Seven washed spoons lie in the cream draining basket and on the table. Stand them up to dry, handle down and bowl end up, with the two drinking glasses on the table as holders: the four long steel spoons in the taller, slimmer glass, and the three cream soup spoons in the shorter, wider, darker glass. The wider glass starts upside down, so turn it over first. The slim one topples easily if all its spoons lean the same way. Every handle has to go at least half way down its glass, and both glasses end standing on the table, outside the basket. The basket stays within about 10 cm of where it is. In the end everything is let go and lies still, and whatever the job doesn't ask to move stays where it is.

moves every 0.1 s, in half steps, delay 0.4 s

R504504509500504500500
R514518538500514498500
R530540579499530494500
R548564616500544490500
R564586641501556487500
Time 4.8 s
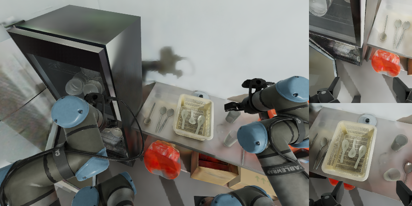C548 R601632360502588548600500495087 L451634338500588547600502497088

R578610654504566484500
R589632657510572481500
R599648646515574478500
R604660628519574477500
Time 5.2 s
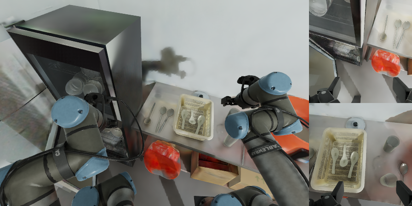C548 R609642378518587546596495471087 L451634338500588547600502497088

R607666605523572476500
R602664579525566475500
R596656554527556475500
R584640532527548475500
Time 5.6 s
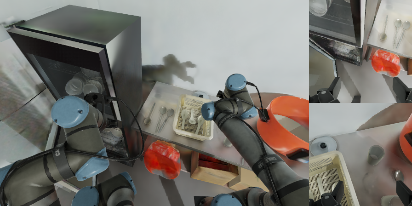C548 R626668406549579537571489430087 L451634338500588547600502497088

R570618515523538478500
R553588505518528483500
R533554500512516491500
R514524499505508497500
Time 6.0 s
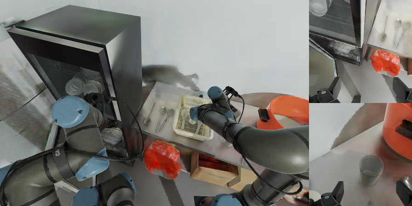C548 R644696418572564526538494408087 L451634338500588547600502497088

R504506499
hold
hold
hold
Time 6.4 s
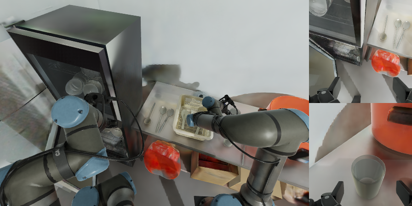C548 R651708418580556521526500403087 L451634338500588547600502497088

hold
R509508502
R516516504
R522522507
R521522509
R522520507
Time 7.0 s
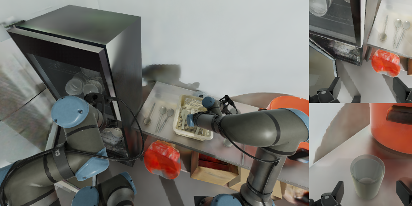C548 R651708418580556521525500403087 L451634338500588547600502497088

R522520507
R524518506
R524518506
R524518506
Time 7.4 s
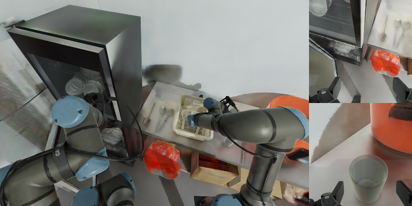C548 R655712419580556521525500403087 L451634338500588547600502497088

R524518506
R525518508
R524518506
R524518506
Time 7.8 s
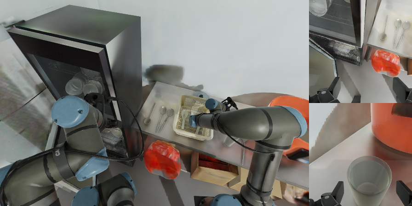C548 R659715420580556521525500403087 L451634338500588547600502497088

R522516505
R517512504
R511510503
R507506502500500500463
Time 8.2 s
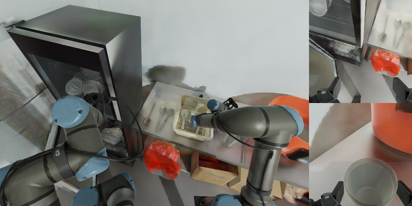C548 R663718422580556521525500403087 L451634338500588547600502497088

R502502501500500500463
R500500500500500500464
R500500500500500500472
R500500500500500500472
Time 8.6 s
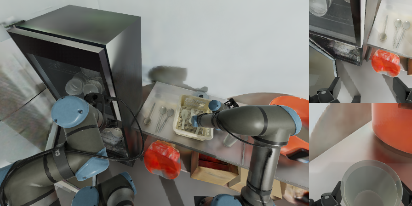C548 R666720422580556521525500403087 L451634338500588547600502497088

R500500500500500500472
R500488500
R500478500
R496470499503502503490
R493470498504506507490
R486478493508510515490
R484484492511514518490
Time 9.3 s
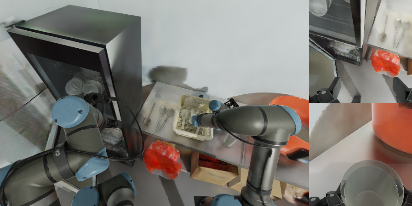C548 R667719422580556521525499403079 L451634338500588547600502497088

R484490492511514518490
R485490491508514516490
R486490493508512516490
R488492493510512516490
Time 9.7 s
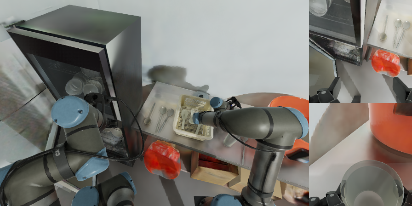C548 R665716421577560519521504402079 L451634338500588547600502497088

R488492495508510515490
R493494496506506509490
R493494498504506507490
R495496495506508509490
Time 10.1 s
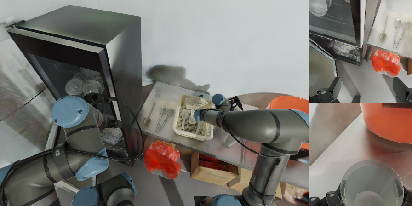C548 R662715420572568516512511401079 L451634338500588547600502497088

R493494496505508511490
R493494496506508509490
R493494498504506507490
R493494498506506507490
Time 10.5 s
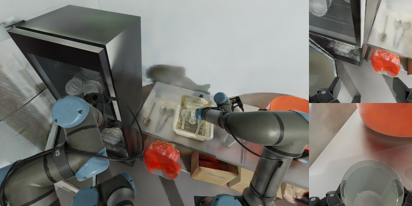C548 R660715419568572515505515401079 L451634338500588547600502497088

R493494498504504507490
R498494499503504505490
R497498497503504505490
R498496499503504505490
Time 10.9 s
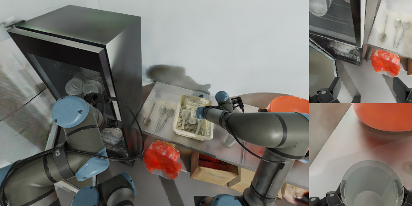C548 R659714418564575514500518402079 L451634338500588547600502497088

R495496497504506507490
R497496497504506507490
R496494499506506507490
R495494497504504507490
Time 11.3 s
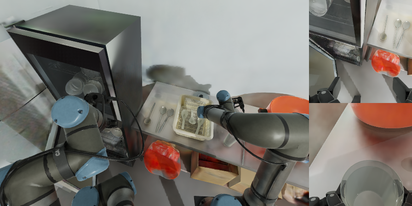C548 R658714418562577514497520402079 L451634338500588547600502497087

R495494497504506507490
R495496497504506507490
R496496499505506505490
R498496499503504505490
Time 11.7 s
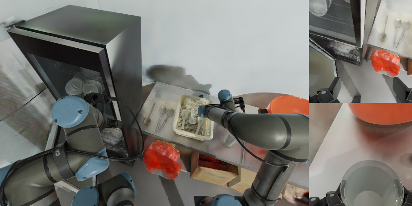C548 R657714417559580514493522403079 L451634338500588547600502497087

R500496498
R500496498
R500494500
R500496500
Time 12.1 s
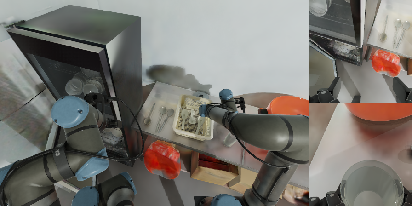C548 R656714417556582513489523403079 L451634338500588547600502497087

hold
hold
R493502496507508511490
R485506491512518524490
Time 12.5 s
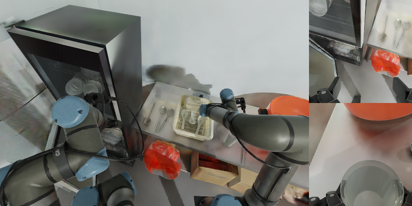C548 R656714417555582513488523404079 L451634338500588547600502497087

R482510486517526533490
R482512486515526533490
R487512489517524533490
R489514488517524533490
R493514489517526535490
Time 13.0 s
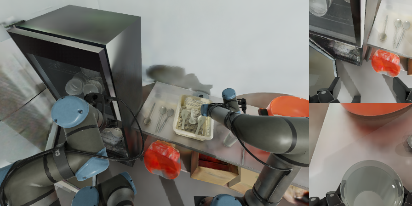C548 R654715415547587514477527407079 L451634338500588547600502497087

R493516489517526535490
R498518490517526535490
R500520492517524533490
R504522493515526533490
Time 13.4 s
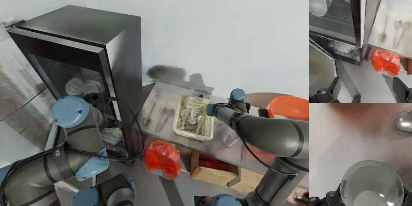C548 R652717413532593517459530414079 L451634338500588547600502497087

R506524490515526533490
R508526492515526533490
R508528492517524533490
R511532493517524533490
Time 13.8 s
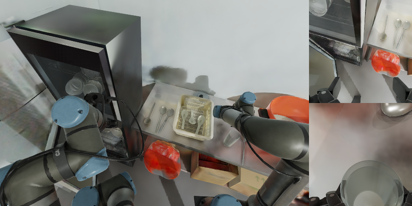C548 R652719412515596523440527425079 L451634338500588547600502497087

R513532493517526533490
R515530494515526533490
R517530494515524533490
R517528494515522533490
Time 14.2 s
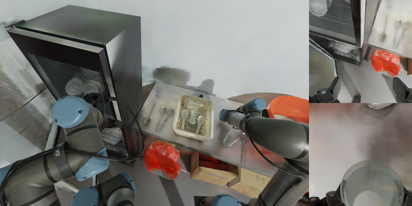C548 R653723411497594534422519441079 L451634338500588547600502497087

R519528493515524533490
R511522495510516522490
R505520497504508509490
R498518499
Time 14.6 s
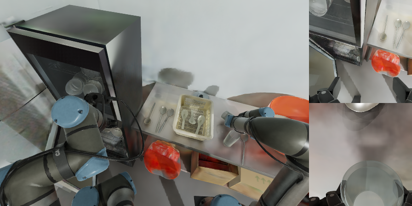C548 R656727410486589543412508453079 L451634338500588547600502497087

R500520498
R498514499498498500514
R498508499498498500510
R498504499498500500510
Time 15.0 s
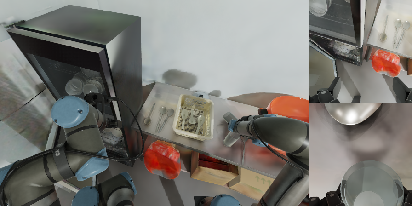C548 R658731410480584550408501462079 L451634338500588547600502497087

R498502500500500500505
hold
hold
R499504502484500496500
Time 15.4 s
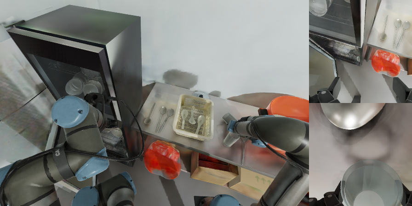C548 R658732409479585549408500461085 L451634338500588547600502497087

R497504505470500489500
R497498511461500483500
R498494509463500483500
R499494511461500483500
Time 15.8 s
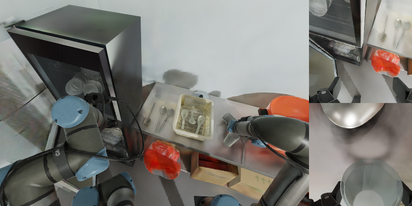C548 R658733409480586547408500461088 L451634338500588547600502497087

R499494511461500483500
R497494511461500483500
R498498507463500483500
R498498507461500483500
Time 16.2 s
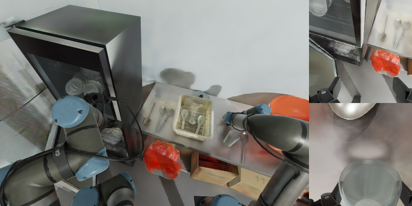C548 R657733410488596527408499461088 L451634338500588547600502497087

R498500509461500483500
R497500511461500483500
R498500509461500483500
R498500509461500483500
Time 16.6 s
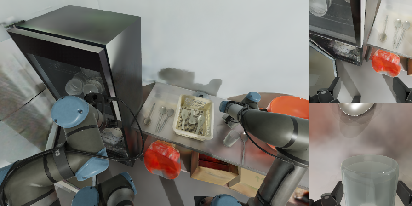C548 R657732412499600502408500461088 L451634338500588547600502497087

R498500509461500483500
R496502509461500483500
R496502509461500483500
R496502509461500483500
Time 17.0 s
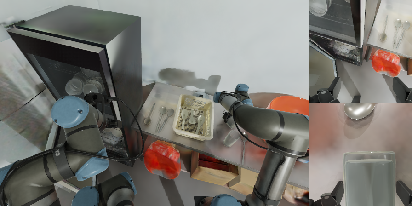C548 R656732413509597477408500462088 L451634338500588547600502497087

R496502509461500483500
R496502509461500483500
R497502511461500483500
R498502509475500490500
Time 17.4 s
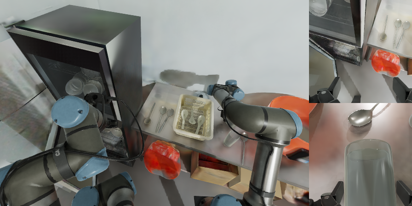C548 R656732414519587454408500462088 L451634338500588547600502497087

R499502504491500496500
R500500500500498500462
R502498500500500500462
R502496501500500500463
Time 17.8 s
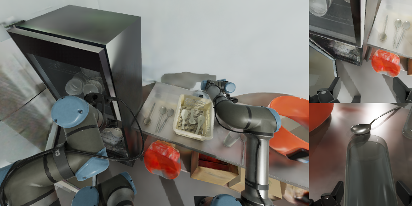C548 R655732416527570434408500462088 L451634338500588547600502497087

R500496502500500500476
R500500500500500500476
R501500498500500500476
R500490500512500505490
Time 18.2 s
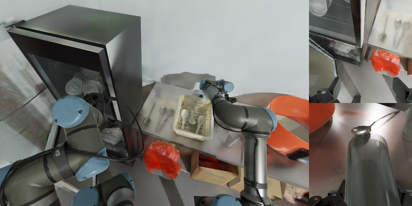C548 R655732416528569433408500462075 L451634338500588547600502497087

R499480502523500509490
R497468505530500513490
R497470505530500511490
R499472504532500513490
R500472506534500514490
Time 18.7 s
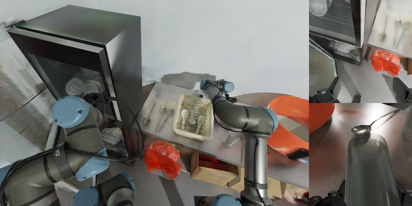C548 R655732416527571435408500462075 L451634338500588547600502497087

R500474506537500515490
R498476507537500515490
R498478507537500515490
R498478509537500515490
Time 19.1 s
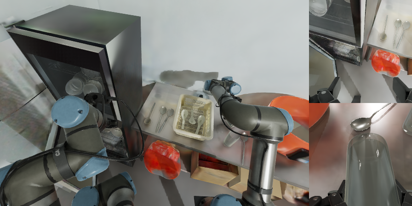C548 R654727417521585451408500462075 L451634338500588547600502497087

R498480509537500515490
R498482507539500515490
R497486505525500510490
R498492500511500503490
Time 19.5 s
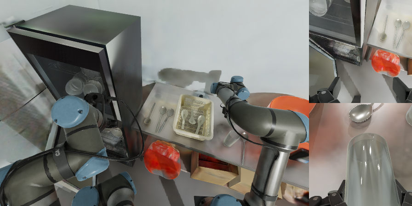C548 R654723419511595472408500461075 L451634338500588547600502497087

R500496502
hold
hold
hold
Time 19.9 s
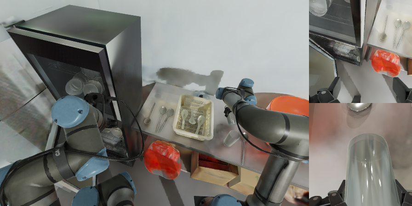C548 R654721419504600491408500462075 L451634338500588547600502497087

hold
R497494505516500506490
R498490507530500513490
R497488505542500518490
R498488507542500518490
R497492505542500518490
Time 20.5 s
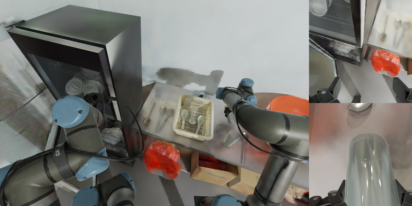C548 R654721420504600492408500462075 L451634338500588547600502497087

R498494507542500518490
R497498505542500518490
R497498505542500518490
R497502505542500518490
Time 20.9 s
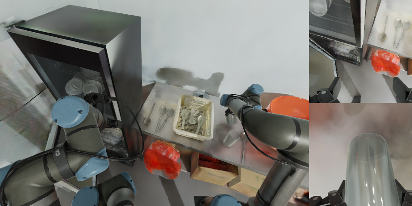C548 R653719422492598520408500462075 L451634338500588547600502497087

R497506505542500518490
R497512503542500518490
R499512502541500516490
R500516500525500510490
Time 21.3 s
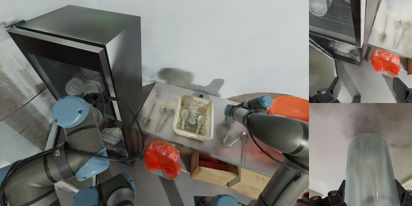C548 R652717423481587545408500461075 L451634338500588547600502497087

R500516498510500506490
R500516498
R500516498
R500510498500500500514
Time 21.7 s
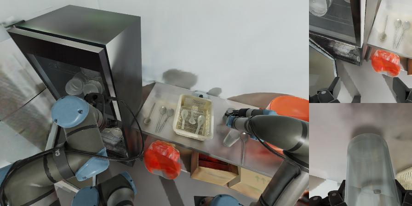C548 R652718424474572564408501461075 L451634338500588547600502497087

R500506498500500500514
R500504498500500500514
R501504498498500500507
R501504498
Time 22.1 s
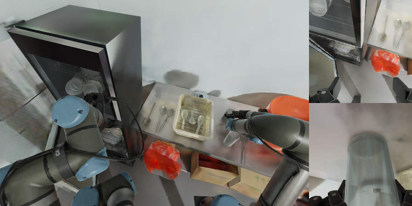C548 R652720424473571565408500461075 L451634338500588547600502497087

R500504498
R503490497
R504478493
R505470488
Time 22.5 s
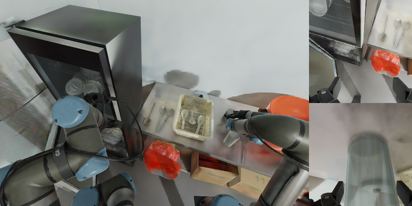C548 R652721424472571565408499461088 L451634338500588547600502497087

R503468489
R503470489
R503468489
R503468489
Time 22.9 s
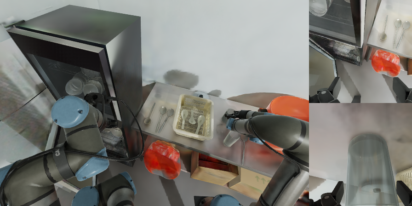C548 R652719423473571565408500461088 L451634338500588547600502497087

R503468489
R503468489
R505468486
R505468486
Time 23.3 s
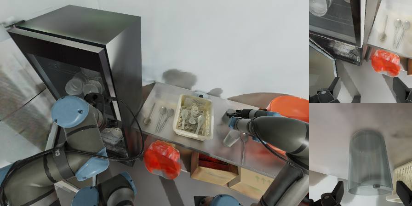C548 R653713421473571565408500461088 L451634338500588547600502497087

R503470487
R502468493500500500484
R501468496500500500484
R500476500500500500485
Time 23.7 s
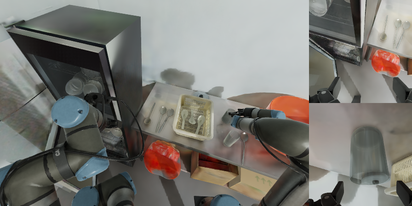C548 R654708420473571565408500461088 L451634338500588547600502497087

R500488500
R500496500
hold
hold
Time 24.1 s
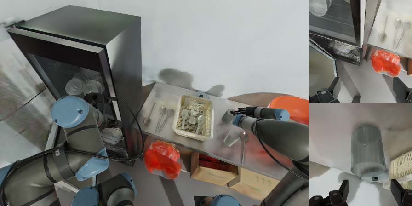C548 R654703418473571565408500461073 L451634338500588547600502497087

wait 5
R498500500
R490500502501496496500
R481502507501490489500
R467504508501482481500
R457506511500476475500
R447506509499470471500
R441508511500466467500
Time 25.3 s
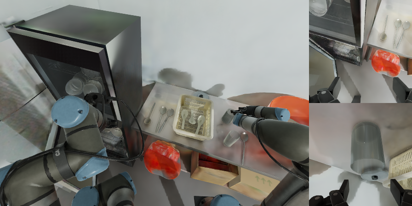C548 R653702419473571565409502459072 L451634338500588547600502497087

R435508510499460463500
R428508510500456459500
R423506507499452457500
R419506504501448454500
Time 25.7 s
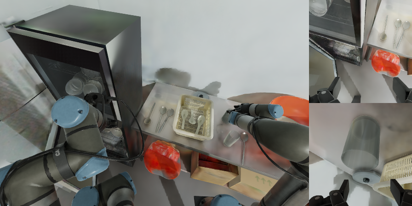C548 R644702421475576560419518444072 L451634338500588547600502497087

R416506501500444452500
R415504499500440452500
R416504494500438451500
R416502492500436451500
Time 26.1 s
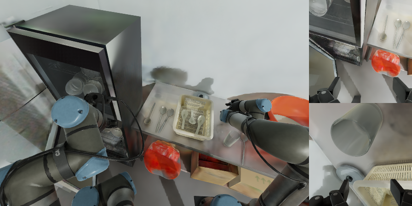C548 R633703422478581554442534426072 L451634338500588547600502497087

R417500488502434450500
R418498487500432451500
R422498485500432451500
R425496482499434453500
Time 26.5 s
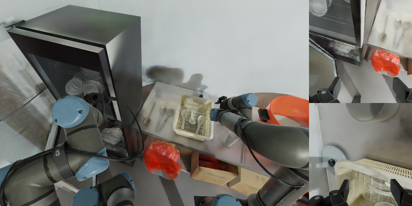C548 R616703422486587547493547412072 L451634338500588547600502497087

R431494480499436455500
R435494479499438457500
R439494480498440457500
R445494479499442461500
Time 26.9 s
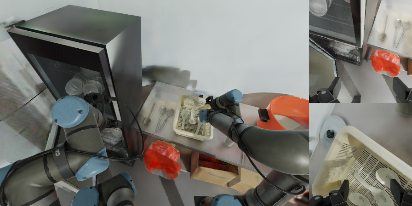C548 R601703420494590543544541420072 L451634338500588547600502497087

R452492481497446464500
R456494482498452468500
R463492483497458472500
R469494485498464476500
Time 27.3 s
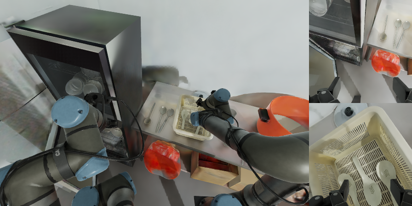C548 R590701416502591542580524444072 L451634338500588547600502497087

R476496487499472480500
R481498490499480486500
R488500493500488492500
R495502497499494496500
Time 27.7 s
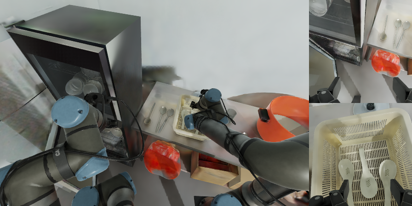C548 R583699414507590542594509466072 L451634338500588547600502497087

hold
hold
hold
hold
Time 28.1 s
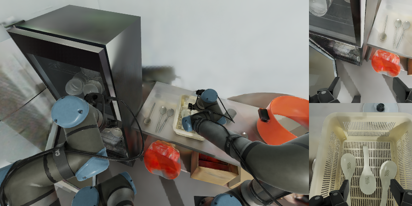C548 R580698412509590543598501478072 L451634338500588547600502497087

R500508502
R498526507504500499500
R497550511508500498500
R494574510512500497500
R496584507514500497500
R499586502516500496500
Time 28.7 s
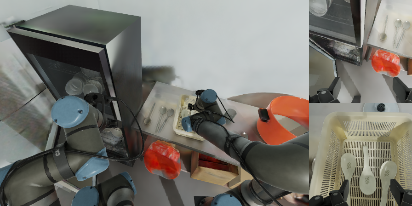C548 R580700413509590543598500478072 L451634338500588547600502497087

R501580496516500496500
R504568491514500497500
R503552489510500498500
R504534491
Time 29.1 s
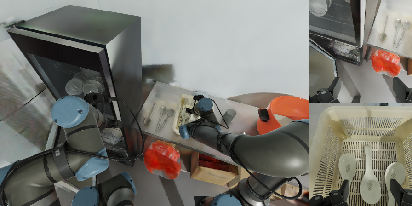C548 R579711415511586550598500478072 L451634338500588547600502497087

R500516494
R501506498
hold
hold
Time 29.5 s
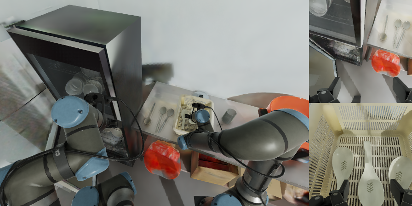C548 R580723414512581557598500478072 L451634338500588547600502497087

hold
R500514498502500500500
R500524500504500499500
R500534498506500499500
R500532500506500499500
R500528498
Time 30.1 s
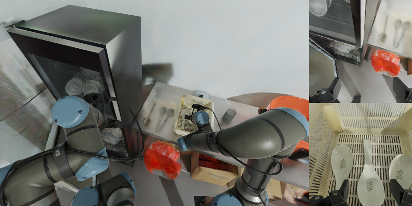C548 R580724413512581557598500479072 L451634338500588547600502497087

R500522500
R500518498
R500518498
R500510498500500500460
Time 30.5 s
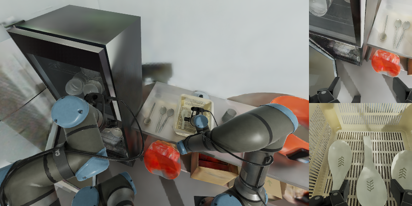C548 R580729413513579560598500478072 L451634338500588547600502497087

R500504500500500500460
R500500500500500500460
R500500500500500500460
R500500500500500500460
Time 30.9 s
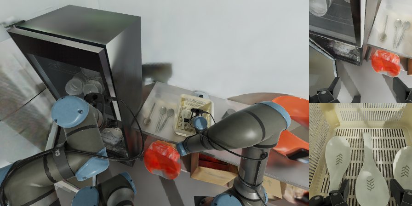C548 R580733413513579560598500478071 L451634338500588547600502497087

R500500500500500500460
R500500500500500500460
hold
R500488500
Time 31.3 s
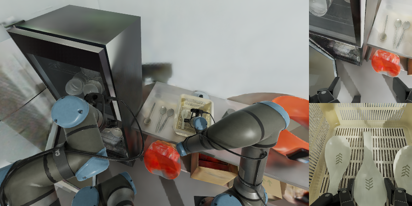C548 R580733413513579560598500478053 L451634338500588547600502497087

R500478500498500500490
R500468500490500502490
R498466500484500504490
R498464500479500505490
R500466500476500504490
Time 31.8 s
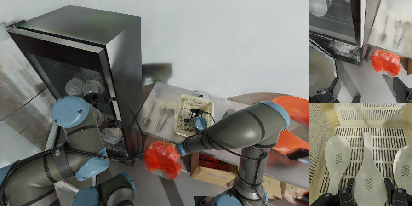C548 R580732413513579560598500478053 L451634338500588547600502497087

R500466500476500504490
R500466500477500506490
R498478500486500503490
R500488502494500501490
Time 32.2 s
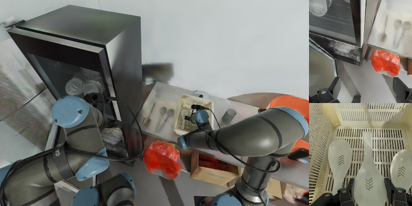C548 R580727413512585551598500479053 L451634338500588547600502497087

hold
hold
R502494501
R510480506497494495490
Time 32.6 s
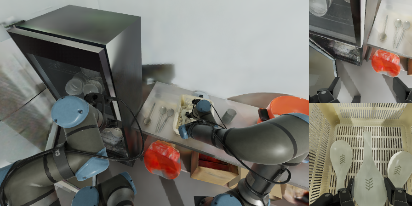C548 R580722413510591540598499479053 L451634338500588547600502497087

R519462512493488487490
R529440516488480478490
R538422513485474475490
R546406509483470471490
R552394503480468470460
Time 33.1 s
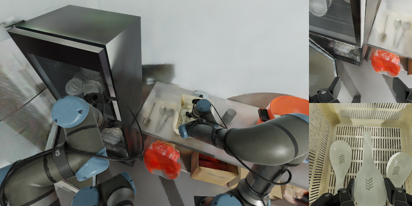C548 R582720413511592538598495482053 L451634338500588547600502497087

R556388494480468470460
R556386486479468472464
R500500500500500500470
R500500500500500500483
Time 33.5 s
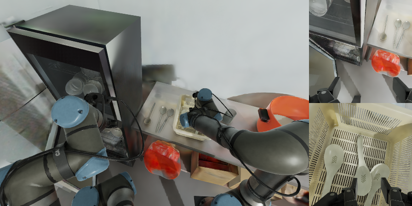C548 R589704415521593531597477501037 L451634338500588547600502497087

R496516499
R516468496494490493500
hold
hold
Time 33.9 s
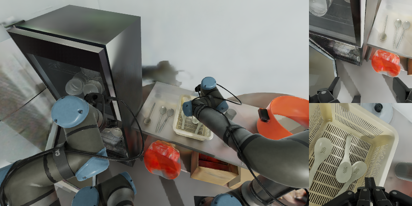C548 R594695414526592527595470512002 L451634338500588547600502497087

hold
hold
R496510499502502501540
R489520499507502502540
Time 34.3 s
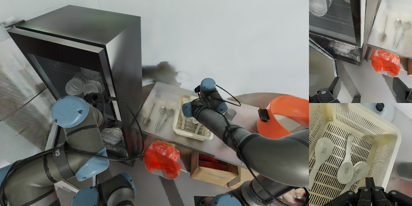C548 R594694414527593527594469514001 L451634338500588547600502497087

R485528500509500504540
R485528500509500504540
R488526501509500504540
R485528500507500502535
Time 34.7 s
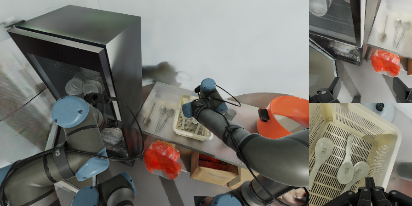C548 R594695414526592528594469513007 L451634338500588547600502497087

R486530501507500502523
R488530501509500504511
R490530500509500504500
R489528499509500504500
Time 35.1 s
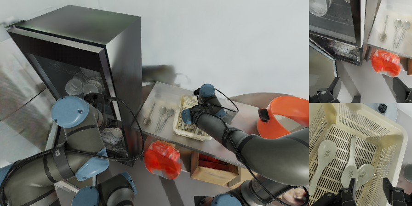C548 R592700414524591534595471510061 L451634338500588547600502497087

R487530499509500504500
R490530500509500504500
R490530500509500504500
R490530500509500504500
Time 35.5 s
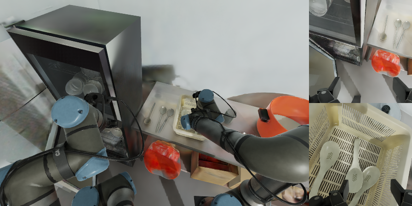C548 R590705414522590538596472509073 L451634338500588547600502497087

R492530500512500505500
R494530500512500505500
R496520499507500502500
R496518499505500503500
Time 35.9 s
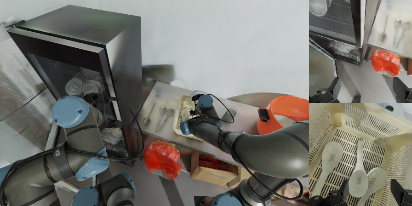C548 R588710414520588544596474507073 L451634338500588547600502497087

R496518501507500502500
R496520501507500504500
R498520500507500502500
R498518500507500502500
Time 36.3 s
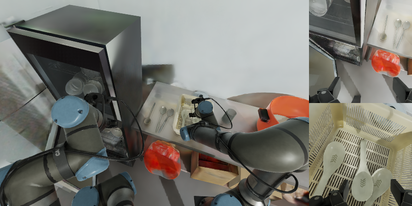C548 R587714414518585549597477506073 L451634338500588547600502497087

R498518500507500502500
R498514500
R498514500504500501500
R500514498
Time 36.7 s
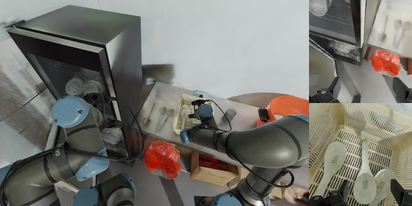C548 R587717414516583553598478505073 L451634338500588547600502497087

R500512498504500501500
R500510500505500503500
R498510500
R500510500
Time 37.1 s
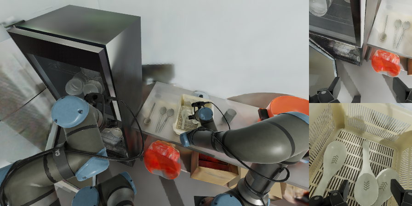C548 R587720414515581556598479504073 L451634338500588547600502497087

R500508500
R500508500502500501500
R500508500
R500508498
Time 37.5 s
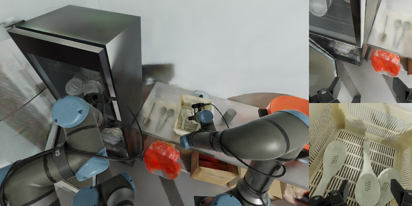C548 R587721414514580558598481503073 L451634338500588547600502497087

R500506500502500501500
R502506500
R502508500
R502508500502500500500
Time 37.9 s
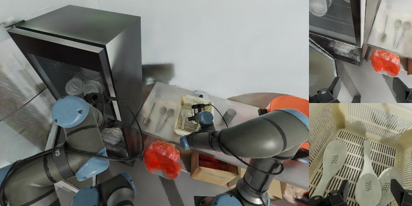C548 R586723414513580559598481503073 L451634338500588547600502497087

R500508500
R500506500502500501500
R500506500
R500506498502500501500
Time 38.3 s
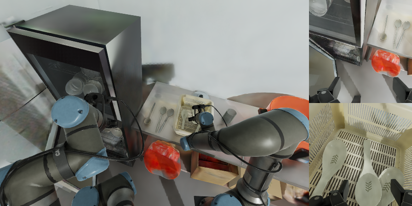C548 R587723414513579560598482503073 L451634338500588547600502497087

R500506500
hold
hold
hold
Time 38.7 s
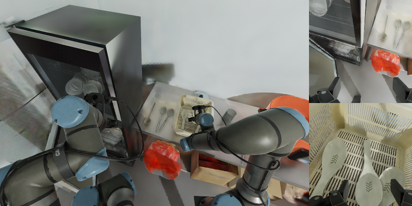C548 R587724414512578561598483502073 L451634338500588547600502497087

hold
R500510502
R502522501
R504530501
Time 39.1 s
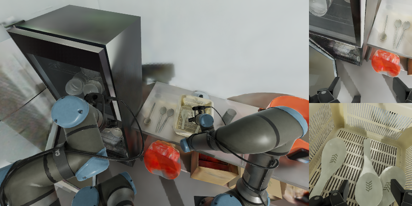C548 R587725414512578562598483502073 L451634338500588547600502497087

R506530500
R506526499
R506522499
R503518497
R505518497
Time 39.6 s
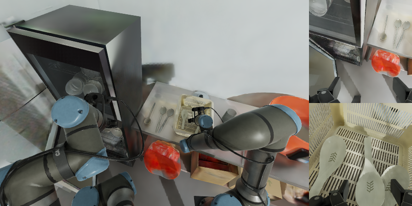C548 R587729415512578562598483502073 L451634338500588547600502497087

R503512497500500500460
R504506499500500500460
R502502500500500500460
R501500498500500500460
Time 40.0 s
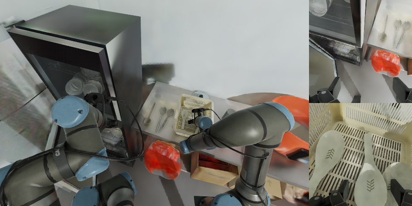C548 R588732415512578562598483502073 L451634338500588547600502497087

R500500498500500500460
R500500498500500500460
R500490500498500500460
R500478500
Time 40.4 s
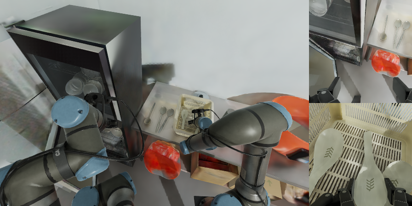C548 R588733415512577562598483502053 L451634338500588547600502497087

R500468500490500500490
R500464500484500500490
R500464500477500500490
R500464500477500500490
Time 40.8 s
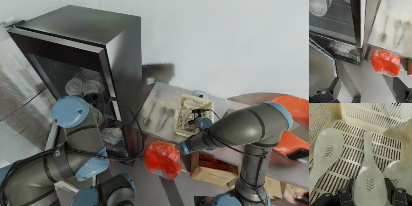C548 R588732414512578561598483502053 L451634338500588547600502497087

R500466502475500500490
R500464502475500500490
R499464502475500500490
R500464500475500500490
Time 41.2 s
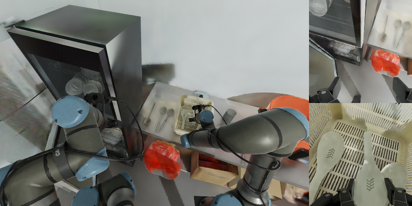C548 R588727414513584552598483504053 L451634338500588547600502497087

R500466500475500500490
R500466500475500500490
R498464500473500499490
R500464500473500499490
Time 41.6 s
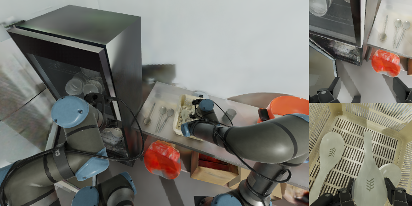C548 R588721414513593535598483507053 L451634338500588547600502497087

R500476502484500500490
R500492502494500501490
hold
hold
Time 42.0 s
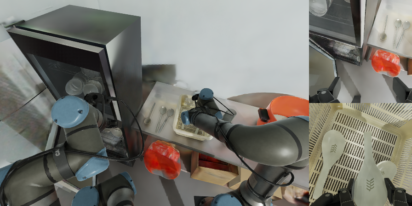C548 R588715413514597519598484510053 L451634338500588547600502497087

hold
R507494504500498498490
R526476512498492492490
R553448524495484487490
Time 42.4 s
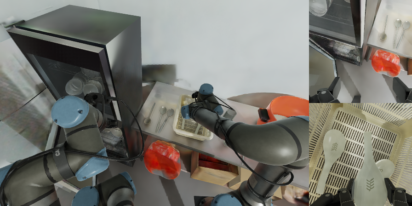C548 R588714413513598516598485511053 L451634338500588547600502497087

R580420530491474482490
R603394532488468478490
R619376524483464475490
R631360514481462474490
R636352501477460475490
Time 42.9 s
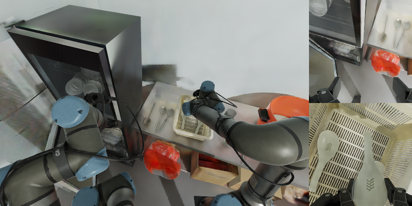C548 R596706417519597514596479520053 L451634338500588547600502497087

R633352489475460475490
R622362478476464479490
R604380472477470483490
R580404472483478488490
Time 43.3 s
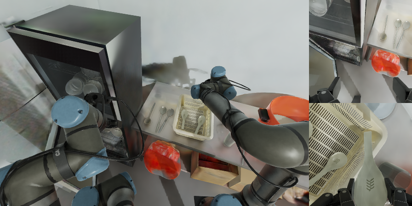C548 R616686420530595509585469542053 L451634338500588547600502497087

R551436481488486493490
R522472490495494497490
R506488499
hold
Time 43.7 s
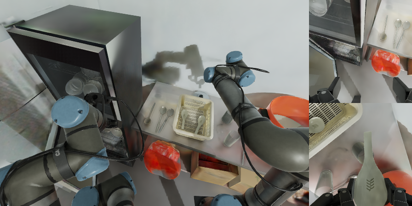C548 R637663416540592502570468564053 L451634338500588547600502497087

hold
hold
hold
R522522497495494495490
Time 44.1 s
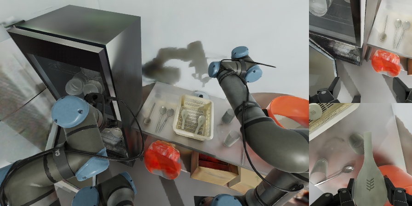C548 R642657414542591501566469568053 L451634338500588547600502497087

R570576484481480488490
R615624467467468485490
R608618463468470487490
R558564477482484494490
R515520494495494497490
R500504500
hold
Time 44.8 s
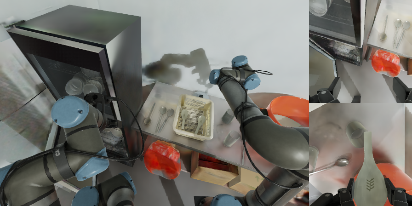C548 R657674410549587494553476582053 L451634338500588547600502497087

hold
hold
R500512498493502498490
R500524498489502497490
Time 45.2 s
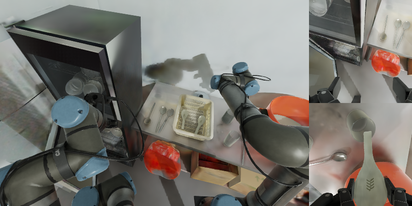C548 R659676409550586494550477583053 L451634338500588547600502497087

R500532502489502497490
R501534504
R501534506
R501536504
R501536504498500499490
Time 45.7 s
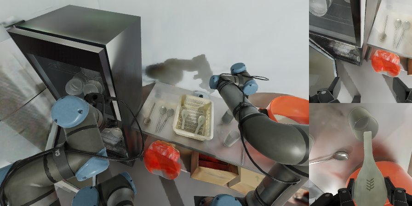C548 R659679409551585490551480584053 L451634338500588547600502497087

R499536504
R498536507
R498536507498500500490
R498534509
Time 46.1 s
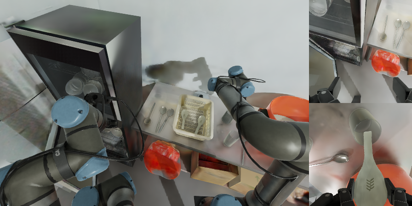C548 R660685409552585489551481584053 L451634338500588547600502497087

R498534509
R496534509
R496536507
R494536510
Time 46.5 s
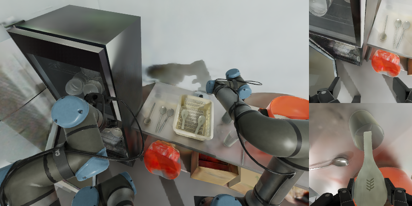C548 R659690410552585488550481584053 L451634338500588547600502497087

R494536510498500500490
R493532514
R491530515
R493526512
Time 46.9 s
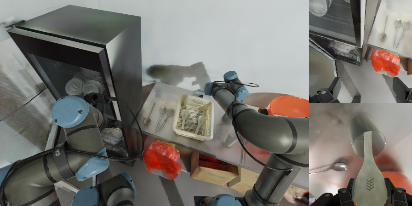C548 R659696412552585488550481584053 L451634338500588547600502497087

R496524507
R500516502499500502520
R500510500499500502520
R500504498499500502520
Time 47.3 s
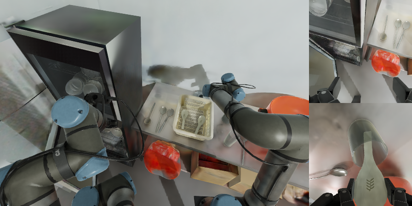C548 R657701414552585487550482584053 L451634338500588547600502497087

R500502500500500500513
hold
hold
R492496502
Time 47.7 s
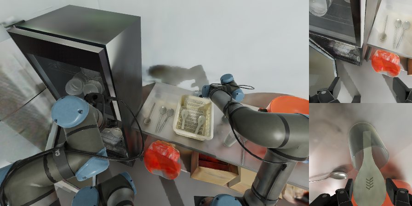C548 R657703415551585487550483585071 L451634338500588547600502497087

R483488504
R475482506
R473476509
R473476509
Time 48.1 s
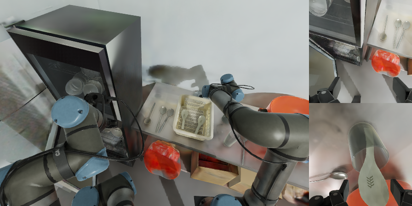C548 R657703415551585487550483585072 L451634338500588547600502497087

R473476509
R473476509
R475476508
R483484506
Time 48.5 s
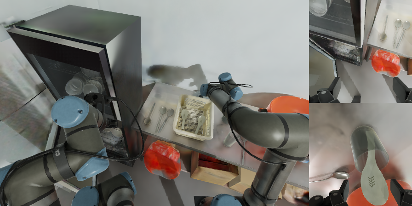C548 R653700416551585486550483585072 L451634338500588547600502497087

R492490502
R498496500
R498496500
hold
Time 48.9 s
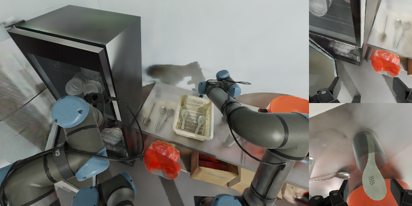C548 R648697417551585486550483585072 L451634338500588547600502497087

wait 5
R500500500477462506500
R500500500453424512500
R500500500438396516500
R500500500438396516500
R502500500438396516500
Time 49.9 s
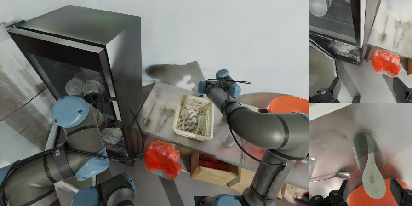C548 R648696417551585487549484586072 L451634338500588547600502497087

R502500500438396516500
R502500500461434510500
R500500500483472504500
hold
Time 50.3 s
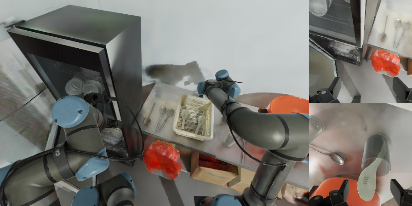C548 R648696417551585487490521597072 L451634338500588547600502497087

hold
hold
R484506500499496504500
R435520494496482517500
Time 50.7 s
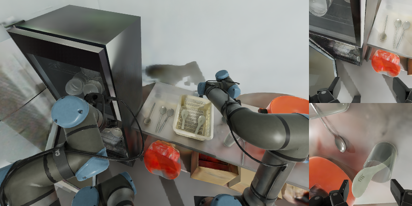C548 R648696417551585487455540580072 L451634338500588547600502497087

R370538483492466535500
R313546469492448549500
R280546454492438558500
R271538442492432560500
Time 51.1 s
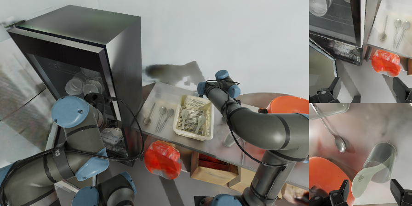C548 R644698417548587487451539578072 L451634338500588547600502497087

R288526436495434555500
R328516440497444544500
R390506455499464529500
R451502479499484513500
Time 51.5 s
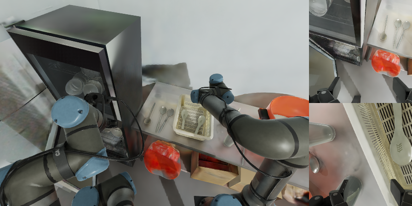C548 R612705411524597494421523557072 L451634338500588547600502497087

R490500494
hold
hold
hold
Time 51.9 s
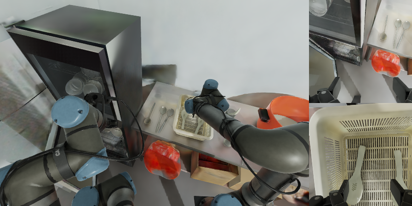C548 R583708401499600496404500528072 L451634338500588547600502497087

R506540499492500502500
R513616493479500507500
R517648487471500509500
R512596491481500507500
R503530497494500501500
hold
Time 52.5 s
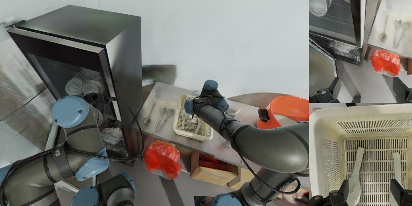C548 R584712401499600493404500528072 L451634338500588547600502497087

hold
hold
hold
R500508500
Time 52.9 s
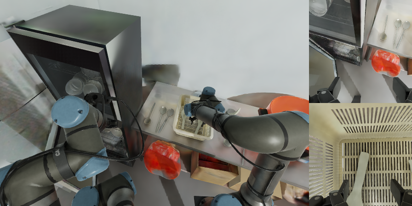C548 R586727399495599484404500528072 L451634338500588547600502497087

R502516500
R502522500
R504524499
R502518500
R504516499
R501516498
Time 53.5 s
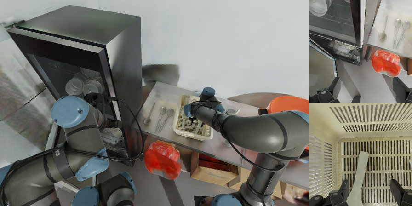C548 R586729400495599484404500528072 L451634338500588547600502497087

R503518497
R501518498
R502516500
R502516500
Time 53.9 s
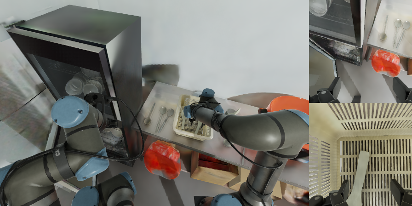C548 R586731400495599484404500528072 L451634338500588547600502497087

R502512500
R502510500498500500460
R502506500498500500460
R502504500498500500460
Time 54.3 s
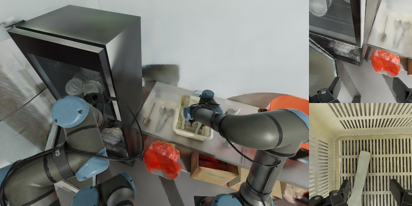C548 R586734400495599484404500528072 L451634338500588547600502497087

R500500500500500500460
R500500500500500500460
R500502500500500500470
R500502500500500500483
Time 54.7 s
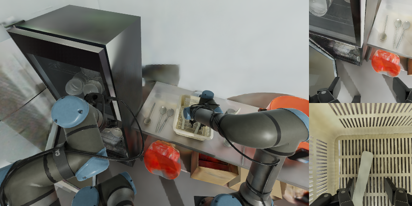C548 R586735399495598483404500528049 L451634338500588547600502497087

R500502500500500500483
R500500500500500500483
hold
hold
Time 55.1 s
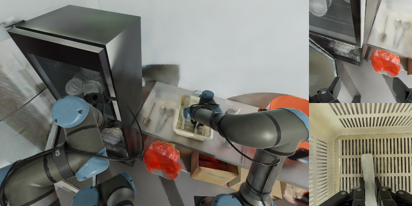C548 R586735399495598483404500528018 L451634338500588547600502497087

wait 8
R496500501
R494498501
R492498502
R490498502
R491498504
R491498504
R493498504
R493498504
R495498503
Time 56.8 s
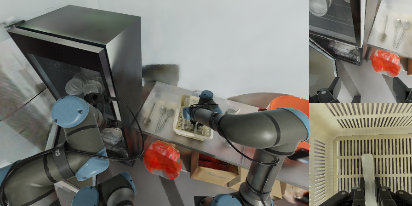C548 R585735399495598483404500528018 L451634338500588547600502497087

R495498503
R495498503
R493496504
R493496504
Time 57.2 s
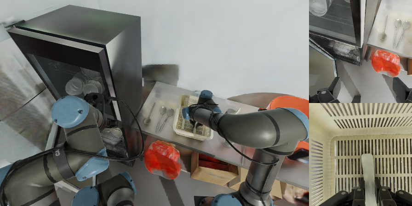C548 R584735400495598483404500528018 L451634338500588547600502497087

R492496502
R493496504
R495496503
R497496503
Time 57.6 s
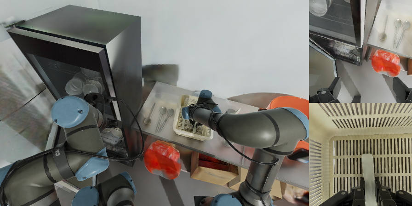C548 R583735400495598483404500528018 L451634338500588547600502497087

R499496502
R499498502
R499498502
hold
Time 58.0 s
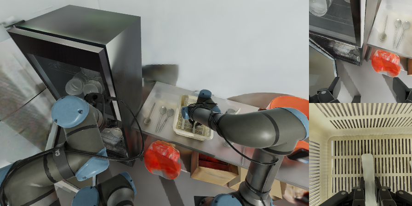C548 R582734401495598483404500528018 L451634338500588547600502497087

hold
R498502500
R498506500
R500506500500500500540
R501506498500500500540
R501504498500500500540
R501504498500500500540
R501502498498500499533
R501502498498500499521
R501502498500500500509
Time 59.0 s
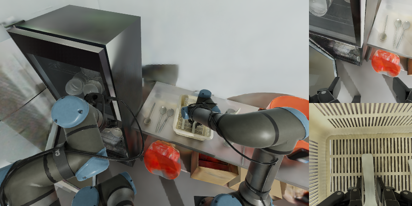C548 R582735401495599484404500528034 L451634338500588547600502497087

hold
hold
hold
hold
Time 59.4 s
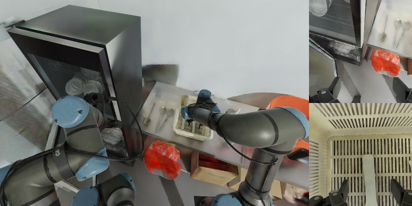C548 R582735401495598483404500528073 L451634338500588547600502497087

hold
hold
hold
R503498512492500502500
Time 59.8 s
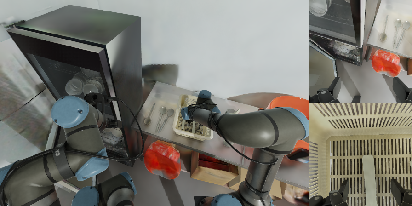C548 R582735400495598483404500528073 L451634338500588547600502497087

R505498519484500504500
R507500527479498505500
R506504523481498505500
R506504525481498505500
R506502525481498505500
R508502525479498505500
R508502525479498505500
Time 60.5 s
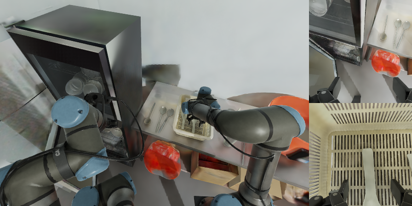C548 R583734404493597475404500527073 L451634338500588547600502497087

R506502525479498505500
R506502525481498505500
R506502525481498505500
R508504525481498505500
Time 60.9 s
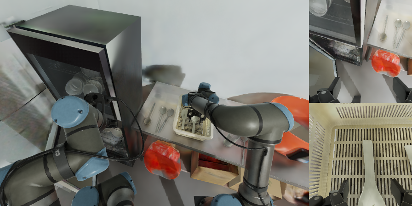C548 R585734409490593463403500526073 L451634338500588547600502497087

R506504525479498505500
R506504525479498505500
R505502521483498504500
R506504517484498504500
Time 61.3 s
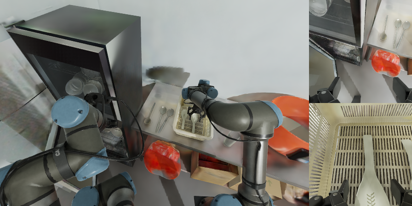C548 R586733415488586451403500524073 L451634338500588547600502497087

R502504508492500502460
R501504504496500501460
R500504498500500500460
R500500498498500500460
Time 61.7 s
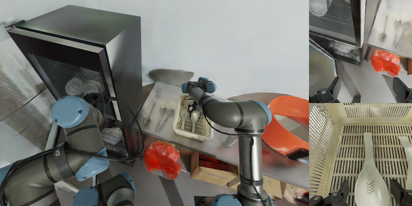C548 R587733419486580442403500523073 L451634338500588547600502497087

R500502498498500500460
R500502498500500500460
R500494500502500500460
R500480498
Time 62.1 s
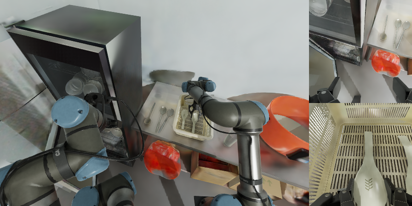C548 R587733419486579440403500523054 L451634338500588547600502497087

R500468500508500498490
R500466502516500496490
R499466502523500494490
R498466500523500494490
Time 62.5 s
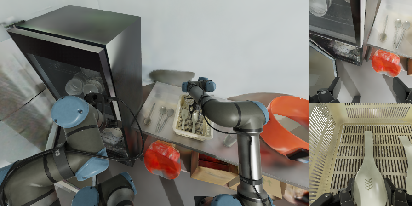C548 R587733419486579440403500523054 L451634338500588547600502497087

R498466500523500494490
R500468502523500494490
R499480502516500496490
R498490500508500498490
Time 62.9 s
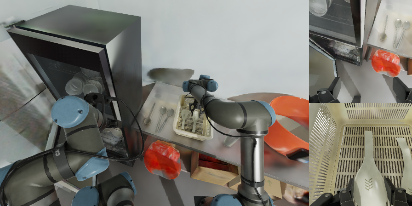C548 R588727419488585449403500523054 L451634338500588547600502497087

hold
hold
hold
hold
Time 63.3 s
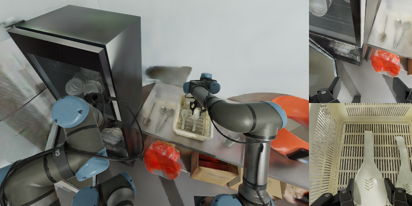C548 R588723420490591460403500523054 L451634338500588547600502497087

R517448525512504489490
R557336572541516467490
R593222607570530451490
R568288574553524466490
R548346542538518478490
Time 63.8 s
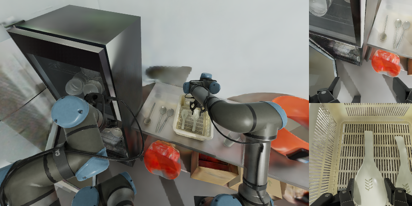C548 R588722420491591460403501524054 L451634338500588547600502497087

R517442512515508492490
R513454511511506493490
hold
hold
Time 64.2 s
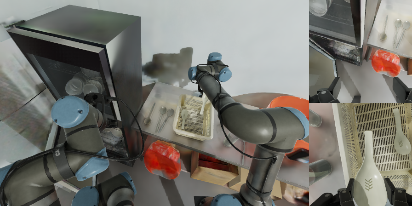C548 R600685434509599491409512539054 L451634338500588547600502497087

hold
hold
hold
R513502503504502499490
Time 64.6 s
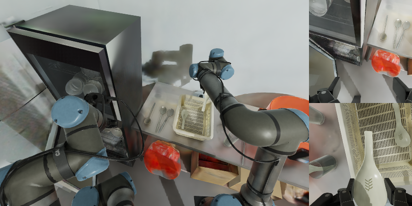C548 R602678435512599496410513542054 L451634338500588547600502497087

R553502507513506495490
R611502505523514486490
R661494499532520480490
R686486486537526476490
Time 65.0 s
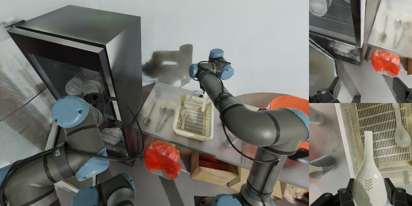C548 R602679435513599496410513542054 L451634338500588547600502497087

R691480471539528476490
R677478458537528474490
R645478453530524478490
R596484464519516485490
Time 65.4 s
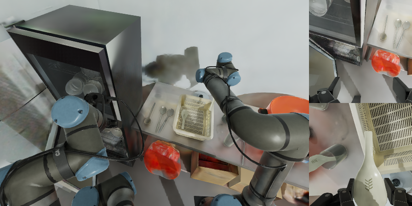C548 R623679436522597510416514552054 L451634338500588547600502497087

R543490481509506494490
R511496493
R501496498
R501496498
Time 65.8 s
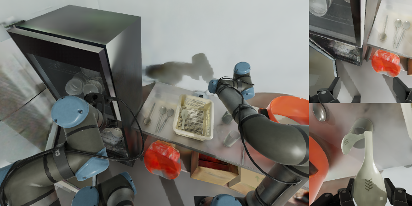C548 R652676430538589525427512568054 L451634338500588547600502497087

R501498498
hold
hold
hold
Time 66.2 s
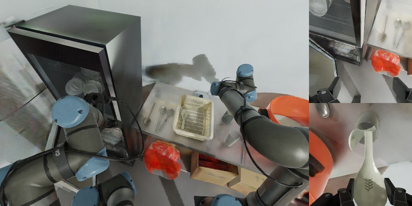C548 R656675428540588526429512569054 L451634338500588547600502497087

hold
R500510500500498498490
R500522500500494498490
R500532500499494496490
R496534501
R496536499499498496490
R492534500
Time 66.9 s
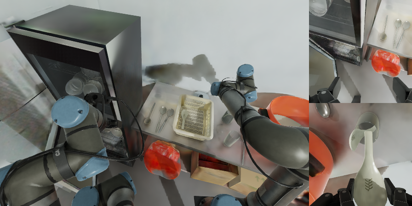C548 R656676428541587527428512569054 L451634338500588547600502497087

R493536498499498496490
R494534500499500496490
R493536498499500494490
R494534500
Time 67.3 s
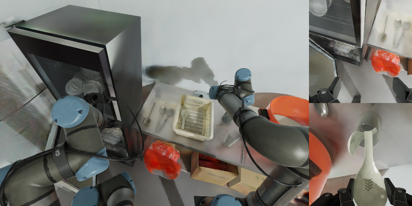C548 R655681428541587528427514567054 L451634338500588547600502497087

R493534498499498494490
R493534498
R493536498499498494490
R495536497
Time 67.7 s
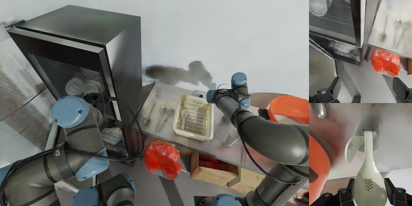C548 R654686427544586528427516566054 L451634338500588547600502497087

R495536497499500494490
R495534495499500494490
R492534494500500492490
R492532494500498492490
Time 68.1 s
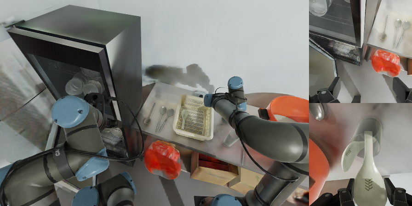C548 R653692427546584528427518566054 L451634338500588547600502497087

R493530496499498494490
R498528499
R498518500500500500519
R500510500500500500519
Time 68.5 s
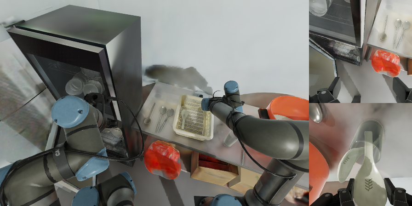C548 R652698426550582528428521566054 L451634338500588547600502497087

R498504500500500500519
R500504500498500500514
hold
R498502500
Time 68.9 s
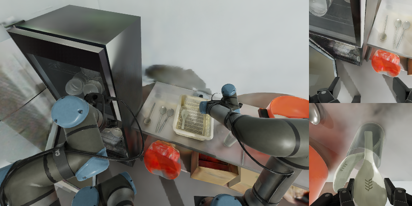C548 R652701425550582528427522565056 L451634338500588547600502497087

R491494498
R484486492
R477480489
R476478487
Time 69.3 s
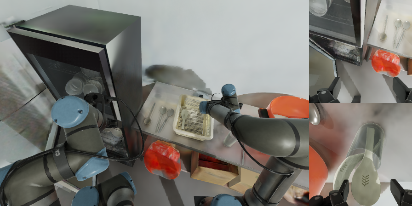C548 R652701425550582528427522565072 L451634338500588547600502497087

R476480487
R478478485
R478480485
R478478487
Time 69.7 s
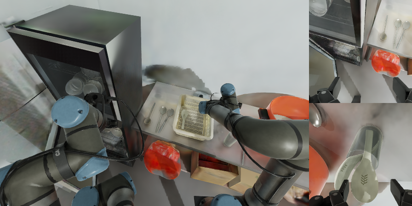C548 R649699424550582528427523565072 L451634338500588547600502497087

R485486491
R493492496
hold
hold
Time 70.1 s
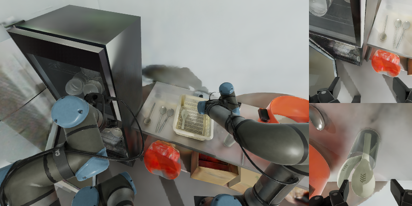C548 R645695421550582528427523565072 L451634338500588547600502497087

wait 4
R468510502497496505500
R383534503486486518500
R283558489473474532500
R223564462463470540500
R238550440462472538500
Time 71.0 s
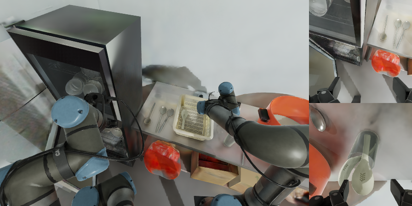C548 R643695421550582528427522565072 L451634338500588547600502497087

R315532443471482526500
R414512470486492512500
R478502493
hold
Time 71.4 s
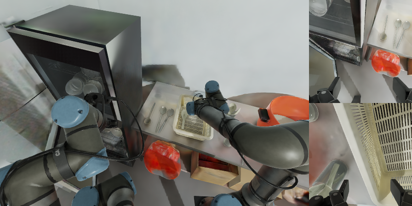C548 R600705415526595515413516547072 L451634338500588547600502497087

hold
hold
R488512501495496505500
R461542500481490515500
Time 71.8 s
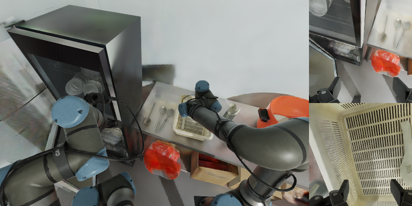C548 R589707411521597511411515543072 L451634338500588547600502497087

R426578494466482527500
R407596490457480535500
R408588488462482536500
R436562491474488527500
R470530495487494514500
R493510498
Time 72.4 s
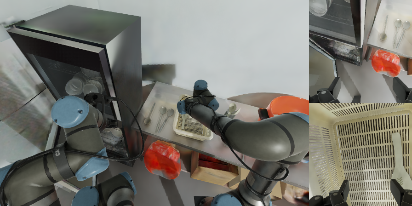C548 R580715411510600498407510535072 L451634338500588547600502497087

hold
hold
hold
hold
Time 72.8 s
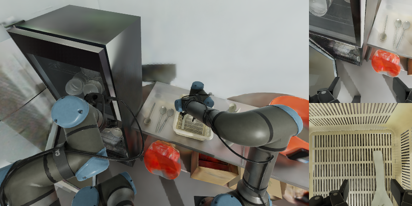C548 R570725409495599483404500528072 L451634338500588547600502497087

R498524500
R494562500
R493576498
R495550497
R500516498
hold
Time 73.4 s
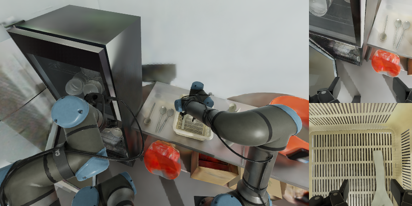C548 R570727410495598483404500528072 L451634338500588547600502497087

hold
hold
R500500500500500500460
R500500500500500500460
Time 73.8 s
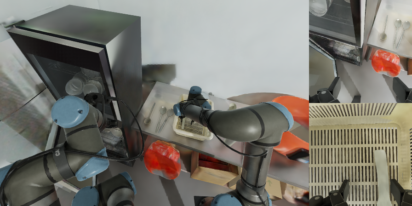C548 R569735409495598483404500528072 L451634338500588547600502497087

R500500500500500500460
R500500500500500500460
R500500500500500500460
R500500500500500500470
R500500500500500500483
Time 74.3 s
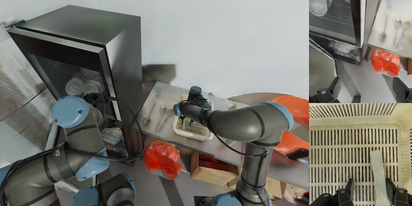C548 R569735409495598483404500528049 L451634338500588547600502497087

R500500500500500500483
R500500500500500500483
hold
hold
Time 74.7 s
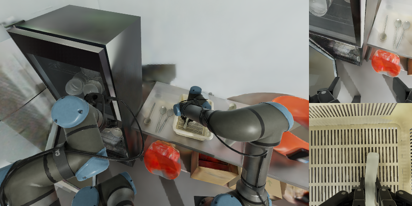C548 R569735409495598483404500528018 L451634338500588547600502497087

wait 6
R500500500500500500540
R500500500500500500540
R500500500500500500540
R500500500500500500540
R500500500500500500533
R500500500500500500521
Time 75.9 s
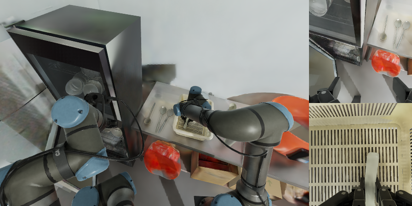C548 R569735409495598483404500528023 L451634338500588547600502497087

R500500500500500500509
hold
hold
hold
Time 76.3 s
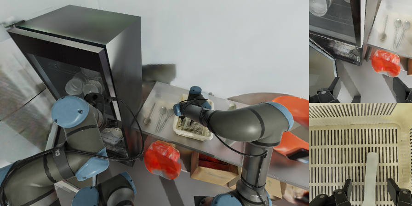C548 R569735409495598483404500528068 L451634338500588547600502497087

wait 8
R502500510492502502500
R507498519486504503500
R511496526481506507500
R513496526481506507500
R511496526481506507500
R511496526481504507500
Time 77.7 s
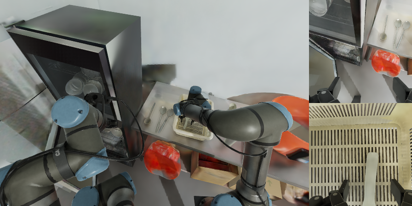C548 R569735411494598479404500529073 L451634338500588547600502497087

R511496526484504508500
R511496526482504509500
R511498526481506507500
R511496526481506507500
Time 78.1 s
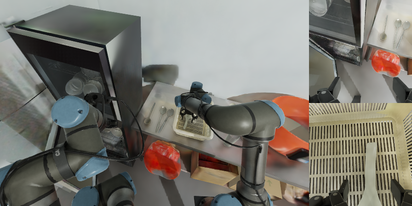C548 R571735415489594468405500532073 L451634338500588547600502497087

R513496526483506506500
R513496526483504506500
R511496528481504507500
R511496526481504507500
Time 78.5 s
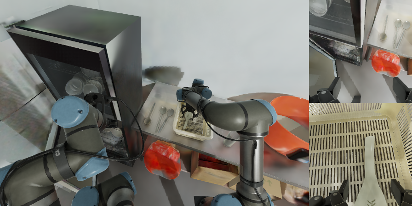C548 R573734419484590458406499534073 L451634338500588547600502497087

R510498522483504506500
R509498518487504505500
R505498513492502502460
R503498505498502500460
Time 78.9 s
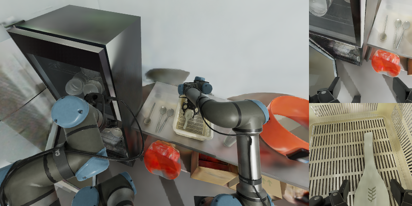C548 R575734424479583449407500537073 L451634338500588547600502497087

R500498502500500500460
R500500500500500500460
R500494502500500500460
R500496502500500500460
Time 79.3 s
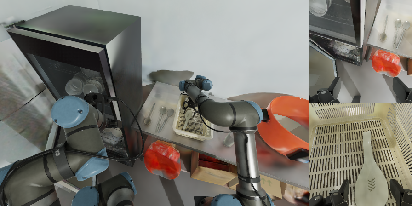C548 R576733427476579443408500539057 L451634338500588547600502497087

R500484502502500500460
R500474502
R500466500510500498490
R500466502515500494490
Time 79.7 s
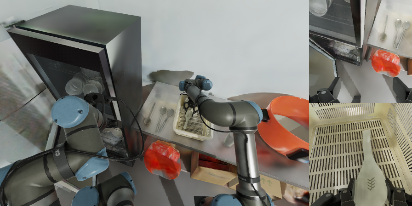C548 R576733427476579443408500539052 L451634338500588547600502497087

R500466502522500490490
R501466504522500490490
R499466502524500490490
R499464502524500490490
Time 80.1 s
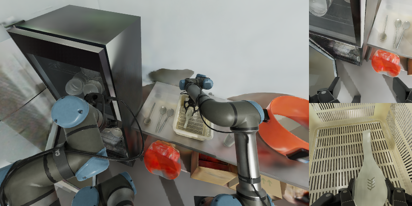C548 R576729427477582447408500539052 L451634338500588547600502497087

R500476500517500494490
R500486500508500498490
hold
hold
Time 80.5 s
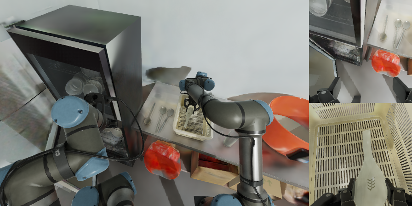C548 R576724427483590459408500539052 L451634338500588547600502497087

hold
hold
hold
hold
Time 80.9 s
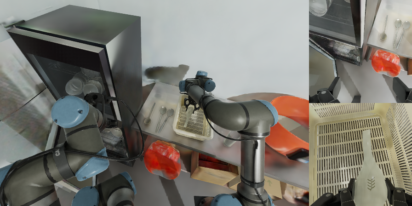C548 R576723427484591462408500539052 L451634338500588547600502497087

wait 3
R504498501500502498490
R515490502499508494490
R533478502499518486490
R550466504500528477490
R566456502501536471490
R579446503502544468490
R589438500501550465490
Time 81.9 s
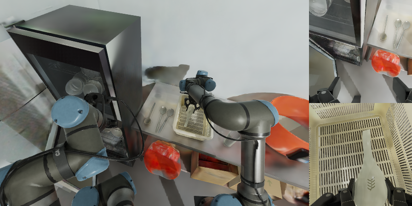C548 R578721427485591462409502542052 L451634338500588547600502497087

R597430498505554462490
R601424493506558457490
R607420490508560457490
R608416487510560458490
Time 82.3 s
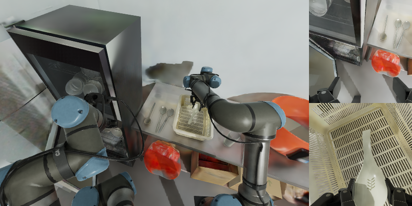C548 R590713427493593465424517562052 L451634338500588547600502497087

R607416483513558460490
R600418481513556460490
R594422479513554462490
R585426479514550466490
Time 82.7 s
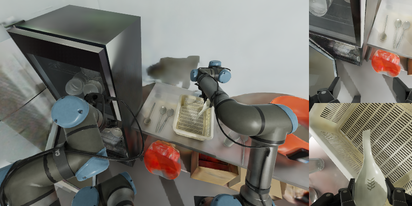C548 R609699426506595469458530585052 L451634338500588547600502497087

R575434479514542472490
R562444482511534477490
R546460486508526482490
R529474491505516488490
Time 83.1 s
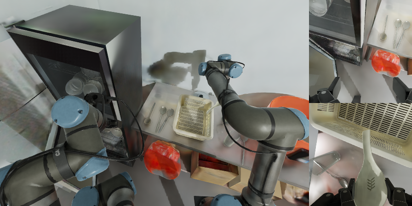C548 R627684422519594472498529596052 L451634338500588547600502497087

R512488497503508495490
R504496499
hold
hold
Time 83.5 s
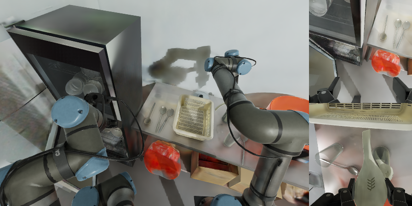C548 R637675419527593473522521595052 L451634338500588547600502497087

hold
R508502498501504496490
R531504492507518488490
R561504481515534476490
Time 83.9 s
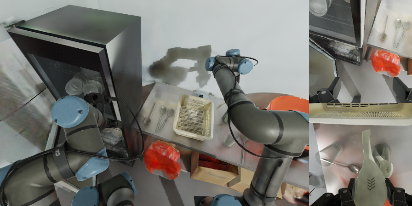C548 R638674419527593474524520595052 L451634338500588547600502497087

R582504473521546468490
R585502468520550464490
R575502471519544468490
R552500479513530478490
R524500490508514490490
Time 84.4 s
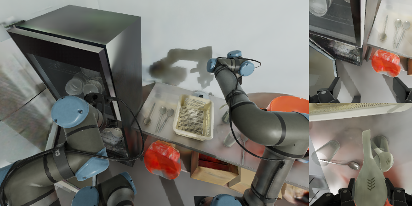C548 R645675417533591475538511592052 L451634338500588547600502497087

R508500498
hold
hold
hold
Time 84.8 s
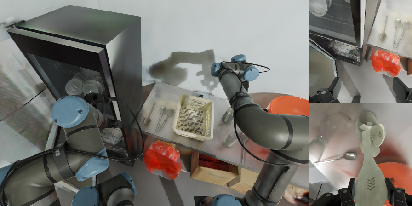C548 R657675412542587475561493579052 L451634338500588547600502497087

hold
R497510497505496495490
R492518492512492491490
R490524494512490491490
R491524498509492496490
R495528505
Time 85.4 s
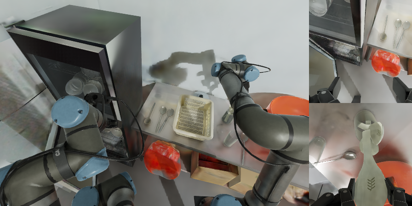C548 R658675412543587476561492579052 L451634338500588547600502497087

R493528506501498504490
R494528508
R493534506
R495532503
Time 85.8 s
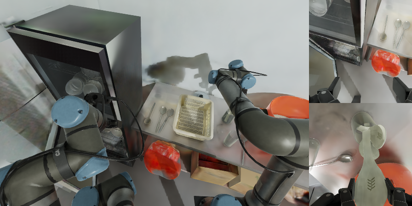C548 R656679411548586483556485581052 L451634338500588547600502497087

R494534501502500500490
R492534502
R492534500503500497490
R492530500503500495490
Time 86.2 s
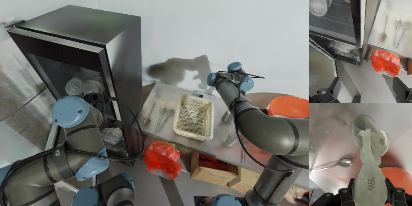C548 R656684412546587484556485581052 L451634338500588547600502497087

R491532496502502493490
R488524495504502491490
R486520493505502488490
R488520495504502493490
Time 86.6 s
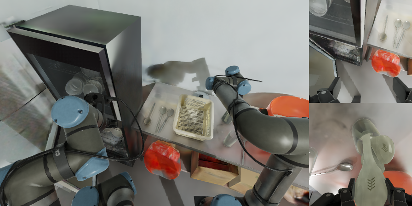C548 R655690412547587485556483581052 L451634338500588547600502497087

R496520499
R498514500502500500521
R500510500500500500521
R500502500500500500521
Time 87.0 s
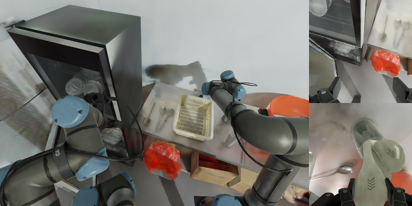C548 R653694411552584487556478580052 L451634338500588547600502497087

R499498502500500500515
hold
hold
R490494502
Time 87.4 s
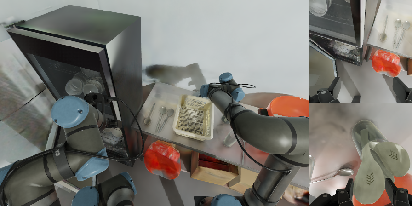C548 R652696411552584488556477579064 L451634338500588547600502497087

R481488505
R473482507
R473478507
R475478506
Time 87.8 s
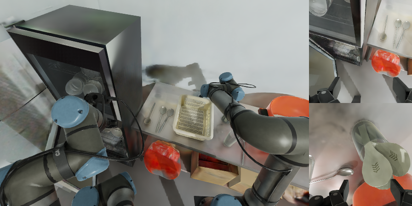C548 R652696411553584488556477579072 L451634338500588547600502497087

R475478506
R473478507
R473476507
R483472504500500500460
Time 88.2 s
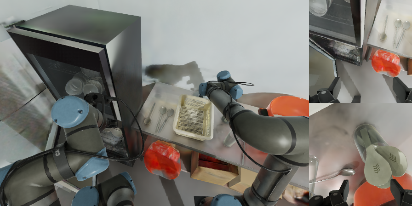C548 R648693412553584487556477580072 L451634338500588547600502497087

R493468504500500500460
R500478502500500500461
R500488500500500502476
R500498500500500502491
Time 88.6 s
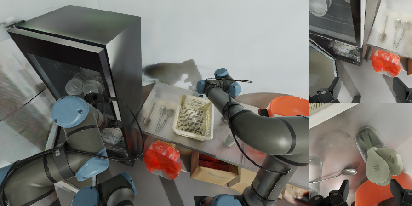C548 R644690413553584487556477580072 L451634338500588547600502497087

hold
hold
hold
hold
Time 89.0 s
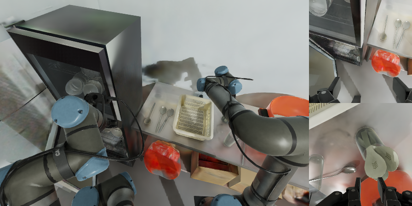C548 R643687413552584487556478580032 L451634338500588547600502497087

R460484512
R384456531
R352446535
R402466520
R470494503
R498504500
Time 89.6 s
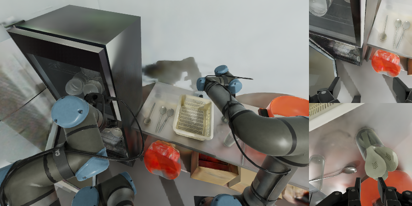C548 R636683415552584487556477579032 L451634338500588547600502497087

R498504500
R498504500
hold
R500502500476464504500
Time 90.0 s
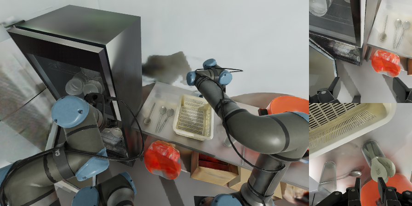C548 R624679418552585488556477579032 L451634338500588547600502497087

R500502500455428509500
R500500500437400514500
R500500500440400515500
R500498498440400515500
R500498498440402515500
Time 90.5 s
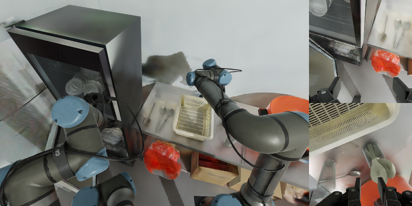C548 R624679418552584487547485587032 L451634338500588547600502497087

R500496498440402515500
R500498500440402515500
R502498500440400515500
R502498500439400513500
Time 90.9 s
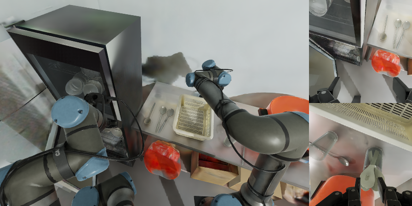C548 R624680418552584487485524596032 L451634338500588547600502497087

R501496498461438508500
R501496498484474504500
hold
hold
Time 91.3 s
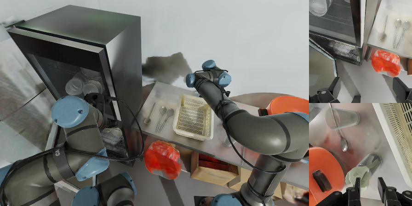C548 R624680418552584487427552545032 L451634338500588547600502497087

hold
hold
R518514489497502503500
R558554461491506513500
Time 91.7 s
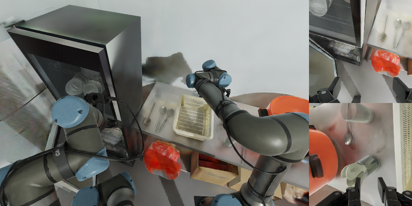C548 R623680418552584487422553532032 L451634338500588547600502497087

R610606419484510527500
R647652372481514538500
R658670339485516545500
R642668320489514548500
R612648323497512546500
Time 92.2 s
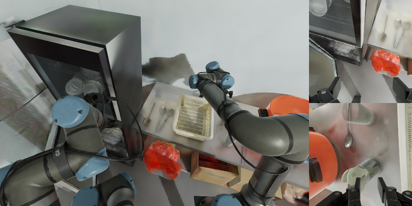C548 R630685414548586484420550532032 L451634338500588547600502497087

R577616349501510539500
R545574398502506526500
R517534454501502512500
R504510491
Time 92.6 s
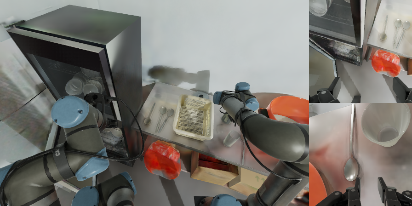C548 R657714385520594473412529537032 L451634338500588547600502497087

R500504500
hold
hold
hold
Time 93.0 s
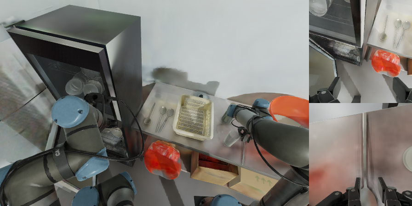C548 R665726368505596473410515540032 L451634338500588547600502497087

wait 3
R500508498485502506500
R499514496470506514500
R501516498461508518500
R501514496461508518500
R501514498461508516500
R501512498461508516500
R503512497463508517500
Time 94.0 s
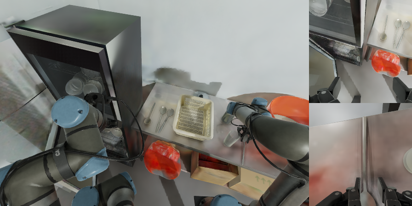C548 R664728367498591459410516540032 L451634338500588547600502497087

R501510498463508517500
R502512500476504512500
R502516500489502505500
R504516499
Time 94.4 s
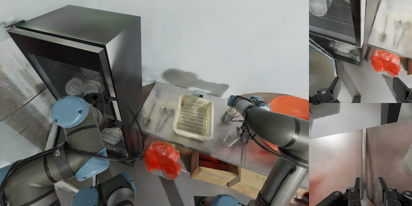C548 R664731367488579440410516540032 L451634338500588547600502497087

R503516497
R501510498500500500468
R501504498500500500468
R502500500500500500469
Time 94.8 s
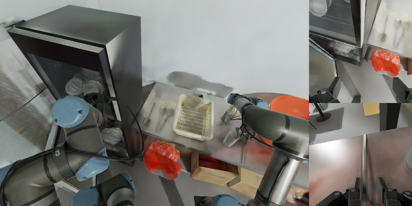C548 R665733366481570431410515540032 L451634338500588547600502497087

R502500500500500500484
R502500500500500500495
R500500500500500500495
R500488500502502500495
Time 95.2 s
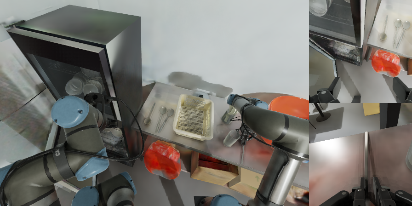C548 R665735366481570431410515540011 L451634338500588547600502497087

R500476500
R500468502509500496495
R500466502513500493495
R500466502518500491495
R500466502520500491495
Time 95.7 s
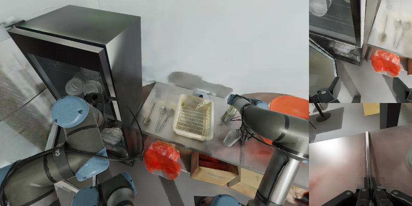C548 R665733366481570431410515541005 L451634338500588547600502497087

R500468502522500490495
R500466502522500490495
R499478502513500495495
R499488502505500497495
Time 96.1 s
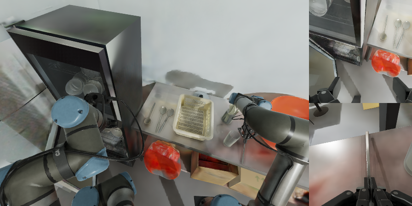C548 R665729366484576437411516542005 L451634338500588547600502497087

hold
hold
hold
hold
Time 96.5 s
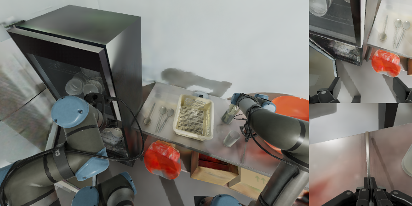C548 R665724366488583446411515544005 L451634338500588547600502497087

R493484504500496494495
R472448513499488478495
R446396524501478456495
R424348534509472436495
R410318537520466423495
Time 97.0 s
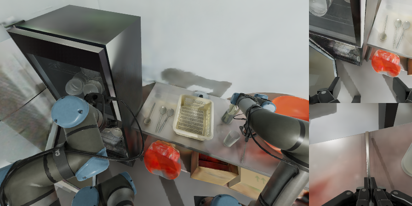C548 R665724367488583446411516543005 L451634338500588547600502497087

R404306536533464419495
R403312535543464425495
R414332528550466438495
R429368522546472453495
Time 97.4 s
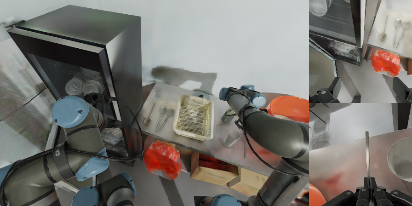C548 R653700372527583451416546531005 L451634338500588547600502497087

R455416511532482473495
R479462505514492488495
R496492499
hold
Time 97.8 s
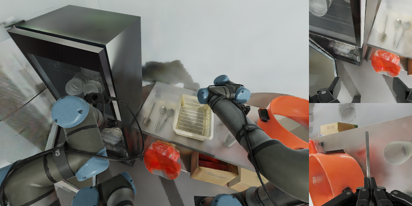C548 R639671378565573480433568530005 L451634338500588547600502497087

hold
hold
R500500500524524498495
R500500500548546494495
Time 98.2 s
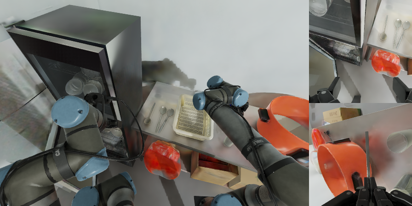C548 R634664379572569491437570533005 L451634338500588547600502497087

R500500500566562492495
R502500500564562492495
R500500500564562492495
R500500500564562492495
R500500500540538494495
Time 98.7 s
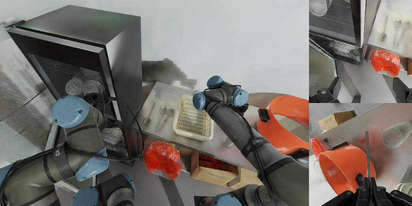C548 R634664379572569491450560562005 L451634338500588547600502497087

R500500500516516498495
hold
hold
hold
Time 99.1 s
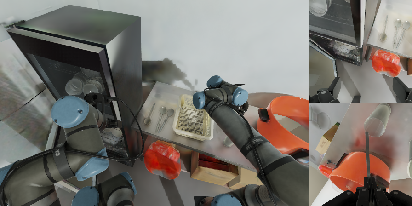C548 R635664379572569491482531593005 L451634338500588547600502497087

R500512500504498499495
R500524500508496498495
R501532498506498499495
R503530497
R503530497
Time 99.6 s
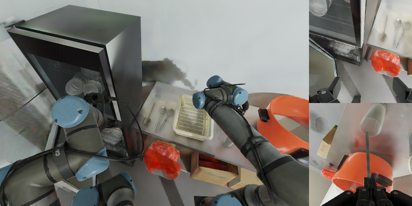C548 R634664379572569491481532593005 L451634338500588547600502497087

R503532495
R503532495
R505534495
R505534495
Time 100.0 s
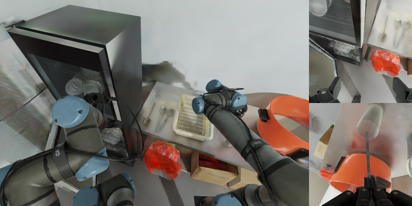C548 R635669379572569494480529594005 L451634338500588547600502497087

R505532495
R503532495
R503532495
R503534495500500502495
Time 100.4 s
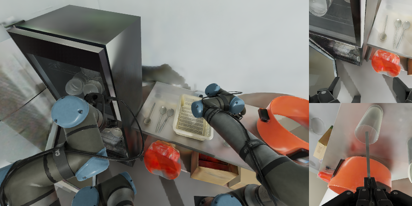C548 R635676378572569494480529594005 L451634338500588547600502497087

R503532495
R505534495
R503532495
R503534495
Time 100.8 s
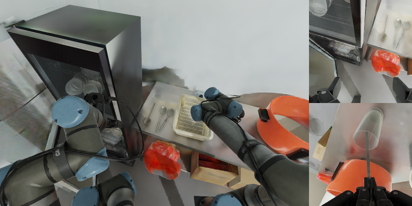C548 R636681377572569494480529594005 L451634338500588547600502497087

R503532495
R503534495
R503532495
R505532495
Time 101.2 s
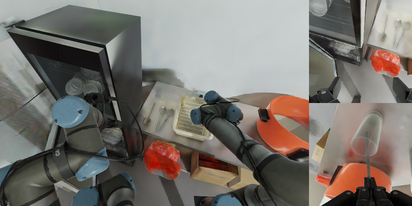C548 R636686377572569494480528594005 L451634338500588547600502497087

R505532495
R503530495
R501526498
R502514500500500500527
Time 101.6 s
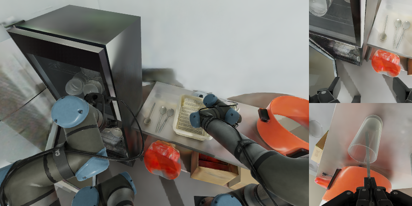C548 R636692376572570494480528594005 L451634338500588547600502497087

R502506500500500500527
R501502498500500500527
R501502498500500500515
hold
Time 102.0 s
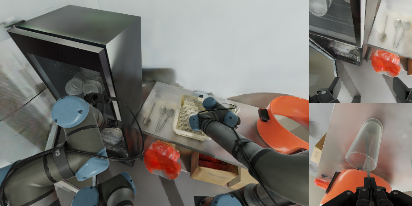C548 R637697376572570494480528594005 L451634338500588547600502497087

R500498500
R490492500
R482484500
R474480504
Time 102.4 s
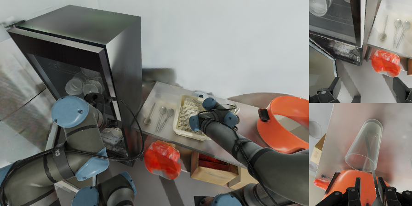C548 R637697375572570494480528594032 L451634338500588547600502497087

R474480504
R472480505
R472478503
R472478503
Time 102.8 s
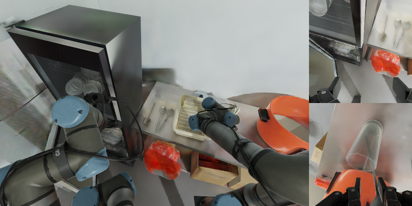C548 R635695375572569494480529594032 L451634338500588547600502497087

R472480503
R481486505
R490494502
hold
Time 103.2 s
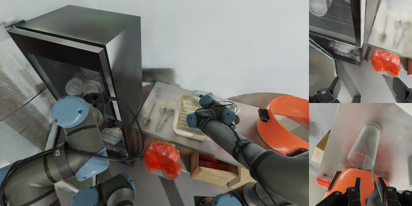C548 R630692376572569494480529594032 L451634338500588547600502497087

hold
hold
R491502506497498505500
R465508525492494510500
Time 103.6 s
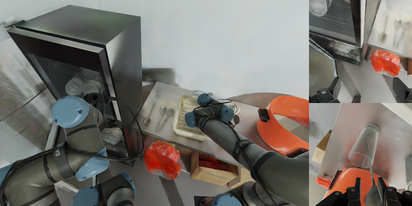C548 R628690376572569494480529594032 L451634338500588547600502497087

R428516551483488521500
R387526576475480531500
R353534595469472543500
R321540607469466549500
R294542616467460556500
R274544617468454560500
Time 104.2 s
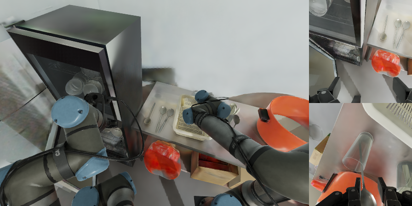C548 R619692382566575492473533591032 L451634338500588547600502497087

R264544611472448561500
R263540601476448560500
R275534587481448556500
R294528574485452553500
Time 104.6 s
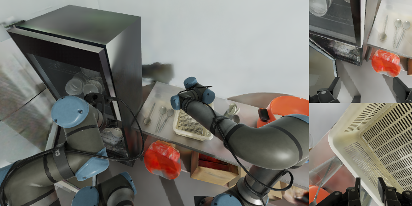C548 R586699401541590487443536574032 L451634338500588547600502497087

R324524556490458544500
R366518542494468534500
R418510525497480521500
R466506511498492509500
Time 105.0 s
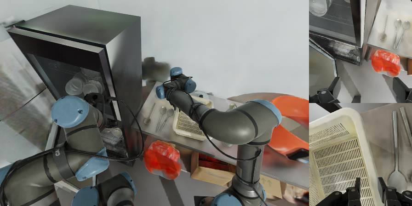C548 R544705419510598482413518546032 L451634338500588547600502497087

R490504502
hold
hold
hold
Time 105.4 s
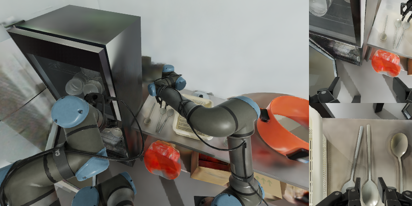C548 R521708426494597479404500528032 L451634338500588547600502497087

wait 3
R500510500494498501500
R498534500479498505500
R496562501459498510500
R496582501446500514500
R498586499444502516500
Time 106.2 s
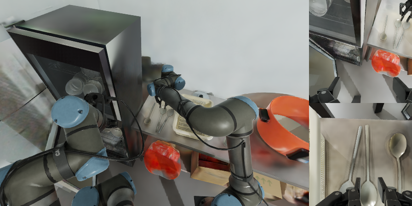C548 R521708426494597478404501528032 L451634338500588547600502497087

R501576496451504517500
R503550495466504513500
R503524497485502506500
R502504500
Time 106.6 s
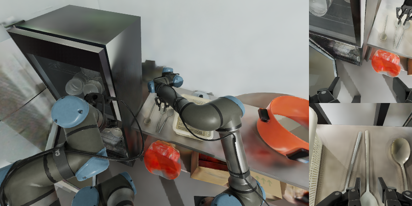C548 R520719426489588454404501527032 L451634338500588547600502497087

hold
hold
hold
hold
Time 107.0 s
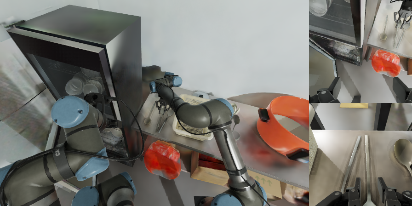C548 R520728425482577439404500528032 L451634338500588547600502497087

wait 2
R500508500494500501500
R500518500488500503500
R500526500485500506500
R500530498485500506500
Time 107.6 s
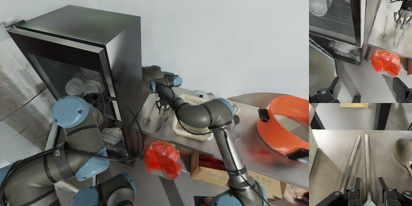C548 R520728425482577439404500528032 L451634338500588547600502497087

R500526498490500502500
R500524500
R502522500
R500524500
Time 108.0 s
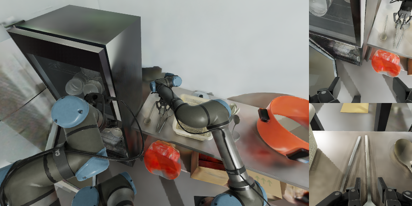C548 R520730425480572433404500528032 L451634338500588547600502497087

R500518500500500500468
R501512498500500500468
R501508498500500500469
R501504498500500500485
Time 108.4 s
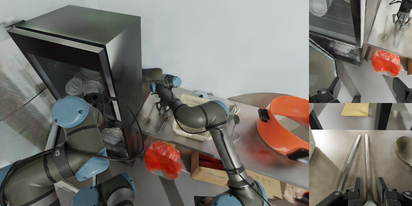C548 R520733426480571432404500528032 L451634338500588547600502497087

R500500500500500500495
R500500500500500500495
R500488500500500500495
R500478500
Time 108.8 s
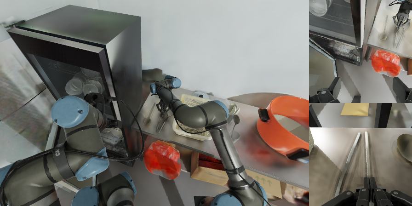C548 R520735425480571432404500528005 L451634338500588547600502497087

R500468500
R500466502
R499466502
R500466502
R500468500
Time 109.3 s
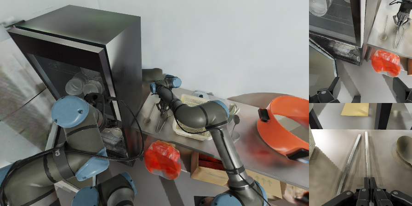C548 R520733425480571432404500528005 L451634338500588547600502497087

R500466500
R500466500
R498466500
R500468500
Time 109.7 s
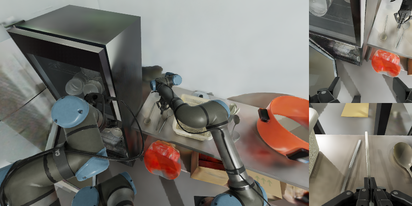C548 R520727425480571432404500528005 L451634338500588547600502497087

R499468502
R498466500
R499466502
R500478500
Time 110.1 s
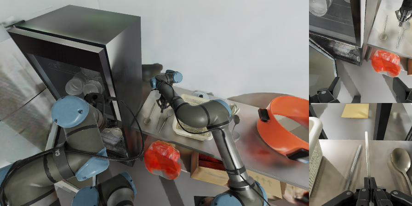C548 R520721425480571432404500528005 L451634338500588547600502497087

R500490500
hold
hold
hold
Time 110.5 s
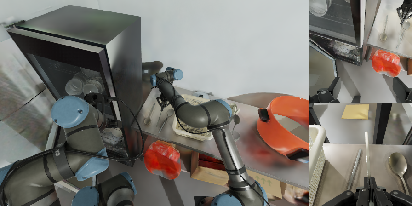C548 R520716425480571432404500528005 L451634338500588547600502497087

R504496499500500498495
R514486497502502493495
R531470490507504486495
R549452483511506479495
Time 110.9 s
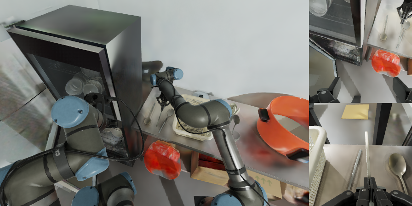C548 R520715425480571432404500528005 L451634338500588547600502497087

R568440477516506471495
R583428471520510464495
R600420463525514459495
R612412453528518456495
R627412446532520455495
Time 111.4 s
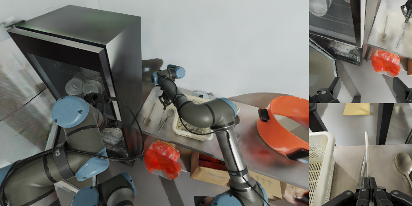C548 R528707423487577437406510531005 L451634338500588547600502497087

R637410439538524453495
R647412430544526452495
R653416420547530451495
R656424415550532454495
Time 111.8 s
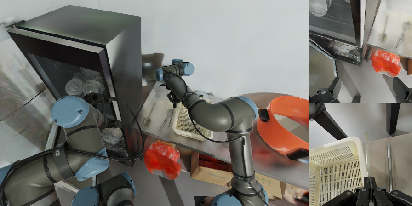C548 R545694416502586449413526542005 L451634338500588547600502497087

R657432411553536458495
R656440407556536461495
R652450406559536463495
R644460406560536466495
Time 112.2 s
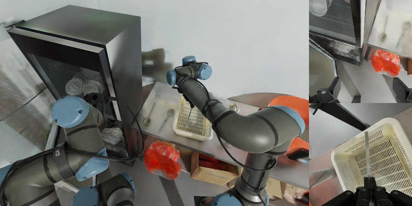C548 R576677401526594476435535567005 L451634338500588547600502497087

R634470409557534471495
R623478414556532476495
R610488421552528479495
R596494429547526482495
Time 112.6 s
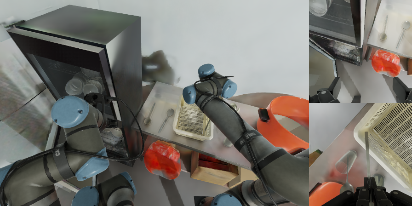C548 R601668386543590499457522588005 L451634338500588547600502497087

R580498439540522486495
R562500450534518489495
R545502464527512493495
R525502477516508496495
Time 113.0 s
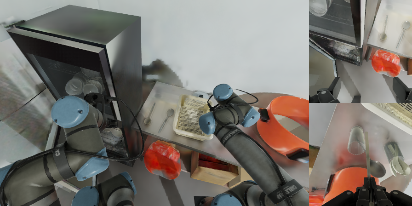C548 R625664369560578520479491597005 L451634338500588547600502497087

R510502491506502499495
R503502497
hold
hold
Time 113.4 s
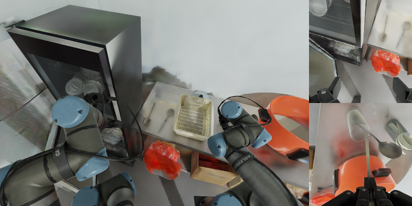C548 R634664362565570528487475596005 L451634338500588547600502497087

hold
R500514500
R500526500498502500495
R498534500
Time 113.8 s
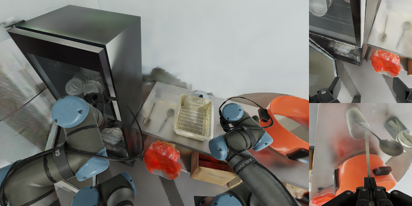C548 R634664361566570529487473595005 L451634338500588547600502497087

R498534500
R498532500
R496532501
R496532501
R496534501
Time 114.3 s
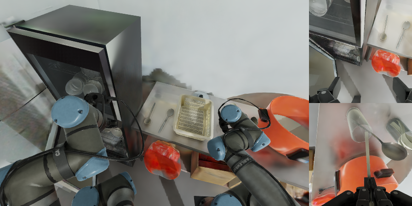C548 R634668361566570527488474596005 L451634338500588547600502497087

R498534500
R498534500
R498534500
R500534500
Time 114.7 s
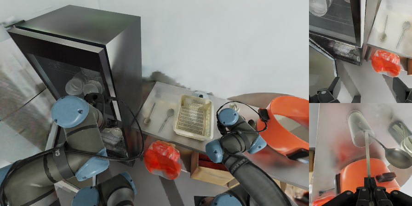C548 R634673361566570527488474596005 L451634338500588547600502497087

R500534500
R500534502501500498495
R502534501
R502532501
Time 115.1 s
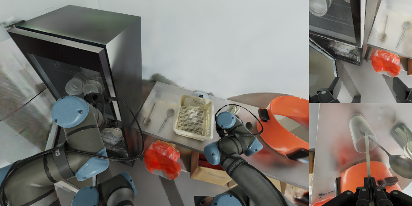C548 R634679361566570527488474596005 L451634338500588547600502497087

R502532501
R504532501
R504534501
R506532500500500498495
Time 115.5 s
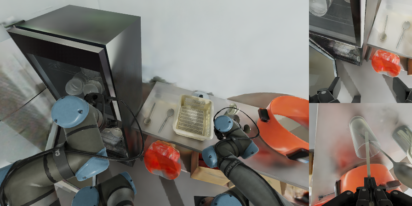C548 R634685361567569528488473596005 L451634338500588547600502497087

R507532502
R509530504501500496495
R507528502
R504526501
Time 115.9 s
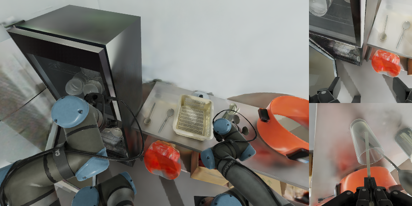C548 R635691361567569528488473595005 L451634338500588547600502497087

R500514500500500500527
R500506500500500500527
R500500500500500500527
R498500500500500500515
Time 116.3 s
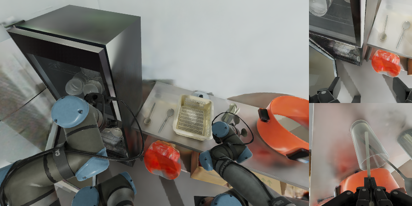C548 R636697362568567529487473595005 L451634338500588547600502497087

hold
hold
R491492498
R482486494
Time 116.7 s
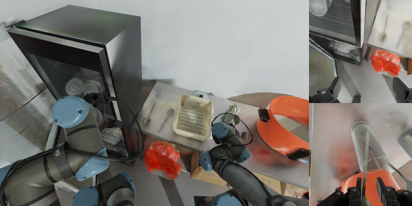C548 R637697362568567529487473595031 L451634338500588547600502497087

R475480492
R475480490
R475480492
R475480492
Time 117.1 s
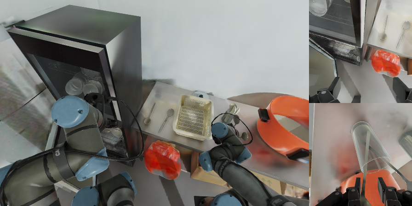C548 R636697361568567528487473595032 L451634338500588547600502497087

R475480492
R475480490
R484486494
R493494498
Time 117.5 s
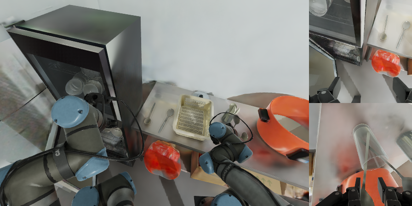C548 R631693359568567528487473595032 L451634338500588547600502497087

hold
hold
R491498506498498500500
R472492528490492502500
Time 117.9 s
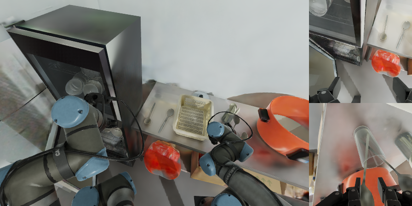C548 R628690358568567528487473595032 L451634338500588547600502497087

R438484557481484505500
R405480588468476506500
R372482613463470507500
R345492632455462509500
R322508644453456512500
R302524649450452513500
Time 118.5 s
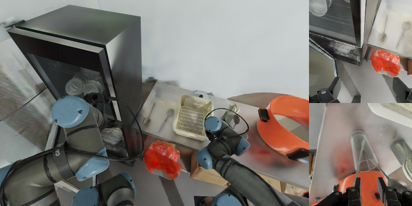C548 R621688365565571527481480596032 L451634338500588547600502497087

R290544648452450512500
R286564640452448514500
R291580629456450515500
R305590611458452515500
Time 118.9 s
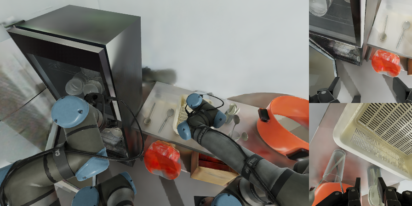C548 R592688389554581521459504591032 L451634338500588547600502497087

R326592589464456513500
R354586568472462511500
R390570546480472509500
R431546528487484505500
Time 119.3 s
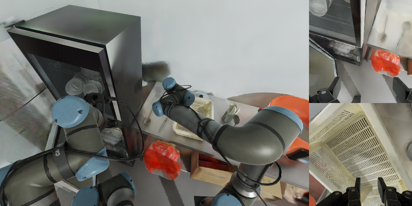C548 R554699414541591511431523569032 L451634338500588547600502497087

R470522512493492504500
R492508502
hold
hold
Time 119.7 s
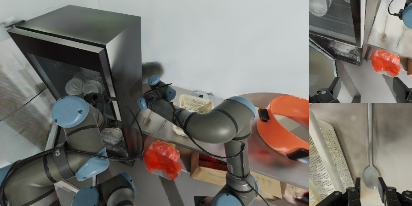C548 R528714427533594503416528546032 L451634338500588547600502497087

hold
R503512497494502501500
R508536492475508508500
R516564488455514519500
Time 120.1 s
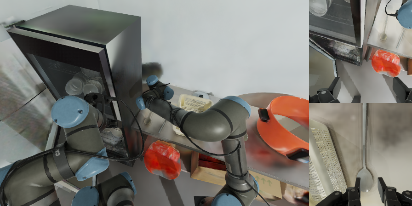C548 R527715427532595502415527545032 L451634338500588547600502497087

R517576485443518529500
R515568486446518532500
R508544492463514524500
R503520497482508511500
R500506500
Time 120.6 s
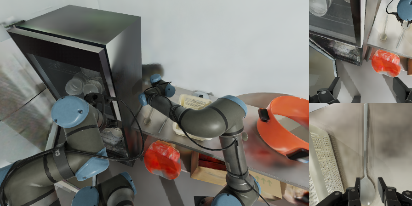C548 R529722425524596483415529545032 L451634338500588547600502497087

hold
hold
hold
hold
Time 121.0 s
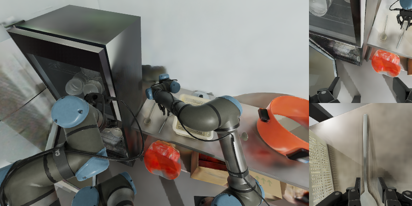C548 R530729424510592462415528546032 L451634338500588547600502497087

hold
R500506498495500503500
R501512498491502506500
R503516497487504507500
R505516497487506507500
R505516497493504504500
R506516499
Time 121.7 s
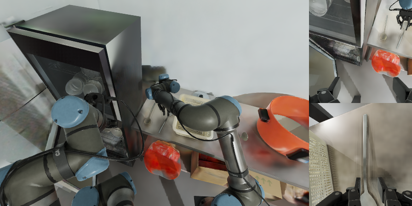C548 R530730424509591461415528545032 L451634338500588547600502497087

R506516499
R504514499
R503512497500500500468
R504506499500500500468
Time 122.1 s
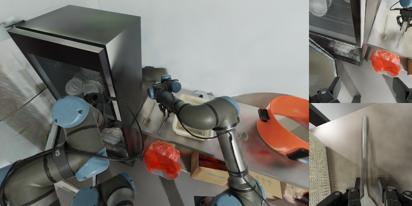C548 R531733423505589455416528546032 L451634338500588547600502497087

R504502499498500500469
R502500500498500500485
R502500500500500500495
R500500500500500500495
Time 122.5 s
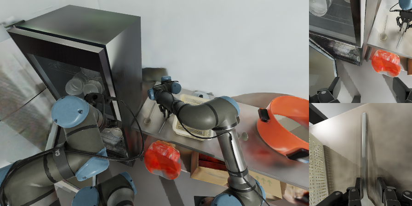C548 R531735423505589455416528546016 L451634338500588547600502497087

R502488500500500500495
R500476500
R500468500
R499462502
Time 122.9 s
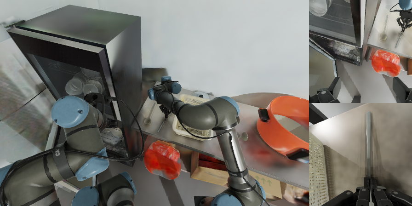C548 R531735423505589455415528546006 L451634338500588547600502497087

R500462502
R499462502
R499462502
R500462502
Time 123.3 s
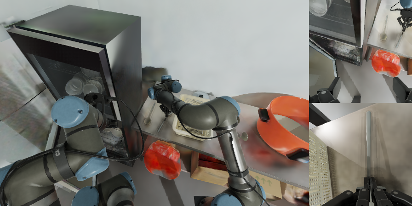C548 R532732423505589454416528546006 L451634338500588547600502497087

R500462500
R500462500
R500462502
R499462502
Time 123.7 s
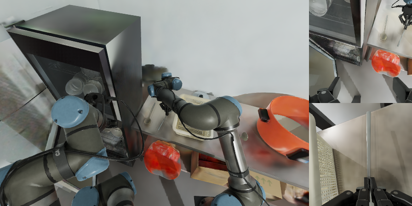C548 R531726423505589454416528546006 L451634338500588547600502497087

R499462502
R500462502
R500462502
R500462500
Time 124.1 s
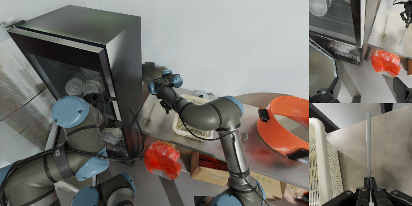C548 R532720423505589454416528546006 L451634338500588547600502497087

R500462500
R500462500
R500462502
R500462502
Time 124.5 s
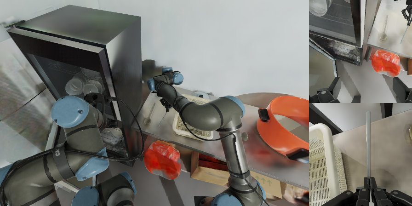C548 R531715423505589454416528546006 L451634338500588547600502497087

R500474502
R500486502
R500494500
R500494500
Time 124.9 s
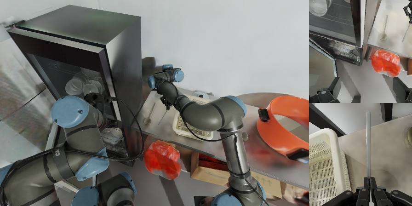C548 R532709423505589454416528546006 L451634338500588547600502497087

R500496500
hold
hold
hold
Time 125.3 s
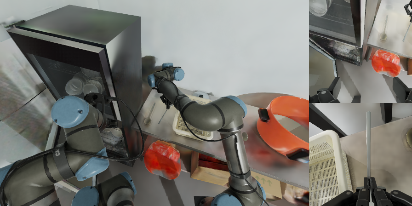C548 R531707423505589455415528546006 L451634338500588547600502497087

hold
R505498497501500498495
R524490488501504489495
R549480475503508479495
R576470458504512468495
R600460446506516459495
R622448434510518450495
R637438429515520443495
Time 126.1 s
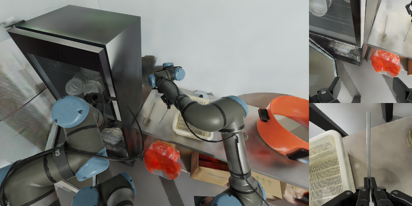C548 R534705422508589455417531547006 L451634338500588547600502497087

R651432421519520437495
R659424417525520436495
R664420415529516435495
R664418415533514436495
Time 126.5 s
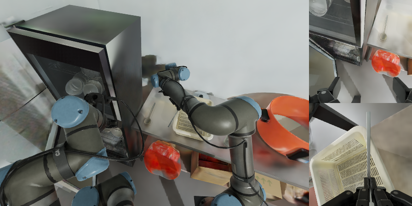C548 R553697412527587458433548557006 L451634338500588547600502497087

R661420418538510437495
R652420423541506442495
R641426430542502446495
R627434437542498452495
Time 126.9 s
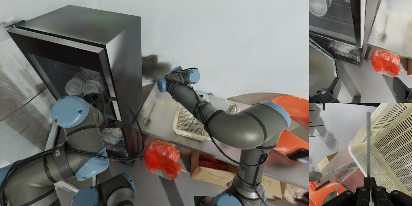C548 R582683397556576466464559572006 L451634338500588547600502497087

R612444445541494457495
R594452454538492464495
R575462463534492471495
R559470471528492479495
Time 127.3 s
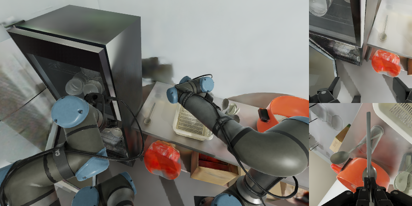C548 R613667382582555483488545589006 L451634338500588547600502497087

R542480477519492485495
R523488486512496491495
R509496494505498495495
hold
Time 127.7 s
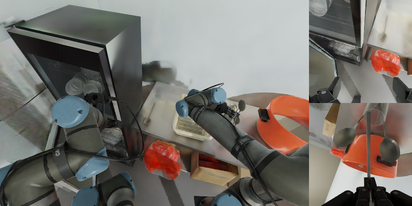C548 R628660374592540498491526596006 L451634338500588547600502497087

hold
hold
hold
R500514502500500502495
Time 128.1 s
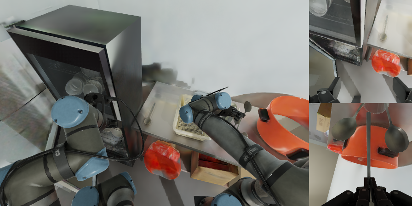C548 R631658372593536501490522597006 L451634338500588547600502497087

R502524501503500503495
R502532501503500505495
R502532501503500505495
R502530501
R502530500
R502530500
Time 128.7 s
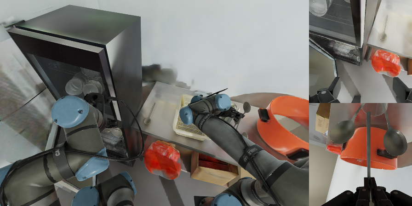C548 R631661373593537502490521597006 L451634338500588547600502497087

R502532500498500500495
R500532500
R500532500496500501495
R500532502
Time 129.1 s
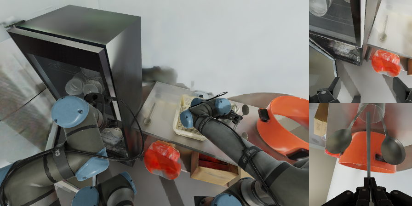C548 R631666373592539503489519598006 L451634338500588547600502497087

R502532501496502499495
R502532500
R502532500496500499495
R502534500496500499495
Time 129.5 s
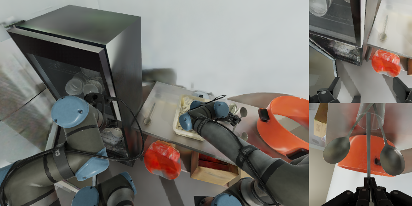C548 R631671373592540502489520597006 L451634338500588547600502497087

R502532501
R502532501497500497495
R502532501
R502532501497500497495
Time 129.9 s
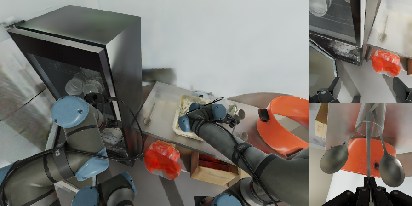C548 R632677373592539501489522597006 L451634338500588547600502497087

R502532501
R504532501495500497495
R504532501
R504530501
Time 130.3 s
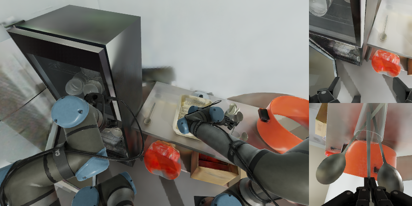C548 R632683373593538501489524597006 L451634338500588547600502497087

R504530501497500497495
R506530500497500495495
R506532500495500495495
R504528501
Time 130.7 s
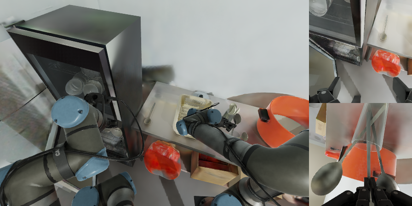C548 R632688374593537500490526596006 L451634338500588547600502497087

R502526501
R502516500500500500527
R502508500500500500527
R502502500500500500527
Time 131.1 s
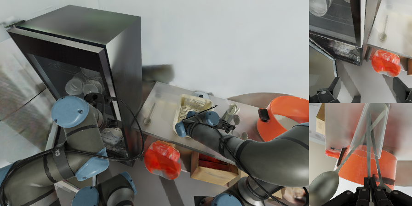C548 R633693374594535500490528596006 L451634338500588547600502497087

R500500500500500500515
hold
hold
hold
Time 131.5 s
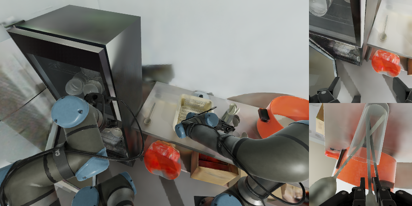C548 R633696374594535499490528595029 L451634338500588547600502497087

hold
hold
hold
hold
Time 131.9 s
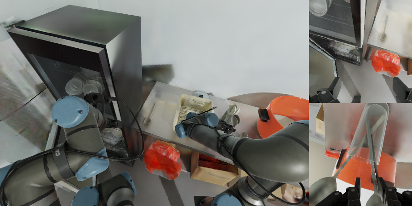C548 R633696374594535499490528595033 L451634338500588547600502497087

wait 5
R492492500
R482486500
R474480502
R474480502
R474478502
R473478501
R471480501
R474480502
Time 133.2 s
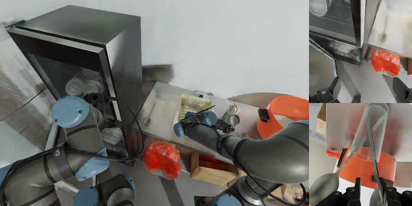C548 R630694374594534499490529595033 L451634338500588547600502497087

R482486502
R492492502
hold
hold
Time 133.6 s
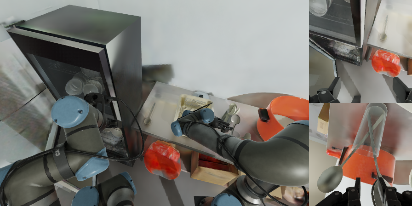C548 R625690374594534499490529595033 L451634338500588547600502497087

hold
R500500502533512500500
R500500500565524498500
R500500500590534498500
R500502500588534498500
R500502500589534500500
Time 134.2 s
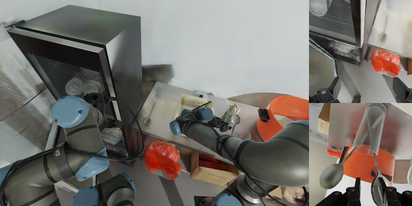C548 R624689374594534499491525597033 L451634338500588547600502497087

R500502500589532500500
R500500500556520500500
R502500500522508499500
hold
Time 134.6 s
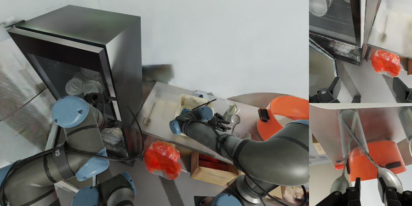C548 R624689374594534499513468594033 L451634338500588547600502497087

hold
hold
R491504506505502503500
R466514521519506510500
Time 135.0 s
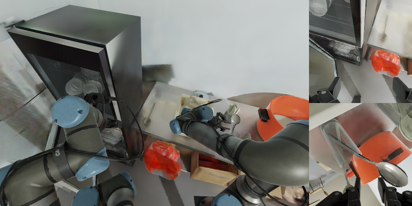C548 R624689374594534499520447582033 L451634338500588547600502497087

R426528543540514521500
R383542567558522533500
R342550585571528544500
R302554599578534555500
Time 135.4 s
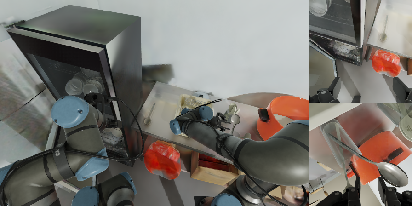C548 R622689375593536499522444580033 L451634338500588547600502497087

R265554608580538563500
R235548612576542572500
R215536606569544578500
R208518594560542582500
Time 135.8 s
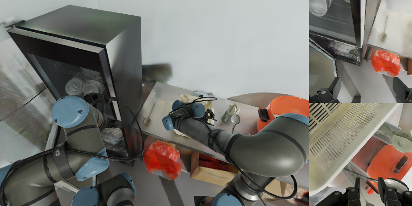C548 R596698389581558505550426546033 L451634338500588547600502497087

R212502578549538580500
R234488558537532573500
R271480541524526564500
R323478526517518549500
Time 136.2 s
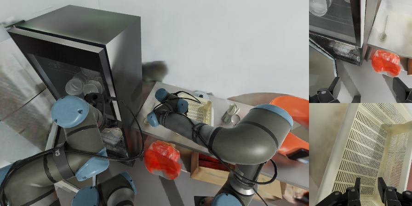C548 R553704407554582517584445501033 L451634338500588547600502497087

R390484513508510533500
R451494504503504514500
R487500499
hold
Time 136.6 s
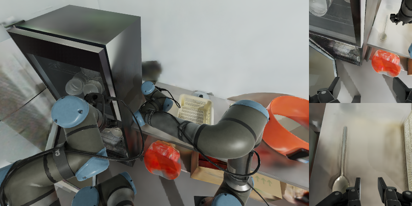C548 R506702418518593531596490475033 L451634338500588547600502497087

hold
hold
hold
hold
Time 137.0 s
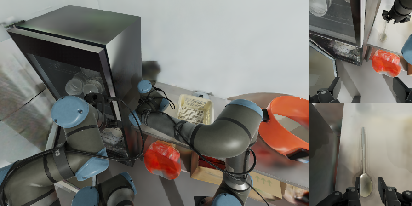C548 R496701419510594533596500472033 L451634338500588547600502497087

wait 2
R499508504502500500500
R498532515508500498500
R497564530516500496500
R501592535523500492500
R507602535527500491500
R511602528529500491500
R516592523525500492500
R516572515521500493500
R514546507513500495500
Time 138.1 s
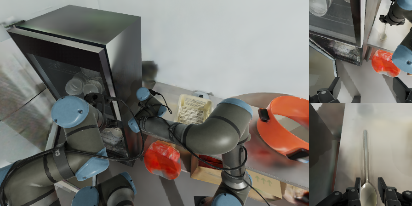C548 R496715425513588545596500472033 L451634338500588547600502497087

R508520500506500499500
R504506499
hold
hold
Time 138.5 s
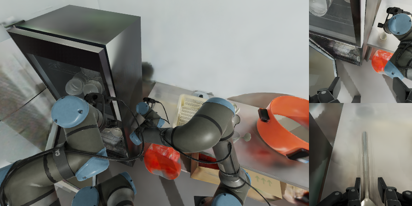C548 R498728428517581557596500472033 L451634338500588547600502497087

hold
R502512500504500499500
R500524500506500499500
R500528500
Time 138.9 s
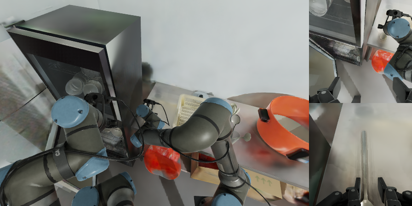C548 R499729428517580557596500472033 L451634338500588547600502497087

R500522500
R500516500
R500518500
R500512500500500500468
R500506498500500500468
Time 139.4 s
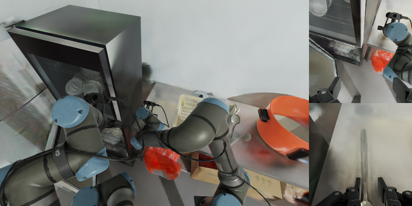C548 R499733428517579559596500472033 L451634338500588547600502497087

R500500498500500500469
R500500500500500500484
R500500500500500500495
R500500500500500500495
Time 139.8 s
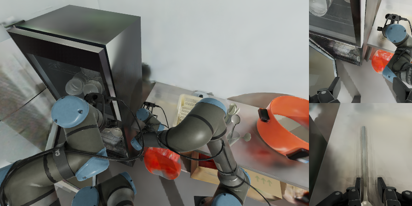C548 R499735428517579559596500472016 L451634338500588547600502497087

R500488500498500500495
R500476500
R498466500492500502495
R498466500486500503495
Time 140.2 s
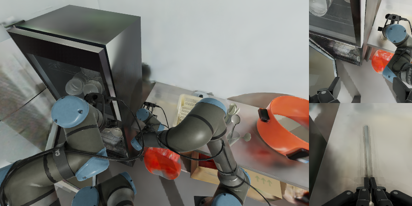C548 R499735428517579559596500472005 L451634338500588547600502497087

R498466500481500507495
R500466500479500507495
R498464500479500507495
R498464500479500507495
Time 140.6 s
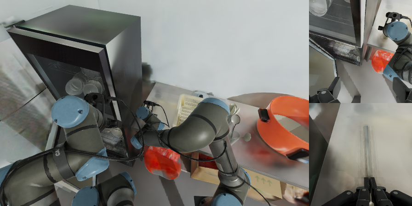C548 R499731428517582555596499472005 L451634338500588547600502497087

R499476502487500505495
R500486502
R500496502
R500496502
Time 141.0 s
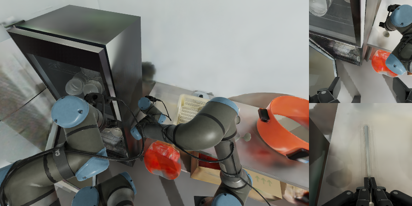C548 R499726427514588545596499472005 L451634338500588547600502497087

R500496502
R500496502
R500496502
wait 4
R504496499500498498495
R516488498499496494495
R535474493497490486495
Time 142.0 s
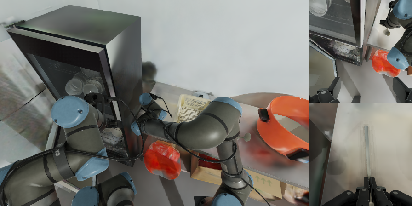C548 R499724428512590541596500472005 L451634338500588547600502497087

R557458490495484479495
R578446482490478469495
R596434478487474464495
R610422470482468461495
R625412463477464458495
R637404453474462455495
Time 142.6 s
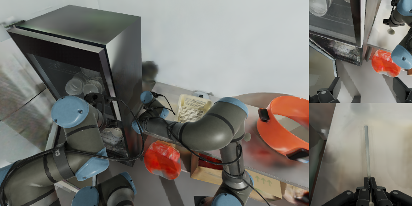C548 R508717426519590540597487481005 L451634338500588547600502497087

R649396444469460452495
R655392434465456451495
R661388425461456452495
R662388416457454453495
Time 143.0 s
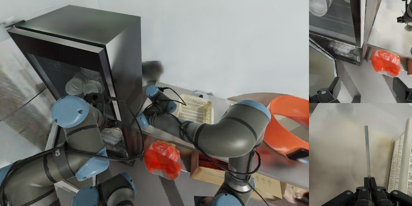C548 R526703421532588535594465502005 L451634338500588547600502497087

R665386409453456454495
R661390404450456455495
R656394399448458457495
R647400397447460462495
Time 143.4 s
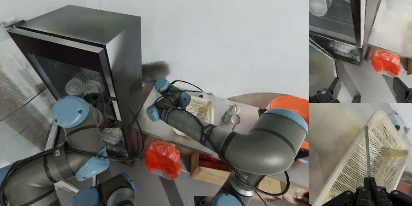C548 R554683409550582527574443536005 L451634338500588547600502497087

R639406397448464466495
R628414402450468467495
R615424407453470470495
R600434415457474476495
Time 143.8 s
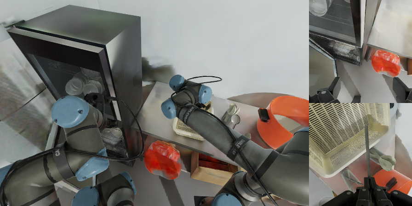C548 R584662391566573518542444571005 L451634338500588547600502497087

R584446425460478481495
R567458440467484484495
R548470455476488487495
R530482472486492493495
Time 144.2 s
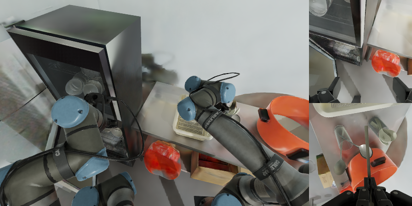C548 R607646374576563512516464592005 L451634338500588547600502497087

R514494488493496498495
R503500497
R500502500
hold
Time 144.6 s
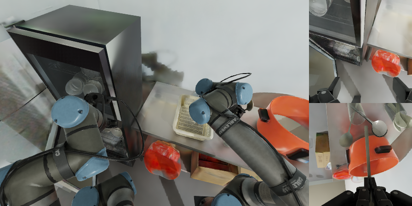C548 R618639363581558508504481598005 L451634338500588547600502497087

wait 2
R505510503
R516530508
R534556514
R551576516
R565586513
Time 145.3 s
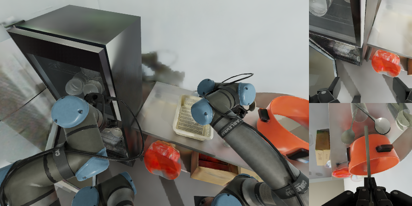C548 R619638362581558508503483598005 L451634338500588547600502497087

R572588507
R572580498
R562564493
R541540492
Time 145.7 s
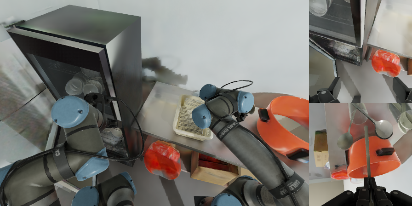C548 R627650365581558508502483598005 L451634338500588547600502497087

R519518495
R506504499
hold
hold
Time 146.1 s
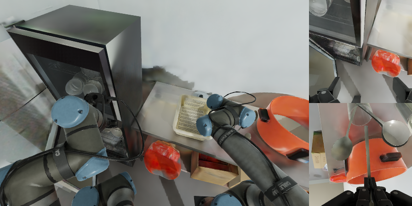C548 R638663364581558508502483599005 L451634338500588547600502497087

hold
R502512500
R500522500502502501495
R500530498
R501530498
R501532498
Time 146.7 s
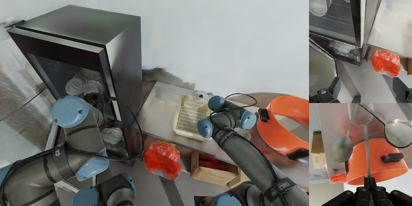C548 R639663364581558508502483598005 L451634338500588547600502497087

R501532498502500500495
R501530498
R500530498
R500530500501500498495
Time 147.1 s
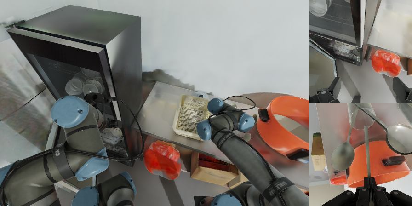C548 R639669364581558508503482598005 L451634338500588547600502497087

R500532498
R500530498
R498530499
R498530500502500500495
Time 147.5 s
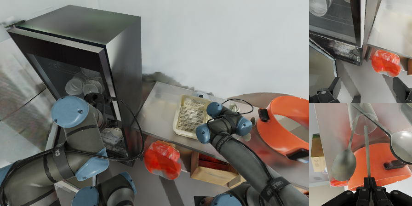C548 R640674363581558509503481598005 L451634338500588547600502497087

R498532500
R498532499
R498532499501498498495
R498530499
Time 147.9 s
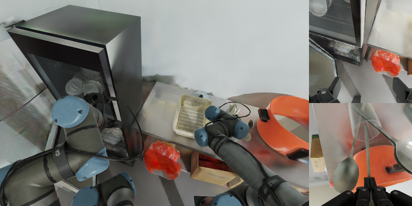C548 R640679363582557509503480598005 L451634338500588547600502497087

R498530500
R496530499
R494530500502500500495
R496528499
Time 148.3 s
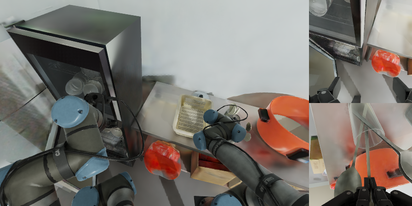C548 R639685363582556510502478598005 L451634338500588547600502497087

R498526500
R500516500500500498527
R498506500500500498527
R498500500500500500527
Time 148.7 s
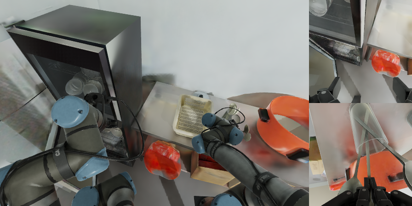C548 R639691363582556511502477597005 L451634338500588547600502497087

R498500500500500500515
hold
hold
R490492500
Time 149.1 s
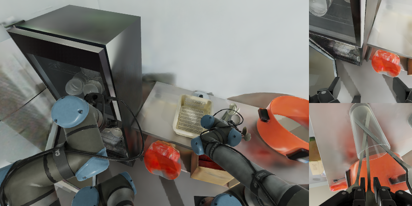C548 R639692363583555511502478597029 L451634338500588547600502497087

R481486499
R475480498
R474480496
R475480498
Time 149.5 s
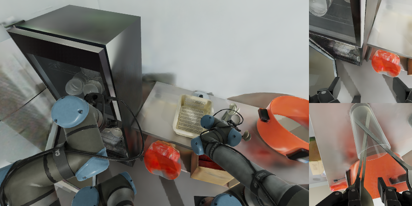C548 R638692362583555511502478597032 L451634338500588547600502497087

R474480496
R475482498
R474480496
R475482498
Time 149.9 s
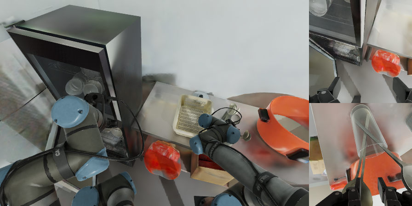C548 R634689362583555511502478597032 L451634338500588547600502497087

R474480496
R475480498
R474480496
R475480498
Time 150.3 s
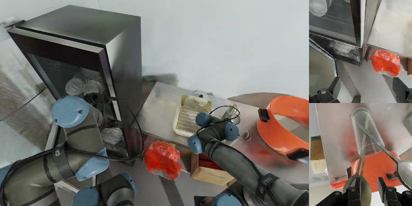C548 R630686361583555511502478597032 L451634338500588547600502497087

R474482496
R474480496500500502540
R474480496500500500540
R474480496500500500540
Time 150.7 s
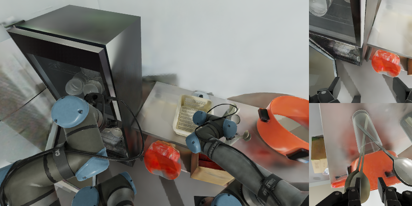C548 R625682361583555511502478597032 L451634338500588547600502497087

R475480498500500500540
R474482496500500502531
R474480496500500500519
R483488498500500500507
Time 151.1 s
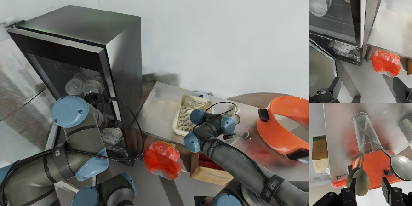C548 R621679360583555511502478597051 L451634338500588547600502497087

R492494500
hold
hold
hold
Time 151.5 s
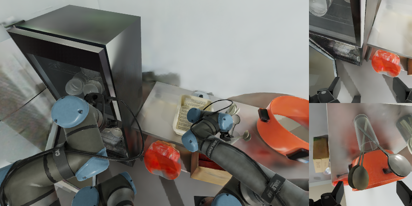C548 R616676360583555511502478597088 L451634338500588547600502497087

hold
hold
hold
hold
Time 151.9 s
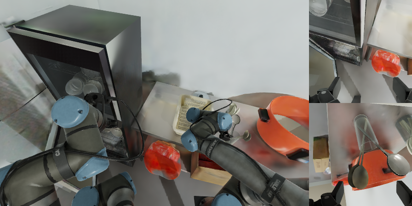C548 R616675360583555511502478598088 L451634338500588547600502497087

hold
hold
hold
hold
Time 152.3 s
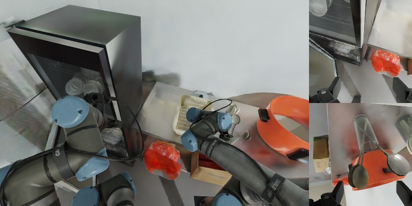C548 R616675360583555511502478598088 L451634338500588547600502497087

hold
hold
hold
hold
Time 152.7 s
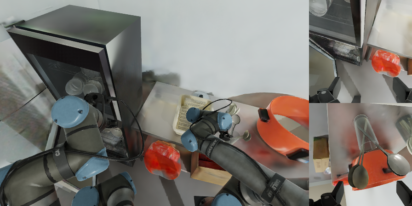C548 R616675360583555511502478598088 L451634338500588547600502497087

done
